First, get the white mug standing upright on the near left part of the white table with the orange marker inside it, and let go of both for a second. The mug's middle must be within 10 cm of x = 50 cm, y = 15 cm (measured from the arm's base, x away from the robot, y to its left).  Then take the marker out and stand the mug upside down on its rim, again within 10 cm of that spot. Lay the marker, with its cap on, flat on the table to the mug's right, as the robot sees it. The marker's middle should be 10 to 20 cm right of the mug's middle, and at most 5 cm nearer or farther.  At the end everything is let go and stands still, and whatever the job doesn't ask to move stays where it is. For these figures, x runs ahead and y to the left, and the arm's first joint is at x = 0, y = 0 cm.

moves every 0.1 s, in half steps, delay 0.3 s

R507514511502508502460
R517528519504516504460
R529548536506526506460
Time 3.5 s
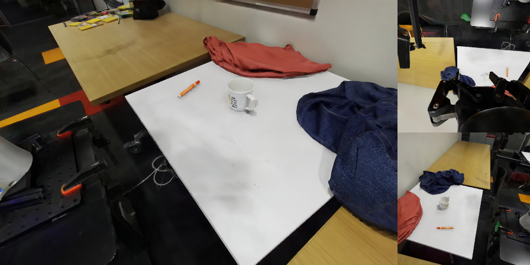C546 R478493310524597491444522580088e344430297

R540562549507534509469
R544562552507534509479
R550564554509536509489
R554562554509540509500
R552554548509536509500
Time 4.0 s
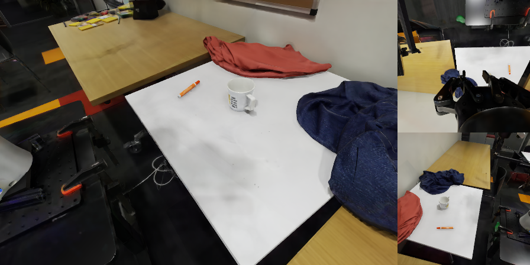C546 R480500314520598490453518587050e349428299

R554556550507538509500
R558558553509540509500
R554552550507538509500
R556556553507538509500
R558560555509540509500
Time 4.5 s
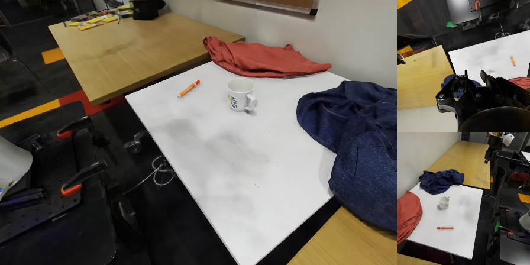C546 R487513322511599492473511596044e363424305

R554554552510536507500
R556558555509538509500
R556560557509538509500
R554554554507536509500
R556560557507538509500
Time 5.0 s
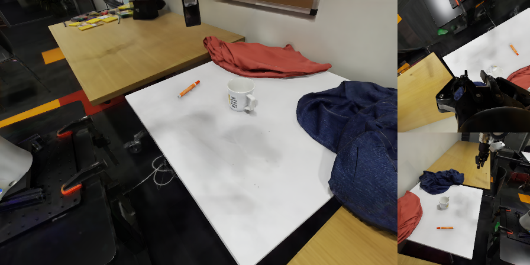C546 R494524330504600495495505600044e378424312

R558562559507540509500
R554558556508536507500
R556560557507538509500
R556562559509540509500
R554556554509536509500
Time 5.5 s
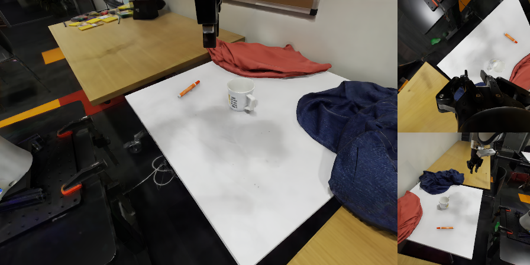C546 R500536339497600500518501598044e392427318

R556560557509538509500
R558564559509540509500
R554560556508536507500
R556562557507538509500
R558564559507540509500
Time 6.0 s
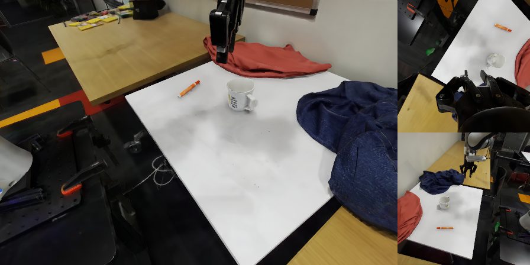C546 R507547347491599506539498592044e405432323

R556558557507536509500
R556562559507538509500
R557566561509540509500
R554560556510538507500
R556564557509538509500
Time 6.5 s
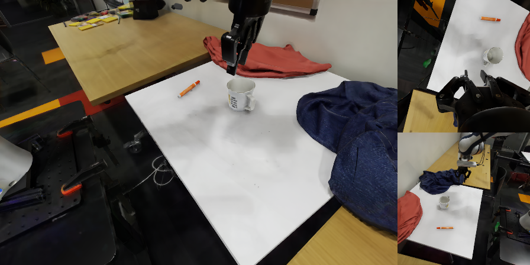C546 R514559356487598513559497581044e417440328

R558566559509540509500
R556560555509536509500
R554558552508536507500
R550552548508532507500
R547544544508530507500
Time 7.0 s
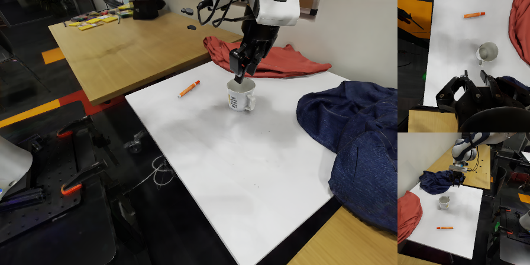C546 R521571365485597521576498565044e427449332

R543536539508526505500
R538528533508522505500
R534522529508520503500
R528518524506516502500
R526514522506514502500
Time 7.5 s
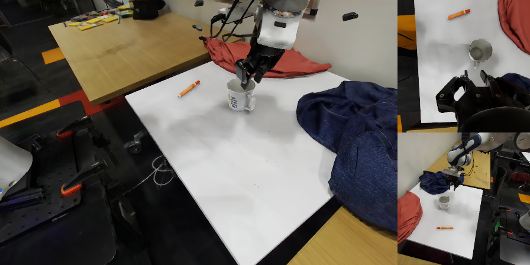C546 R527580371485595526586500551044e434458335

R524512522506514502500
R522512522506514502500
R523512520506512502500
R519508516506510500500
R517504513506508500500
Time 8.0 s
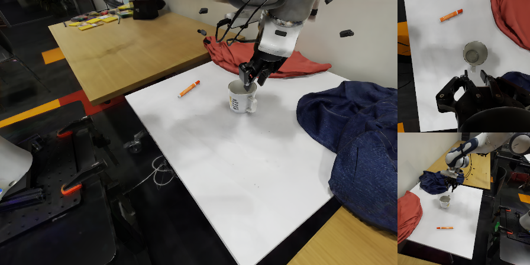C546 R530584374485595528590501544044e436463336

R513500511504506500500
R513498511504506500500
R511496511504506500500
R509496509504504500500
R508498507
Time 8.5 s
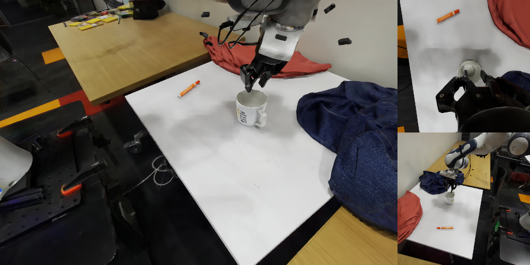C546 R531586375486595529591501542044e438465336

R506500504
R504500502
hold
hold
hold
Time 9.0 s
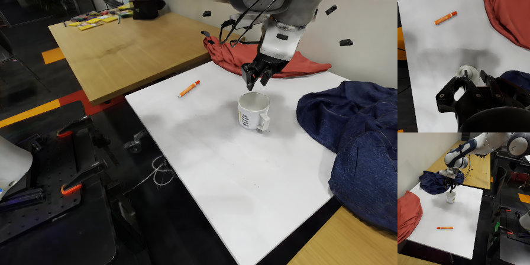C546 R532585376486594531592500540044e438465336

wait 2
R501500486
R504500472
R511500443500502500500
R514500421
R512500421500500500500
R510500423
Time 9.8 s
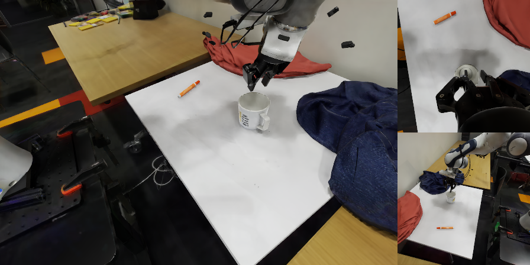C546 R533585375487594531592500539044e439466335

R503500434500496502500
R500498444
R500498454500496502500
R501498462
R500498470
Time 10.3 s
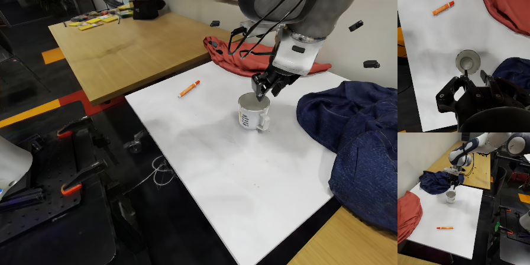C546 R537585362488594532594500535044e440466330

R500498476500494500500
R498500476500494500500
R498500476500494500500
R498500474500494500500
R498500476500494500500
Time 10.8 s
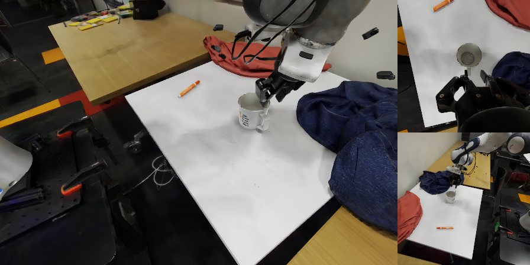C546 R538585356488594532594500534044e441466328

R497498482500492500500
R495498488500492500500
R495498492500492502500
R494500494500492502500
R495500492500492500500
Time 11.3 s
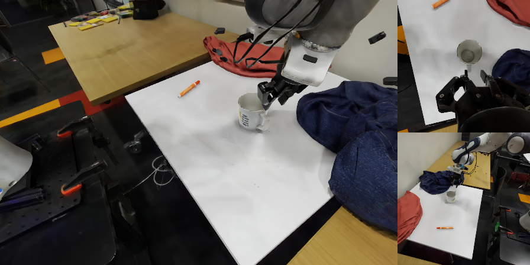C546 R539585353489594532594500533044e441466327

R495500492500494500500
R497500492
R496500496
hold
hold
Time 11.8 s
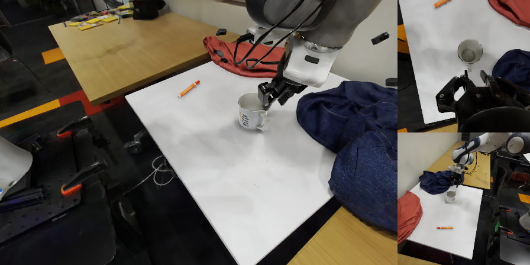C546 R538585352488594532594500535044e441466327

hold
hold
hold
hold
hold
hold
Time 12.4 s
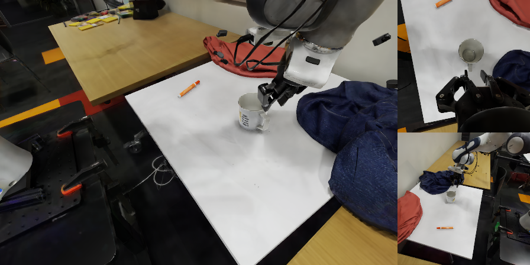C546 R538585352488594532593500536044e441466327

hold
R498518502
R496538506
R493566511
R493588515
R499592516
R503584516
R507572517
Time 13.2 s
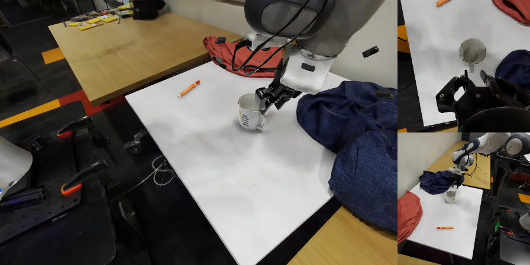C546 R536590353486594532593502536044e442468328

R511546513
R513524511500502494483
R515510507500502494483
R515502507500502494485
R513500507
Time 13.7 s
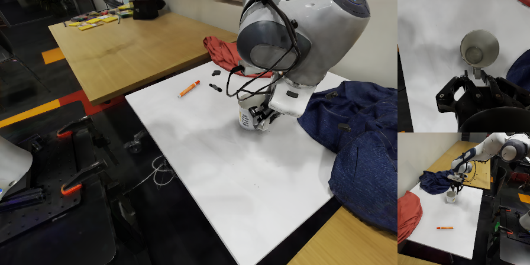C546 R534604354485594531593503536043e445475329

R511502507
R508502505
R504502502
hold
hold
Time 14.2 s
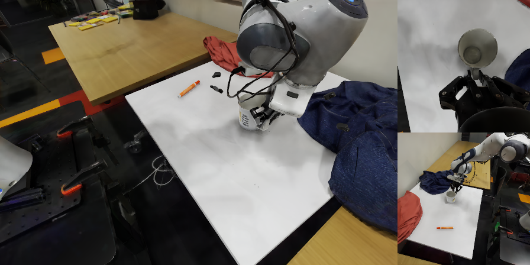C546 R536604355487594531593501536027e445476330

hold
hold
R498500498502500502473
R498500500500500502473
R498500500500500502476
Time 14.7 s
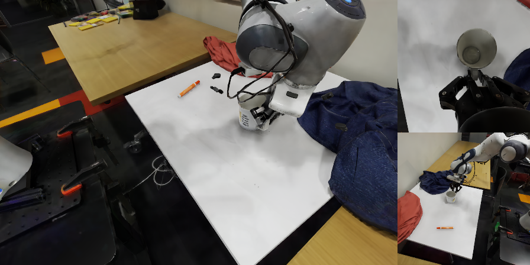C546 R536605356488594531593500536027e445476330

R498498500500498502485
R498498500500498502485
R498498500500498502485
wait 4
R500482500
R500466500
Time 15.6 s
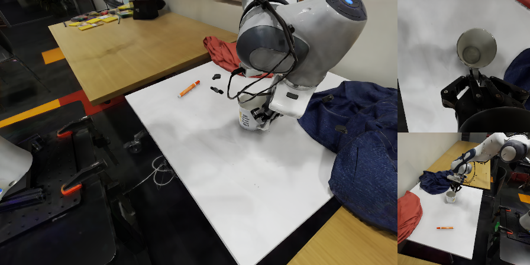C546 R536605355488594532593500536016e445476329

R500452500
R500438498
R498442498
R496452496
R492466495
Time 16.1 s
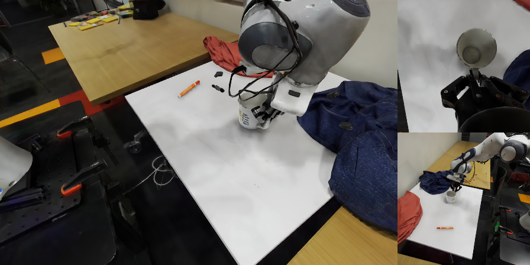C546 R536603356487594532593500537016e445476329

R490476493
R490480493
R490482495
R490484497
R490490499
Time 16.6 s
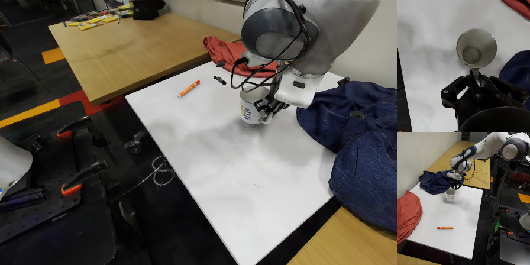C546 R537599356487594532593500537016e444473329

R492496499
hold
R500504502
R504504502
R506504502
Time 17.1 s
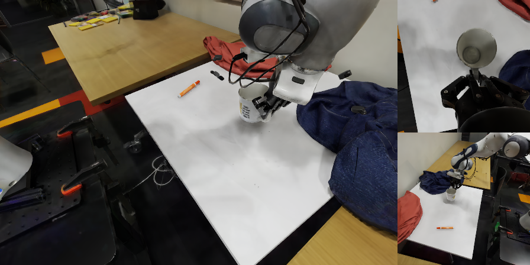C546 R536596355487594532593501536016e443471328

R506504500
R506504500
R506504498
R506504500
R506504500
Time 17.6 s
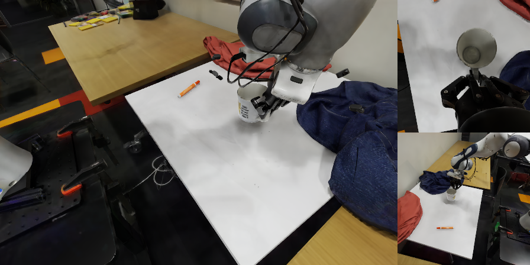C546 R535596355487594532593501536016e443470329

R506504500
R506504500
R493504508500494498490
R479504514500486498490
R452504526500472498490
R427502536500458498490
R431498531502462498490
R421490534502460498490
R415486533502456498490
R426484526502462498490
R419484530504460500490
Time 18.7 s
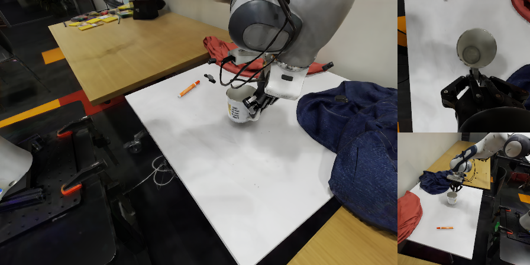C546 R528599360482594528587501550016e441469332

R413484533504456500490
R424486526504462498490
R417486532502458498490
R411486533502456498490
R419486530502460498490
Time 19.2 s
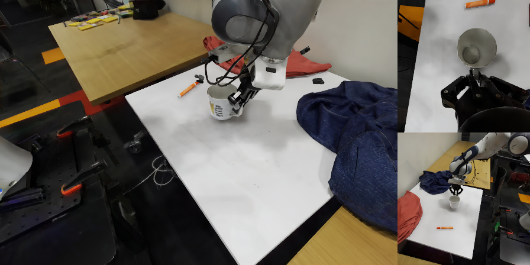C546 R516598367476594523573502568016e438464334

R415486533504460498490
R413486533504456498490
R420486528504460500490
R415484531502458500490
R413484533502458498490
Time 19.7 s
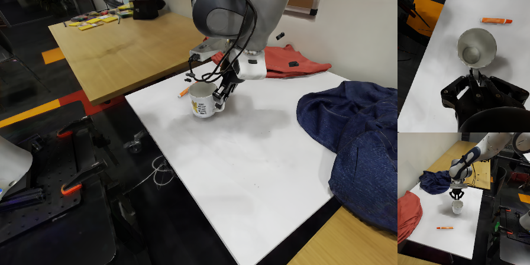C546 R503598374471594517556502583016e434460338

R419486530502460498490
R413486533504458498490
R411486533504458498490
R415486529504460498490
R418492528502460498490
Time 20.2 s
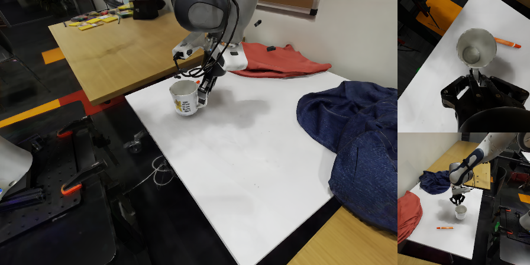C546 R490598382467594510535502593016e429456341

R424496524502464500490
R432500521502466500490
R442500518504470500490
R461498509504478498490
R472500504504482498490
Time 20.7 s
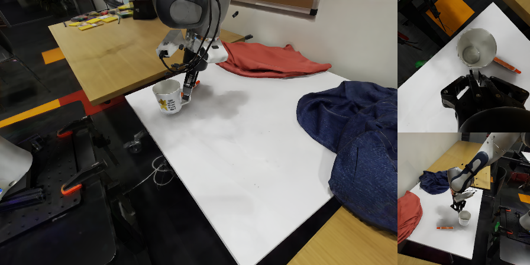C546 R476599389466594503515502599016e425453345

R480504498504486498490
R482506499502488500490
R482508499502488500490
R484510503502488500490
R488514503504490500490
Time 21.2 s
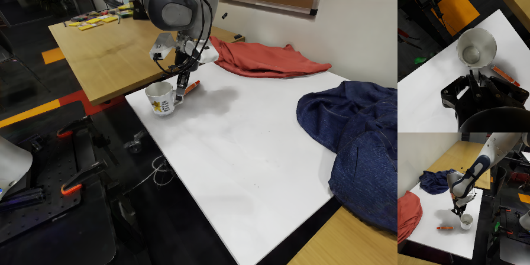C546 R470601391466594500506502600016e424453347

R492518501504492500490
R494518500504492500490
R496514500504494500490
R496510500504494500490
R496504502504494500490
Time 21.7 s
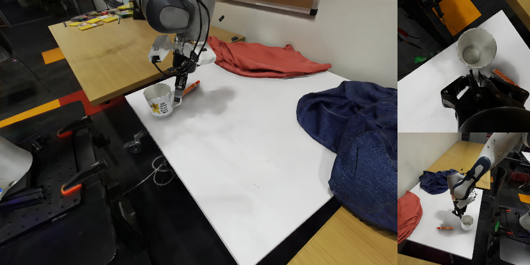C546 R468603392466594499503502600016e424453347

R496502502504494500490
R496502502504494500490
R496502502504494502490
R496502502
hold
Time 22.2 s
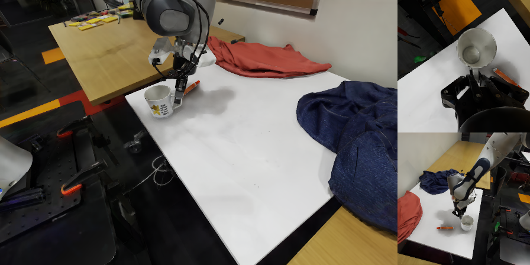C546 R468604391466594499503502600016e424454347

hold
hold
hold
hold
hold
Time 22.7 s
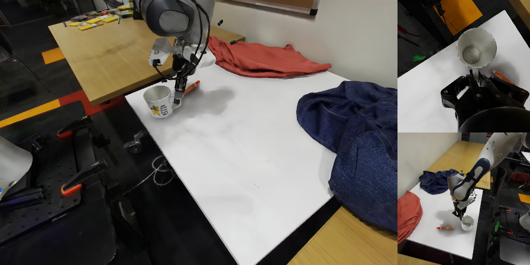C546 R468605392466594500500500600016e424454347

hold
hold
R500498502500500500529
R500498500498500500529
R500498500498500500529
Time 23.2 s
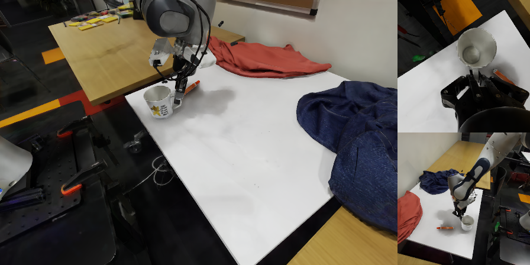C546 R468605392466594500500500600016e425454347

R500496500498500500519
R502488500498500500509
R506478500
R514438501
R522398502500498498500
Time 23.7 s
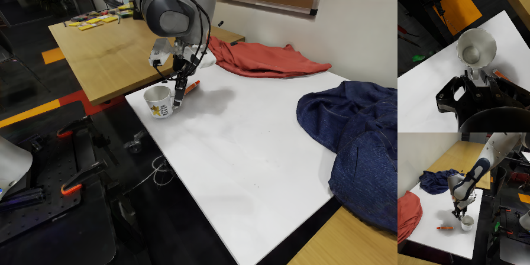C546 R468605392466594500500500600044e424454347

R523396510500486494500
R519406518503474488500
R508446525503460484500
R498482532503452482500
R491508537503448482500
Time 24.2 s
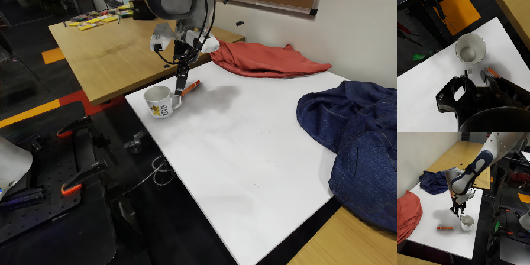C546 R471593394467594501497498600044e421450345

R495522542506448478500
R499526542508448477500
R501530542508446477500
R501530542508446477500
R503532544508446477500
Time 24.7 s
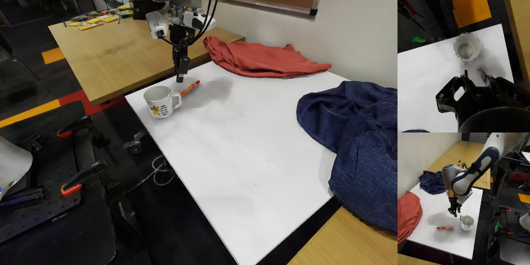C546 R471588402476597497470495595044e417447346

R503534544508448479500
R503536540508452481500
R503534532507460483500
R504532526505466484500
R502530522505472486500
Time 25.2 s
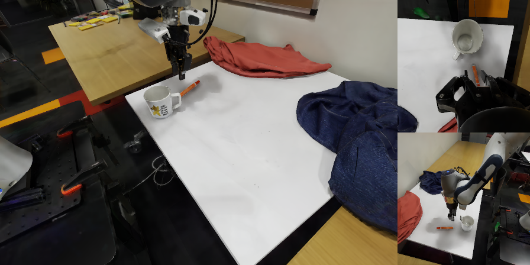C546 R470591411489599497441496581044e416448349

R502526520505476488500
R501526518505478490500
R501524516503480490500
R501522512503484492500
R501522512503488492500
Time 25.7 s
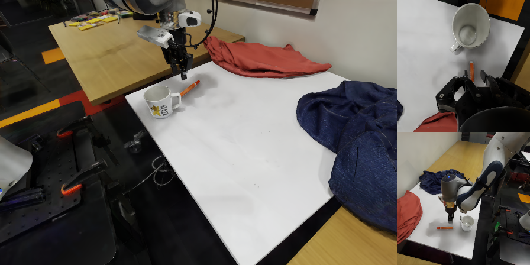C546 R471595415495600498428498569044e416450352

R503522510503488492500
R503520508502490494500
R502516506502492494500
R504514506500494494500
R504512506500496494500
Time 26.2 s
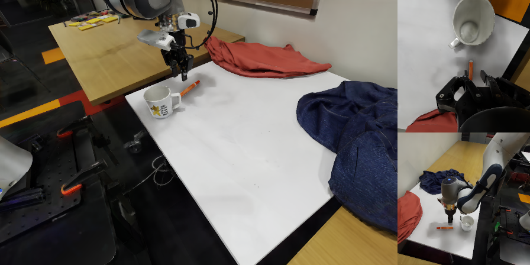C546 R470597417498600499423499564044e417451353

R504510504500496494500
R502510502
R502508500
R502504498
hold
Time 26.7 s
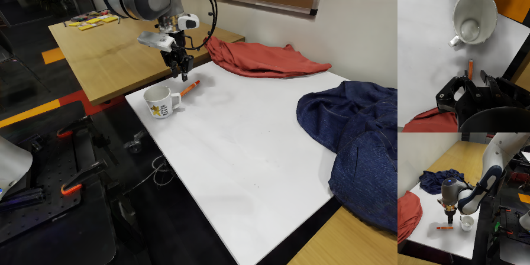C546 R470598418499600500422499562044e417452353

hold
hold
hold
hold
hold
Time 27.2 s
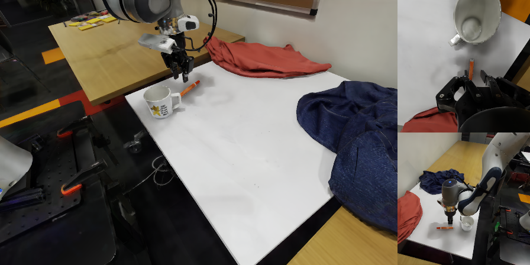C546 R471599418500600500421501561044e417452354

hold
hold
hold
R494514496
R491532491
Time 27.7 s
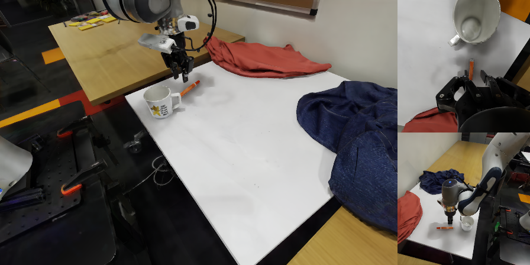C546 R471599418500600499422501562044e417453355

R487560487
R487586487
R489590489502502502500
R492582493
R498570498
R504546502500502500483
R508526507500500500483
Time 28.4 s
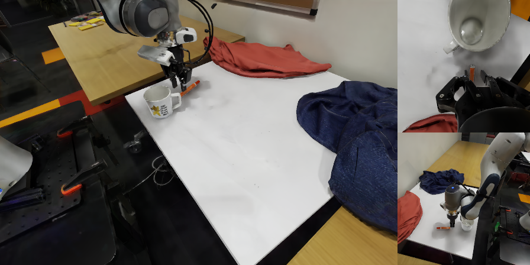C546 R468609415500600500422500562044e419456357

R511514511500500498486
R511508513
R511508511
R509510509
R508510507
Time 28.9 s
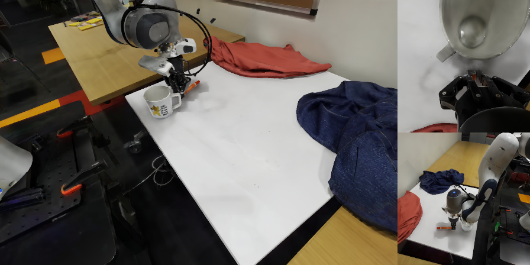C546 R467615414500600500422500563027e421460359

R506510504
R504506502
hold
hold
R498498500500500502473
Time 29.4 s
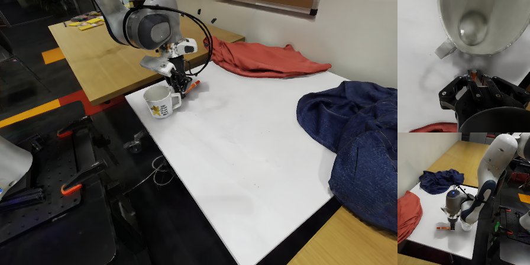C546 R468616415500600500422500563027e421461359

R498498498500500502473
R498498498500500502476
R498498498500500502485
R496498498500500502485
R496498498500500502485
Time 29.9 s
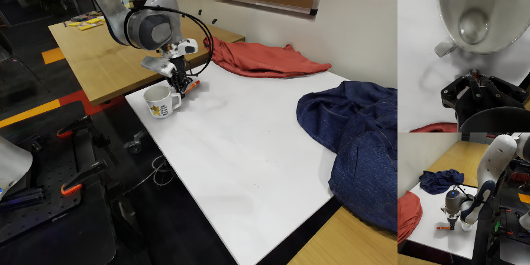C546 R468616415500600500422500563015e422462359

R496498498
R496498498
R496498498
hold
R498476498
R498454498
R498432498
R498414498
R494428496
R491450491
R487472489
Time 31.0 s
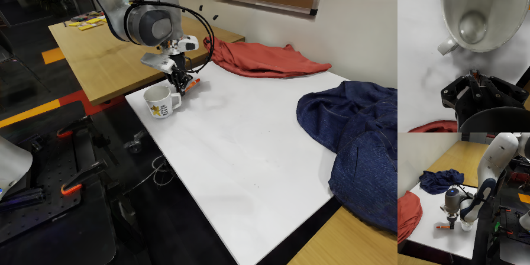C546 R469612416500600500422500563015e421460358

R487486489
R489492493
R494494498
R500494502
R504496502
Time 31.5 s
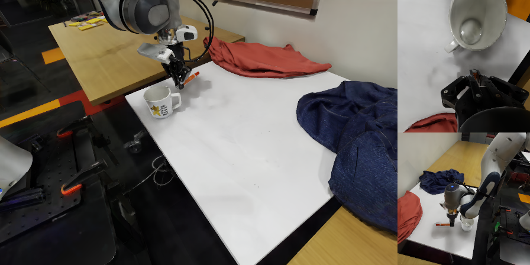C546 R468605415500600499423500563015e419455355

R504498504
R504502502
R502502502
R502502502
R502502502
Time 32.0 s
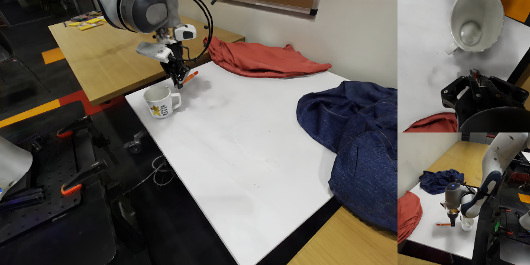C546 R468604414499600500422500563015e418453355

R502502502
R502502502
R502502502
R493474491496500504490
R485446483489502509490
R471404466481502517490
R462368451474502522490
R453364440466502527490
R447374434461504531490
R447400432459504535490
R449424436459504537490
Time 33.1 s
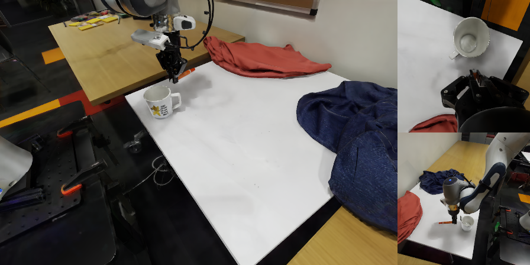C546 R464594410491599491423499563015e414448351

R455442438457504537490
R458450443457506537490
R466454449457506537490
R470460453455506537490
R475464458455506537490
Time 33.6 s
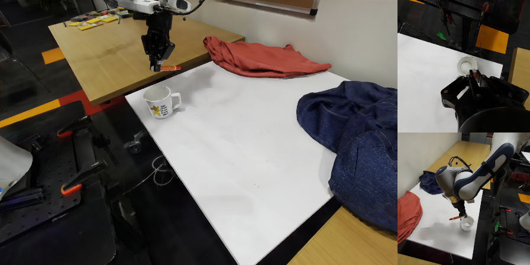C546 R453575397470590467424498565015e410442348

R479468460453506534490
R485492465455508533490
R489514467455508531490
R498552480466506519490
R505578490473506512490
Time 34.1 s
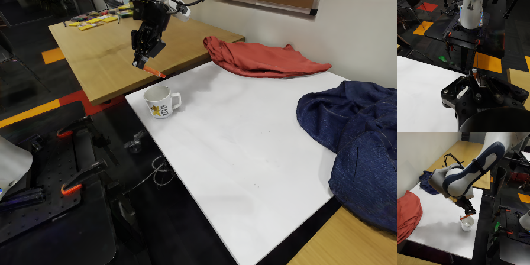C546 R444566386450569448425497566015e414448351

R510572499482504505490
R512566503484504499490
R516556505486502495490
R518550505489502493490
R520548506489502491490
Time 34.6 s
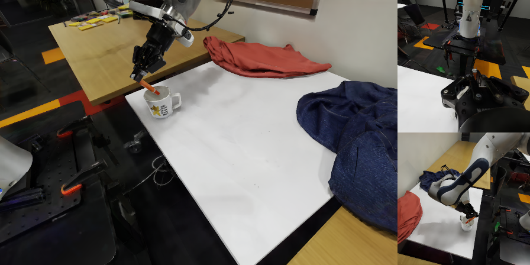C546 R441576382441555441427495568015e422459357

R520544506491502491490
R520540504491502489490
R518536503491500489490
R518532503489500489490
R518532503489500489490
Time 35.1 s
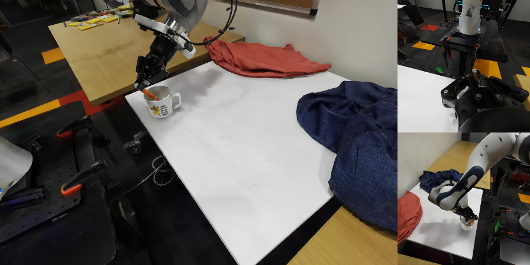C546 R441583382439553441428494569015e425465359

R518532501489500489490
R518530501489500489490
R518524499489500489490
R518518501489500489490
R518514499489500489490
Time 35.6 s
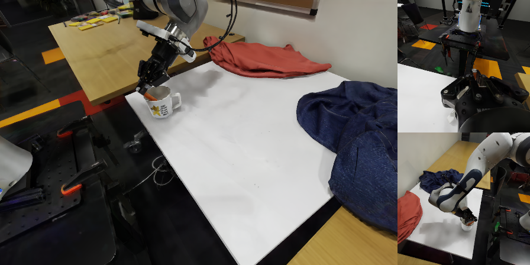C546 R441587383439553441428494569015e426467360

R518514499489500489490
R518512499489500489490
R514512499491500491490
R510508499494498494490
R506504498
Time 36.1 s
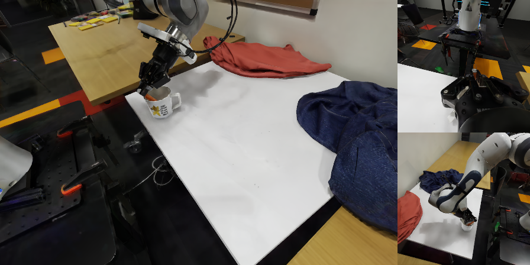C546 R441588383439553441428495569015e426469361

R504498496
R502496498
R500496496
R498496498
R498496498
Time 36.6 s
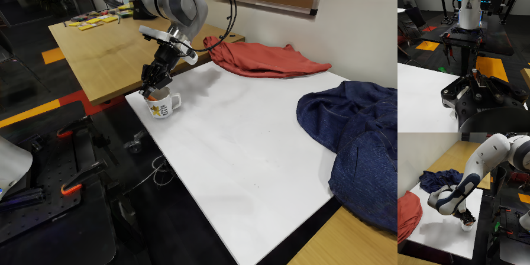C546 R443590383442553438428500569015e425470362

R498496498
R498496498
R498496498
R498496498
R498496498
R498496498500500502529
R498496498500500502529
R498496500500500502529
R500496500500500502519
R500496502500500500510
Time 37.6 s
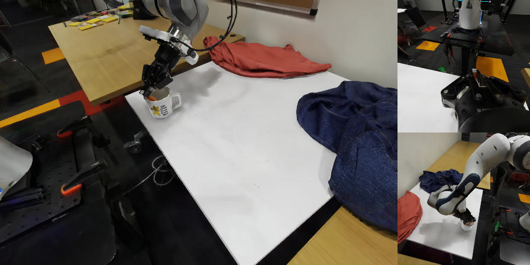C546 R443590383442553438428501569020e425470362

R502496504
R519482520
R533468537
R541464545
R542468547
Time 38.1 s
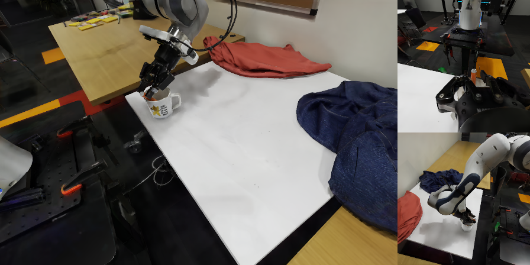C546 R443589383442553438428501569044e425470362

R527486536
R516504525
R505514516
R501518510
R499516510
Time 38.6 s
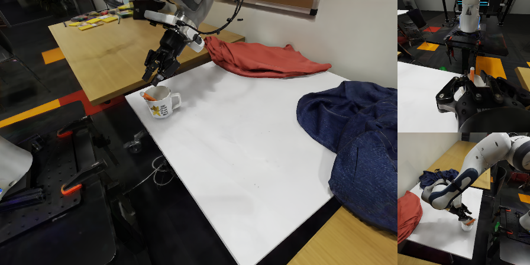C546 R449581388442554439428501569044e426471362

R501514510
R501510510
R502506506
R500504504
hold
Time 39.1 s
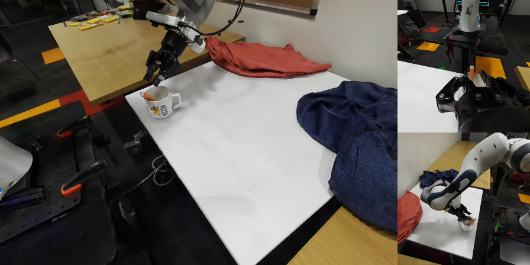C546 R449583389441553439428501569044e426473363

hold
hold
R500498498
R500498496
hold
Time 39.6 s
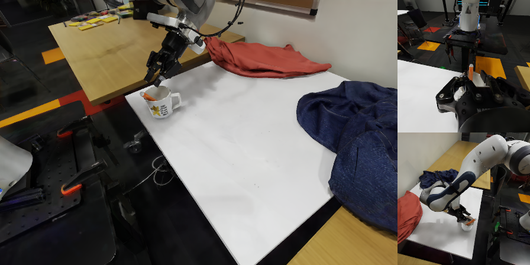C546 R449584390442553438428501569044e426475364

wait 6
R483514483504502498500
R466530467506504496500
R455542454509506493500
R448544450511508491500
R459528463509508493483
R470510478508508495483
R483500491506506496485
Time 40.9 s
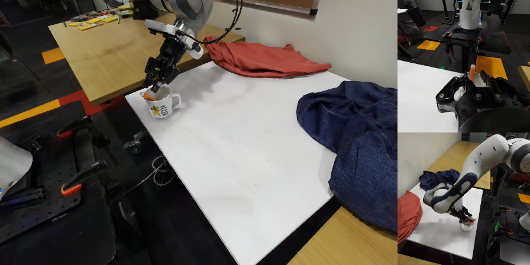C546 R447588386442554439428501569044e426473363

R490496501506506496495
R492500503506506496500
R494502506506506496500
R494502504504506498500
R494500502
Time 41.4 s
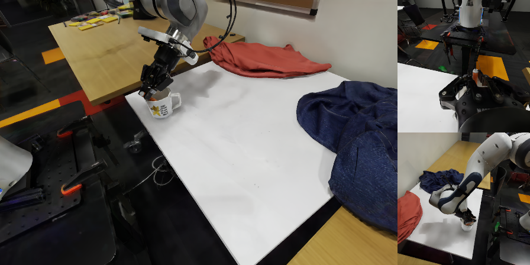C546 R443590382443556440428501569027e425468361

R496500502
R498500504
R498500504
R500502504500500498473
R500502504500500498473
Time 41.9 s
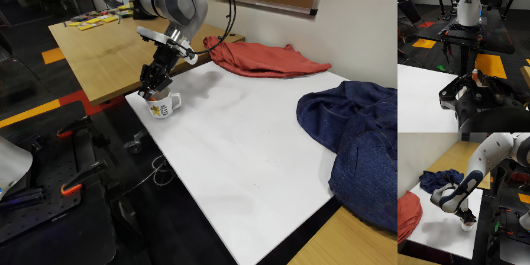C546 R443590382442558443430500571027e425466360

R500500502498500498476
R500500500498500500485
R502500498498500500485
R502500498500500500485
hold
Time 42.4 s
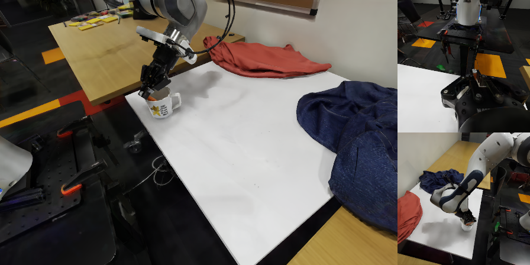C546 R442591382442558443430500571015e424466360

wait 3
R500484498
R498470496
R493434491
R487402487
R483378483
R479364482
R479384484
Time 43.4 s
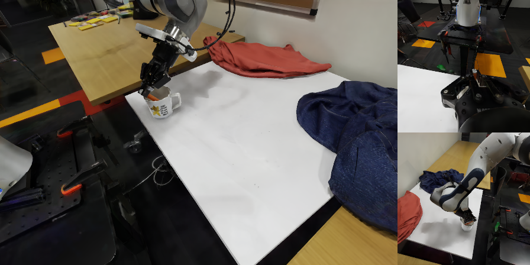C546 R442587382442559443430500572015e423463359

R479408484
R481446488
R485472491
R487488493
R488494497500500506490
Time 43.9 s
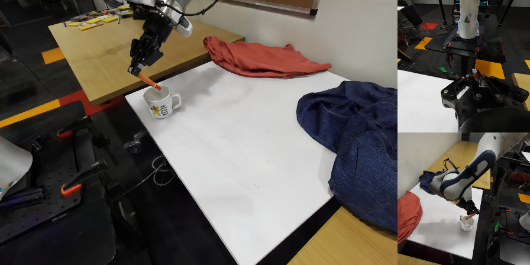C546 R441568380443559443430501571015e417452354

R490494499
R494494502
R496494502
R498494500
R500496500
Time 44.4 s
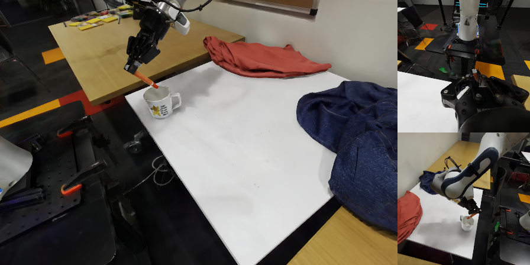C546 R440566379443559443430501571015e416450352

hold
hold
hold
hold
hold
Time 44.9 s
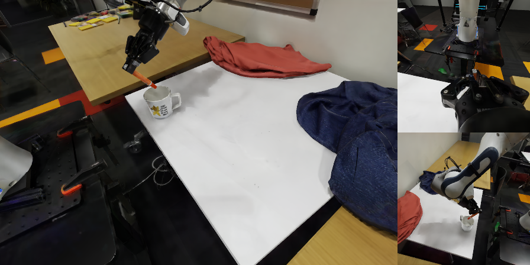C546 R439565379442558443430500572015e416450352

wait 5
R511506487502502494490
R522510474507504489490
R540520453516506479490
R553530432522506472490
R550530426522506470490
R548536420521504468490
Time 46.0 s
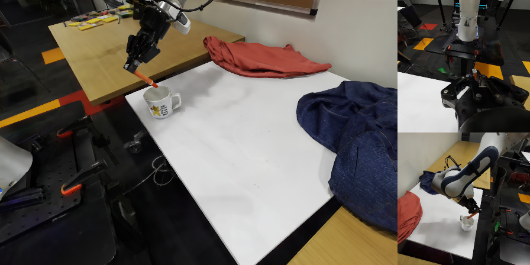C546 R441566379442560445431500572015e416449351

R546544423521504468490
R546550425521502468490
R546556427521502468490
R548560428521502468490
R550560430521502468490
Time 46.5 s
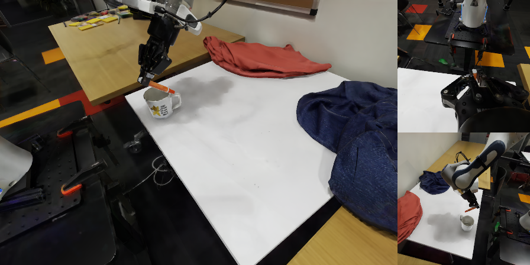C546 R452572368450575457436501577015e414442343

R534542447516500475490
R526552454518502471490
R521564462523502466490
R512554469518502471490
R496562474520504470490
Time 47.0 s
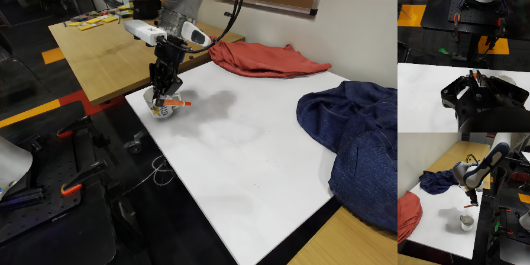C546 R461582358461587469440502580015e413439337

R487570485525504464490
R483582493529506458490
R474582494529508460490
R476564494522508470490
R484558497518506477490
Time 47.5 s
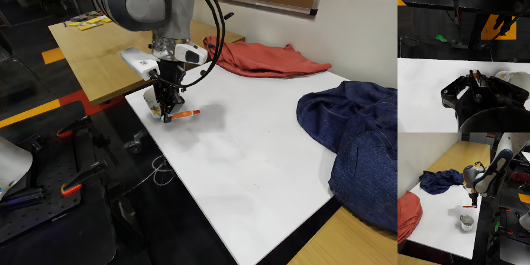C546 R464595355479596483443502582015e413439334

R492552503516506481490
R496550506515504483490
R496542504511502487490
R496538502507500490490
R498532500504500494490
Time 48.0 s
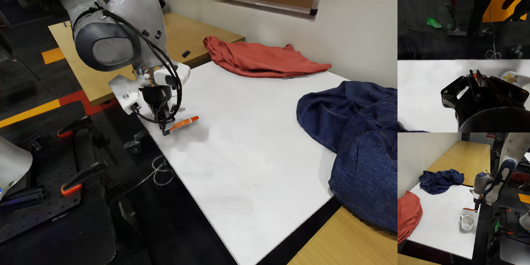C546 R461606354495600496447501585015e417441335

R498528502504498494490
R500528502
R500524502
R502524502
R504526502
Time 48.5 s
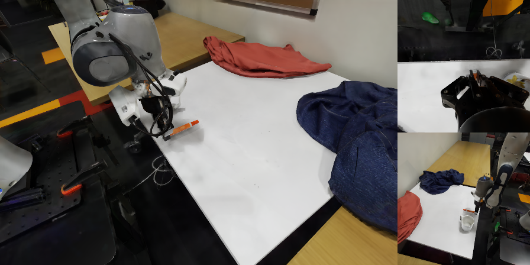C546 R461611354499600499449500586015e421445336

R504522502
R506518502
R506514502
R506510502
R506510502
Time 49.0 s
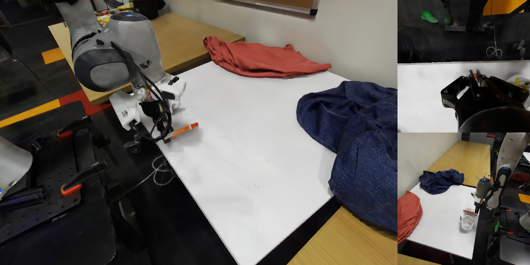C546 R460614354499600499449500586015e423447337

R504508502
R502508502
R502506500
R502504500
hold
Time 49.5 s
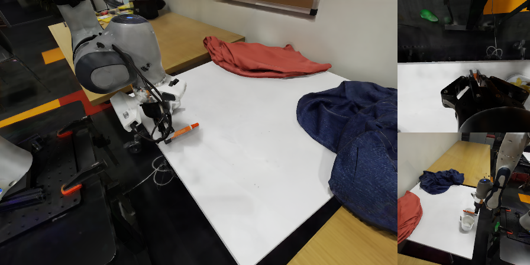C546 R461615354500600500448500585015e424448337

hold
hold
hold
R498498500500500500529
R498498500500500500529
R498496500500500500529
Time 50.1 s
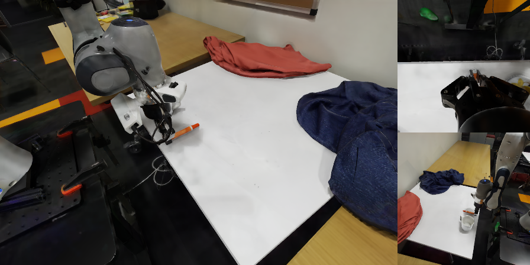C546 R461616354500600500448500585015e425449337

R498496500500500500519
R498490500500502500510
R498484500
R498444502
R500404502498502502500
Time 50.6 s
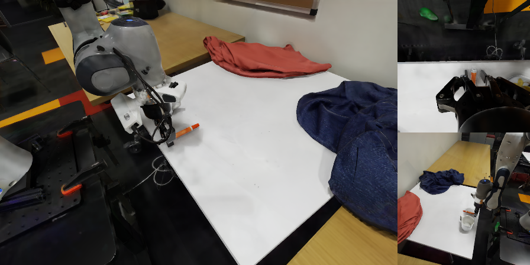C546 R461616354500600500448500585044e425449337

R501382516495508512500
R500372530492514521500
R504392548490522531500
R511416563489530537500
R519442570487534541500
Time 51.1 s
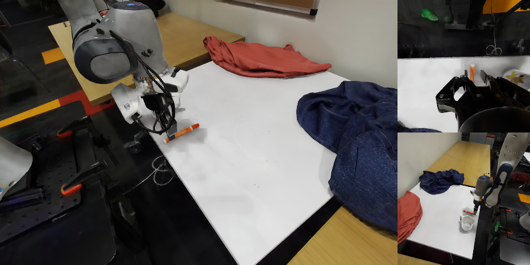C546 R463607356498600500449499586044e420444335

R522462572487534543500
R526474574484534545500
R528484576482534545500
R532490579482536545500
R532494579480534545500
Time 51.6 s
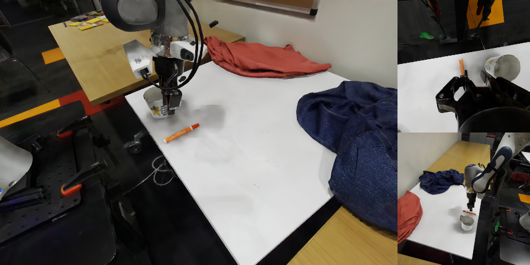C546 R466592367476597497463494593044e414439333

R526500556483526533500
R524504552484524531500
R520504546484522529500
R519500544484522529500
R517502533484518521500
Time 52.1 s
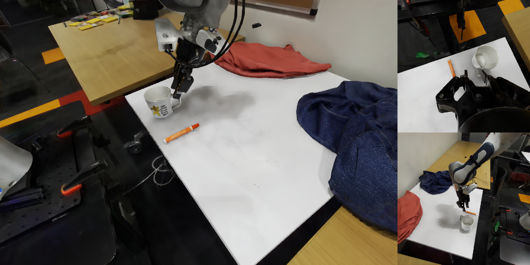C546 R470588380453588498482492598044e424448338

R516504527484516519500
R510504523485514517500
R508502521487512517500
R508502521487512515500
R507502519487512515500
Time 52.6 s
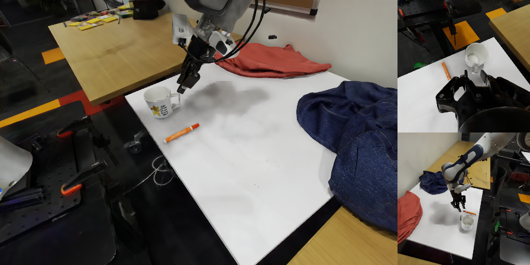C546 R473588387442581501492493599044e431458341

R507502515487512515500
R505504510487510513500
R504506506487508511500
R502506502487506507500
R500504498487506507500
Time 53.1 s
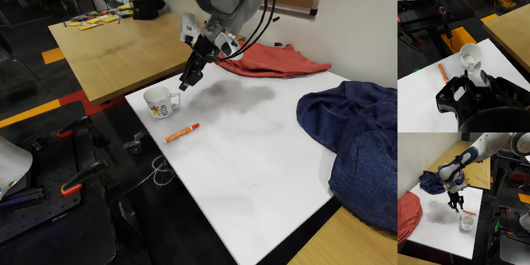C546 R475588391436577502497494600044e434464343

R498500496488506505500
R496498496488506505500
R496496496488504505500
R494496494488504505500
R498498494490504503500
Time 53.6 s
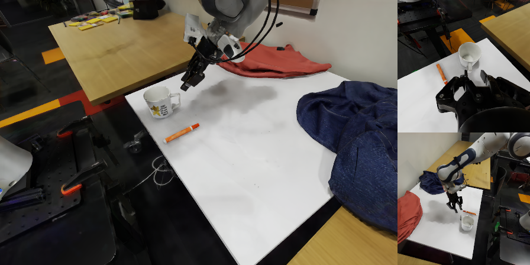C546 R476589393434575503498495600044e436467343

R498502494492502501500
R500504494
R500502494
R500502494
hold
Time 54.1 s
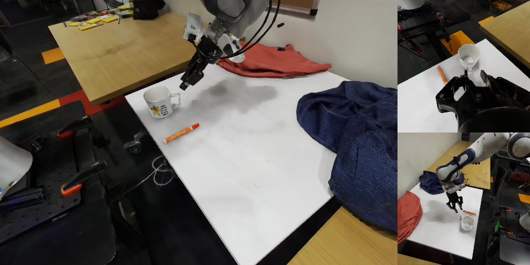C546 R475589393433574502502499600044e436468344

hold
hold
hold
hold
hold
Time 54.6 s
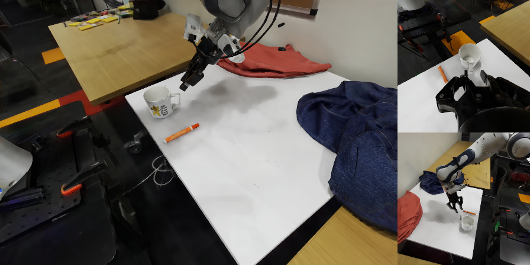C546 R475589392433574500501500600044e436468344

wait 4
R494514502
R486530499502496498500
R474558498
R466580497
R464588497
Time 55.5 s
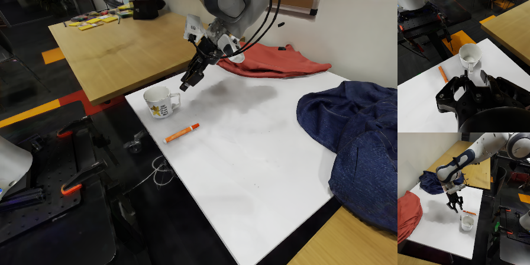C546 R475589392433574500501501600044e436468344

R466582495
R472568498
R482550499
R490530501504496498483
R494518502506498498483
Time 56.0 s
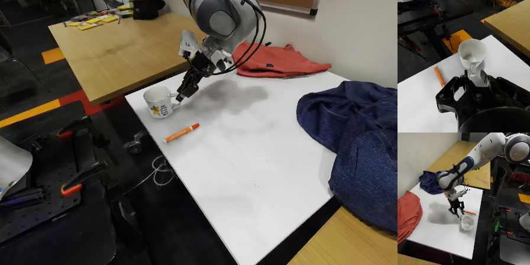C546 R469601392433574498500502600044e437471346

R498512502506498498485
R500510502506498498500
R500510502504498498500
R500510502
R498510502
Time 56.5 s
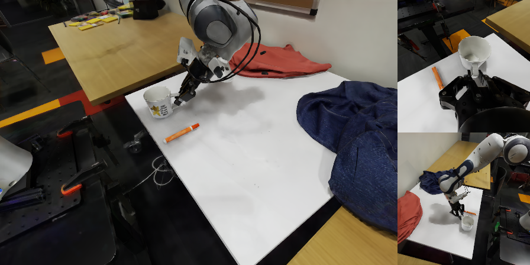C546 R468604391432574498499502600027e438473347

R498508502
R496506502
hold
hold
R498498502502500500473
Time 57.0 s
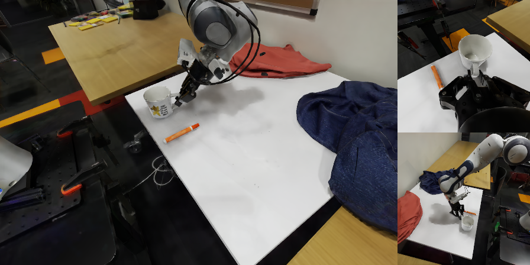C546 R468606391433574498498501600027e438474347

R500498502502500500473
R500498502502502500476
R500496502500502500484
R500496502500502500484
R500496502500502500484
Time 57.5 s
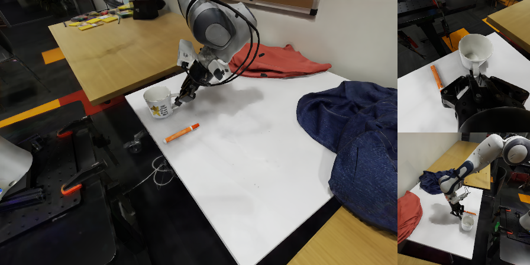C546 R468606391433574498498501600016e438473347

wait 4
R500484500
R498472500
R498462500
R496450498
R496456498
R494464496
R490472493
R489480493
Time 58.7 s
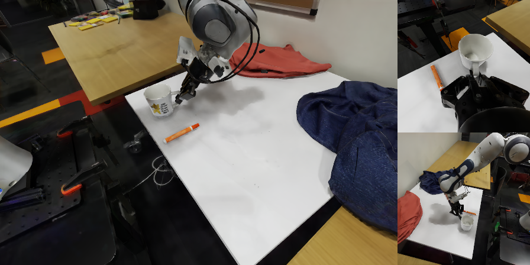C546 R468604392434575499498500600016e437472347

R490482493
R492482495
R494484498
R496488498
R498494500
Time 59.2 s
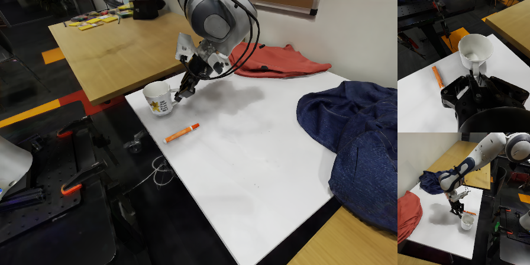C546 R468601392434575499498500600016e436470346

hold
hold
hold
hold
hold
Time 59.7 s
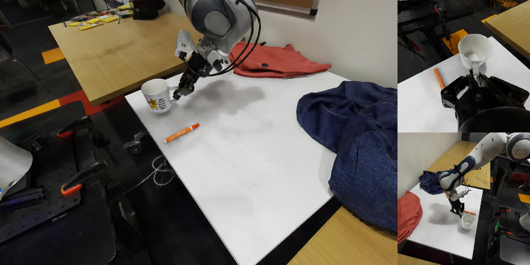C546 R467599392433574499499501600016e436468346

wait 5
R502498498498502494490
R502492498497502488490
R500480496494508473490
R498468496491510459490
R492458493488512449490
R485452489484512445490
R481454482482512442490
R480456478483512440490
R482460477485512441490
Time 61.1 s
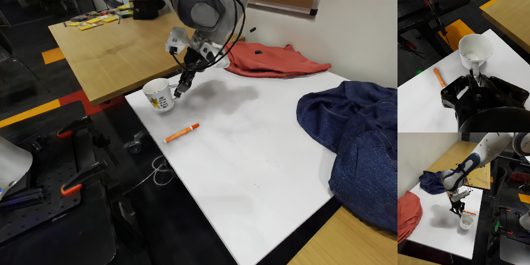C546 R469597393446584501506503600016e430460345

R482460479485512441490
R481462480487512441490
R481460486487512441490
R481460490488512443490
R480460496490512443490
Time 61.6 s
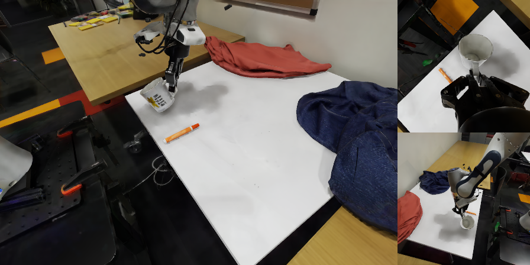C546 R466592392476597494518511598016e414445346

R480462502490512443490
R479464506492512443490
R477466512494512443490
R477468516494510445490
R476470520494510445490
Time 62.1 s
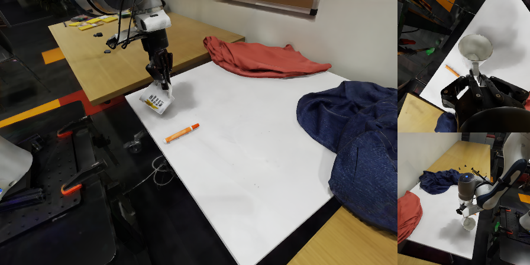C546 R462588389509598483532514594016e399437348

R478472522494510447490
R480476519494510449490
R484478519492508453490
R492492519493504459490
R498506520493502465490
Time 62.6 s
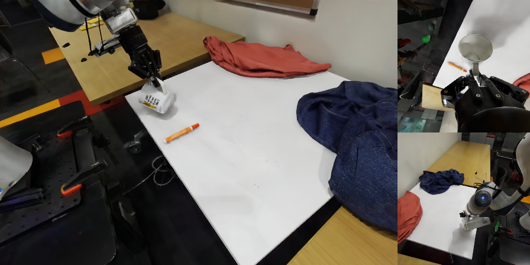C546 R456585390539588473545507589016e388436352

R509524519494500475490
R517532519495498482490
R522528522497494488490
R524524524497492490490
R520522528498492494490
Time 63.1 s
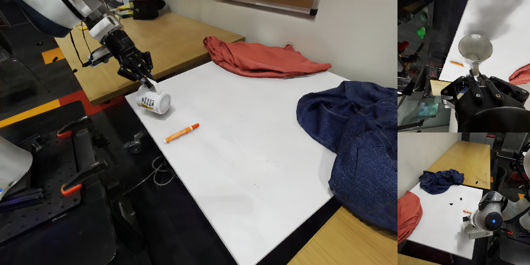C546 R451586390553578467552501585016e381438357

R518516531500490496490
R513510533502490496490
R512506531502490498490
R510502531502490498490
R510502529502490498490
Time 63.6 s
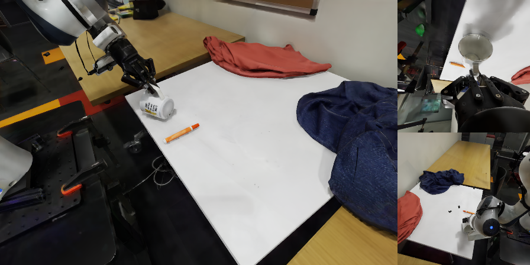C546 R453590389555575464553501585016e380441363

R510502529502490498514
R508502525500492498511
R507502517500494498511
R503504508
R502504500
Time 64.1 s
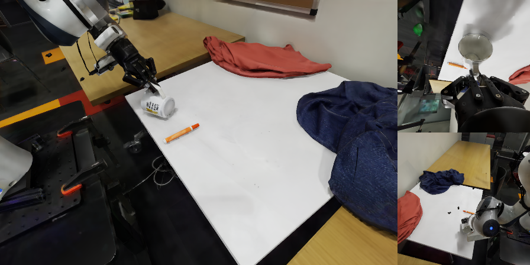C546 R453591391557575466551500586020e380442364

R500504496
R498502496
hold
hold
hold
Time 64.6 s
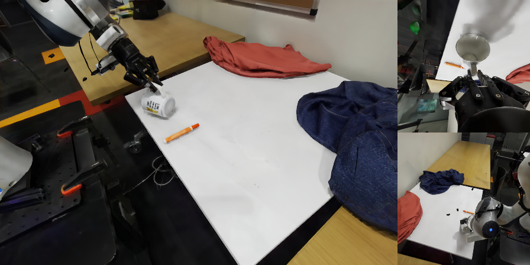C546 R454591393558574467549500587027e379443365

hold
R498500498504500506500
R496500498507500513500
R496500496514500527500
R497500492519502540500
R495494490524502548500
R493488489528502552500
R487484493530500554500
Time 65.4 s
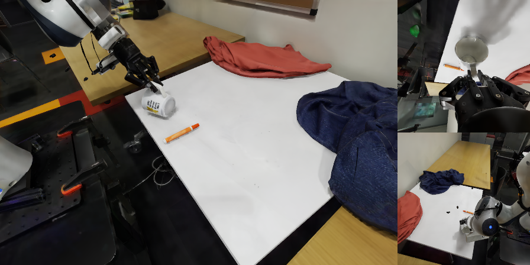C546 R454592394554579471549499587027e381443364

R482484495530498554500
R482484495530498553500
R482484495530496553500
R484482495530496551500
R484482497530496551500
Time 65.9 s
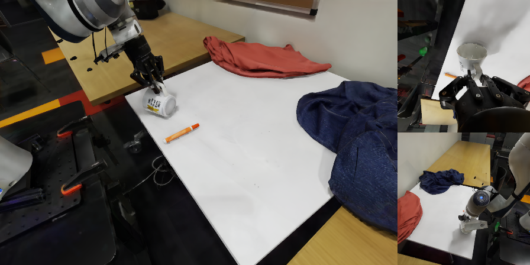C546 R455594394526595484551500586027e394439355

R486480495530496551500
R484480497528496550500
R486478501528496552500
R487478507530496553500
R487482513532496553500
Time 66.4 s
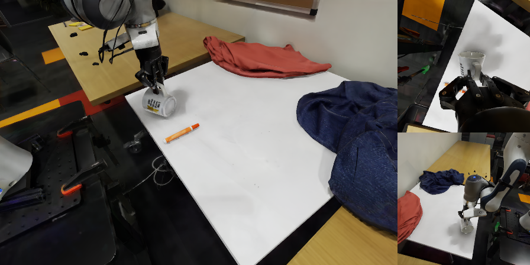C546 R454593393496600503552500586027e406438342

R489486517534496555500
R490490521534496555500
R492492523536498555500
R494492528536498551500
R496492528534498549500
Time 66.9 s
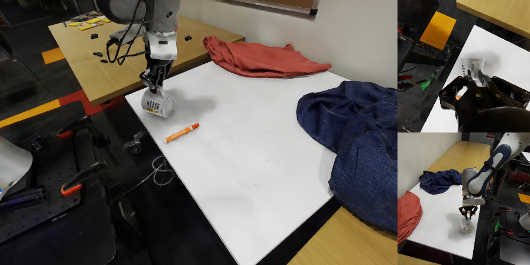C546 R452590391467593518551502586027e414439333

R496494528531500541500
R498496530527500536500
R498496530522500528500
R498496528518500521500
R498490528515500515500
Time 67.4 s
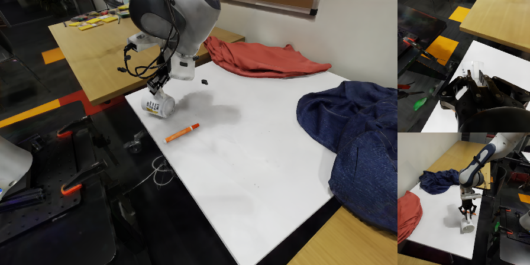C546 R452591390444577530550503587027e426447328

R496486524513500511500
R496480522513500509500
R496478520511502507500
R497478518511502507500
R497478518511502507500
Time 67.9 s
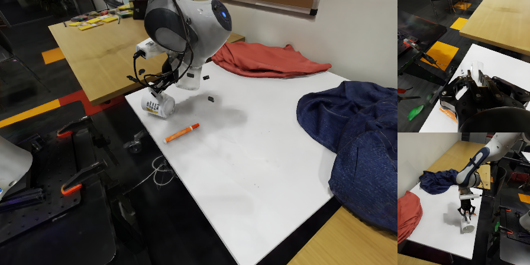C546 R452594392437571533549503587027e432453327

R499482512510500505500
R499488508506500502500
R500496504
hold
hold
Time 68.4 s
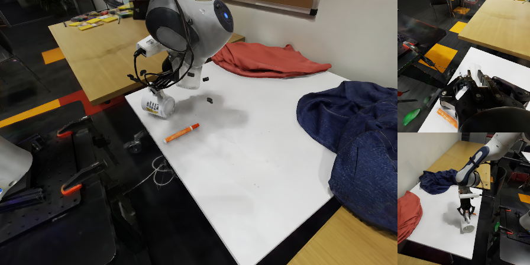C546 R452591394436568537550500587027e432453326

hold
hold
hold
hold
R500500500498500500474
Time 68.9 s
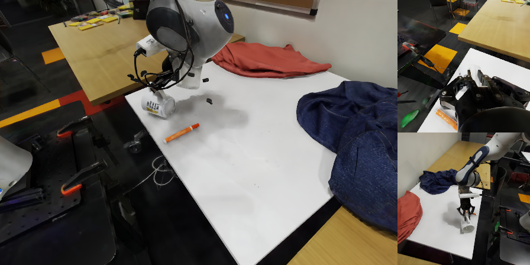C546 R451591394436567537550500587027e432453326

R500500500498500500474
R500502500498500500476
R500502498498500500484
R500502498498500500484
R500502498498500500484
hold
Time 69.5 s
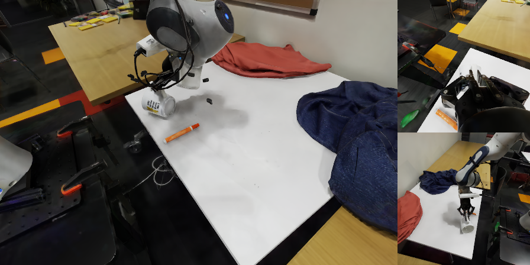C546 R451591394436567537550500587016e431452326

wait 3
R500488500
R500476500498500498490
R494454502491500487490
R490432505486500477490
R481432507479500464490
R469438506474500454490
R460458501470500449490
R456474495468500447490
R459486489468500447490
R465492485468502447490
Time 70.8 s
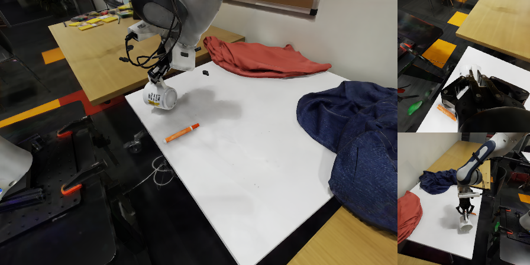C546 R451585398446578532550499587016e423445330

R469494486470502446490
R475496486472502446490
R479496486472500446490
R481496488474500446490
R483498493476500448490
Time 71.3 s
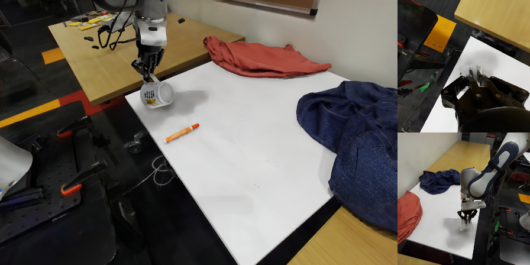C546 R445586401472595514549501587016e408436336

R482498497478502448490
R484500501480502448490
R484502503480500450490
R483506507480500452490
R486512505480500452490
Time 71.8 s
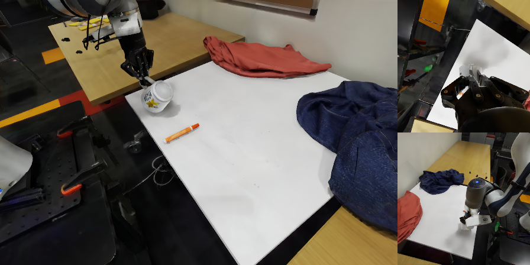C546 R442589400504600494549503587016e399435343

R492516505476500452490
R499520508476500452490
R505522510474500452490
R507526511474500452490
R509526509476498454490
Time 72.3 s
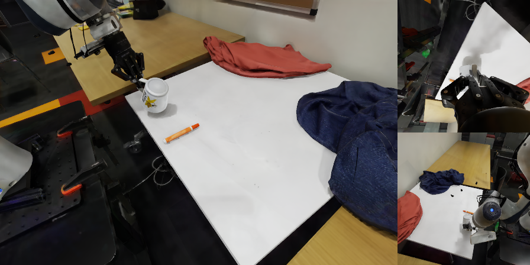C546 R438592400533592480550501587016e391437353

R511526507477498458490
R514532505481496464490
R514536505484496471490
R514528503487496481490e470546552
R512528503491498487490e471540542
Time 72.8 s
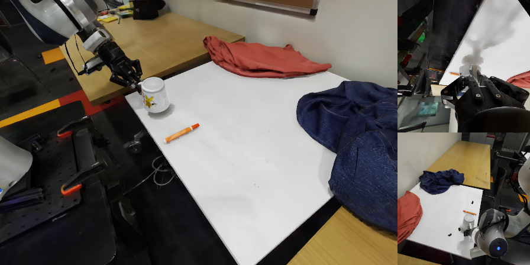C546 R437596401556576467551500586016e384444366

R510522501495498492490
R504522500496500496490
R500522498
R498520496
R498520496e475520518
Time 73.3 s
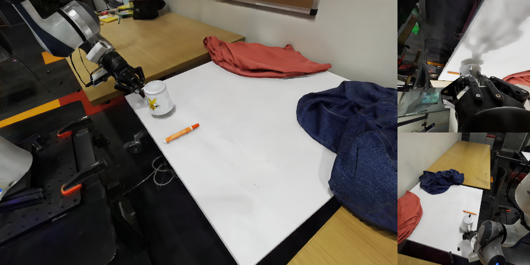C546 R439602401565567463550499587016e379453375

R496520496e471520518
R494520498
R492516497
R492512497
R494506496
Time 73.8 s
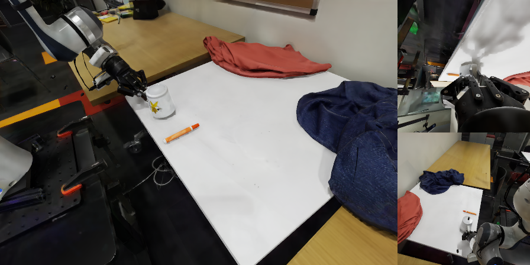C546 R440606401565566463551498586016e377456378

R496504496
R494502496
R494502496
R494502496
R496500494
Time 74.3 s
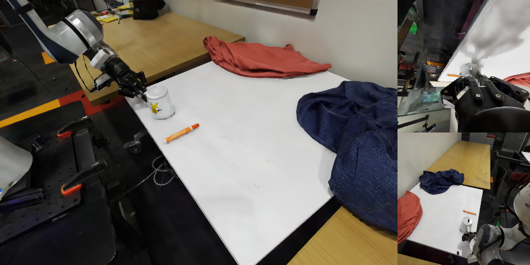C546 R440607402566566463550498586016e375458379

R496500494
R498500494
R498498496
hold
hold
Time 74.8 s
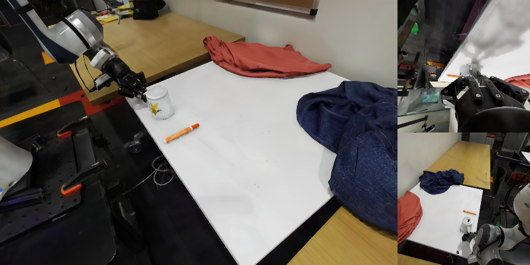C546 R439607402565566463550500587016e375458379

hold
hold
R498498500500500498528
R498496500500500498528
R498496500500500498528
R498498500500500500519e478502502
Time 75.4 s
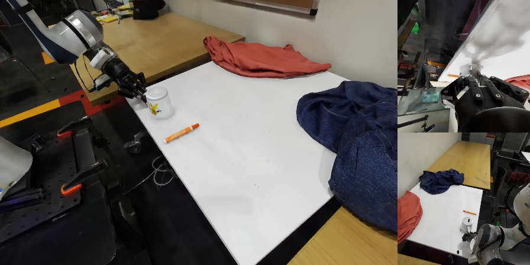C546 R439608401565566463550500587016e375458379

R490492503500500500540e472498500
R483486507500500500540
R458456523500498502540
R441424532500500502534
R448388528500500502524
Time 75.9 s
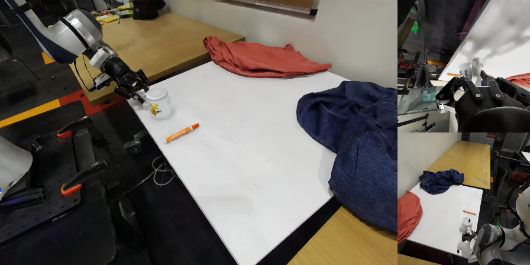C546 R439606401566565462550500587049e373457378

R456366519500500502515e483410414
R474380504500500502505e490418419
R487400493
R495440488
R499470488
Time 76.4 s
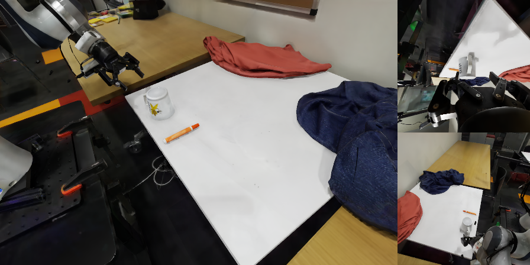C546 R431592408566565463549499587088e368449372

R501488490
R502496494
R502498496
R502496500
hold
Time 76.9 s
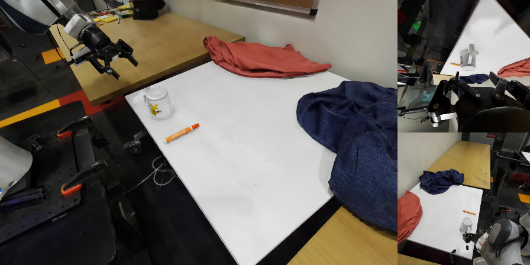C546 R430582407565566463549499587088e368441364

hold
R502498504
R500498504
R500498504
R500498504
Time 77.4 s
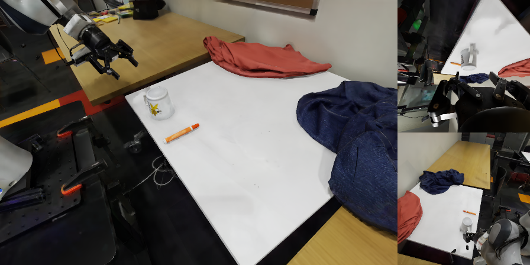C546 R430582406565566463550500587088e368441364

hold
hold
hold
hold
hold
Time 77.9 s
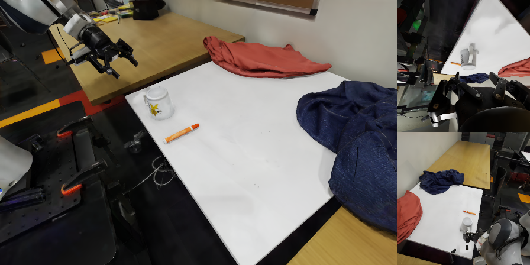C546 R430582406565566463550500587088e368441364

hold
hold
hold
hold
hold
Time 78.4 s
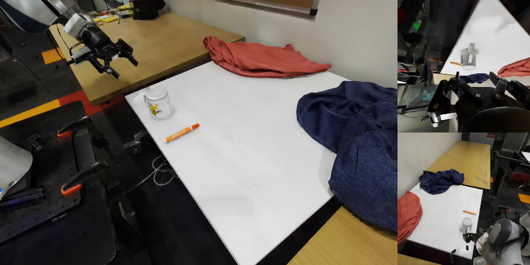C546 R430582406565566463550500587088e368441364

done
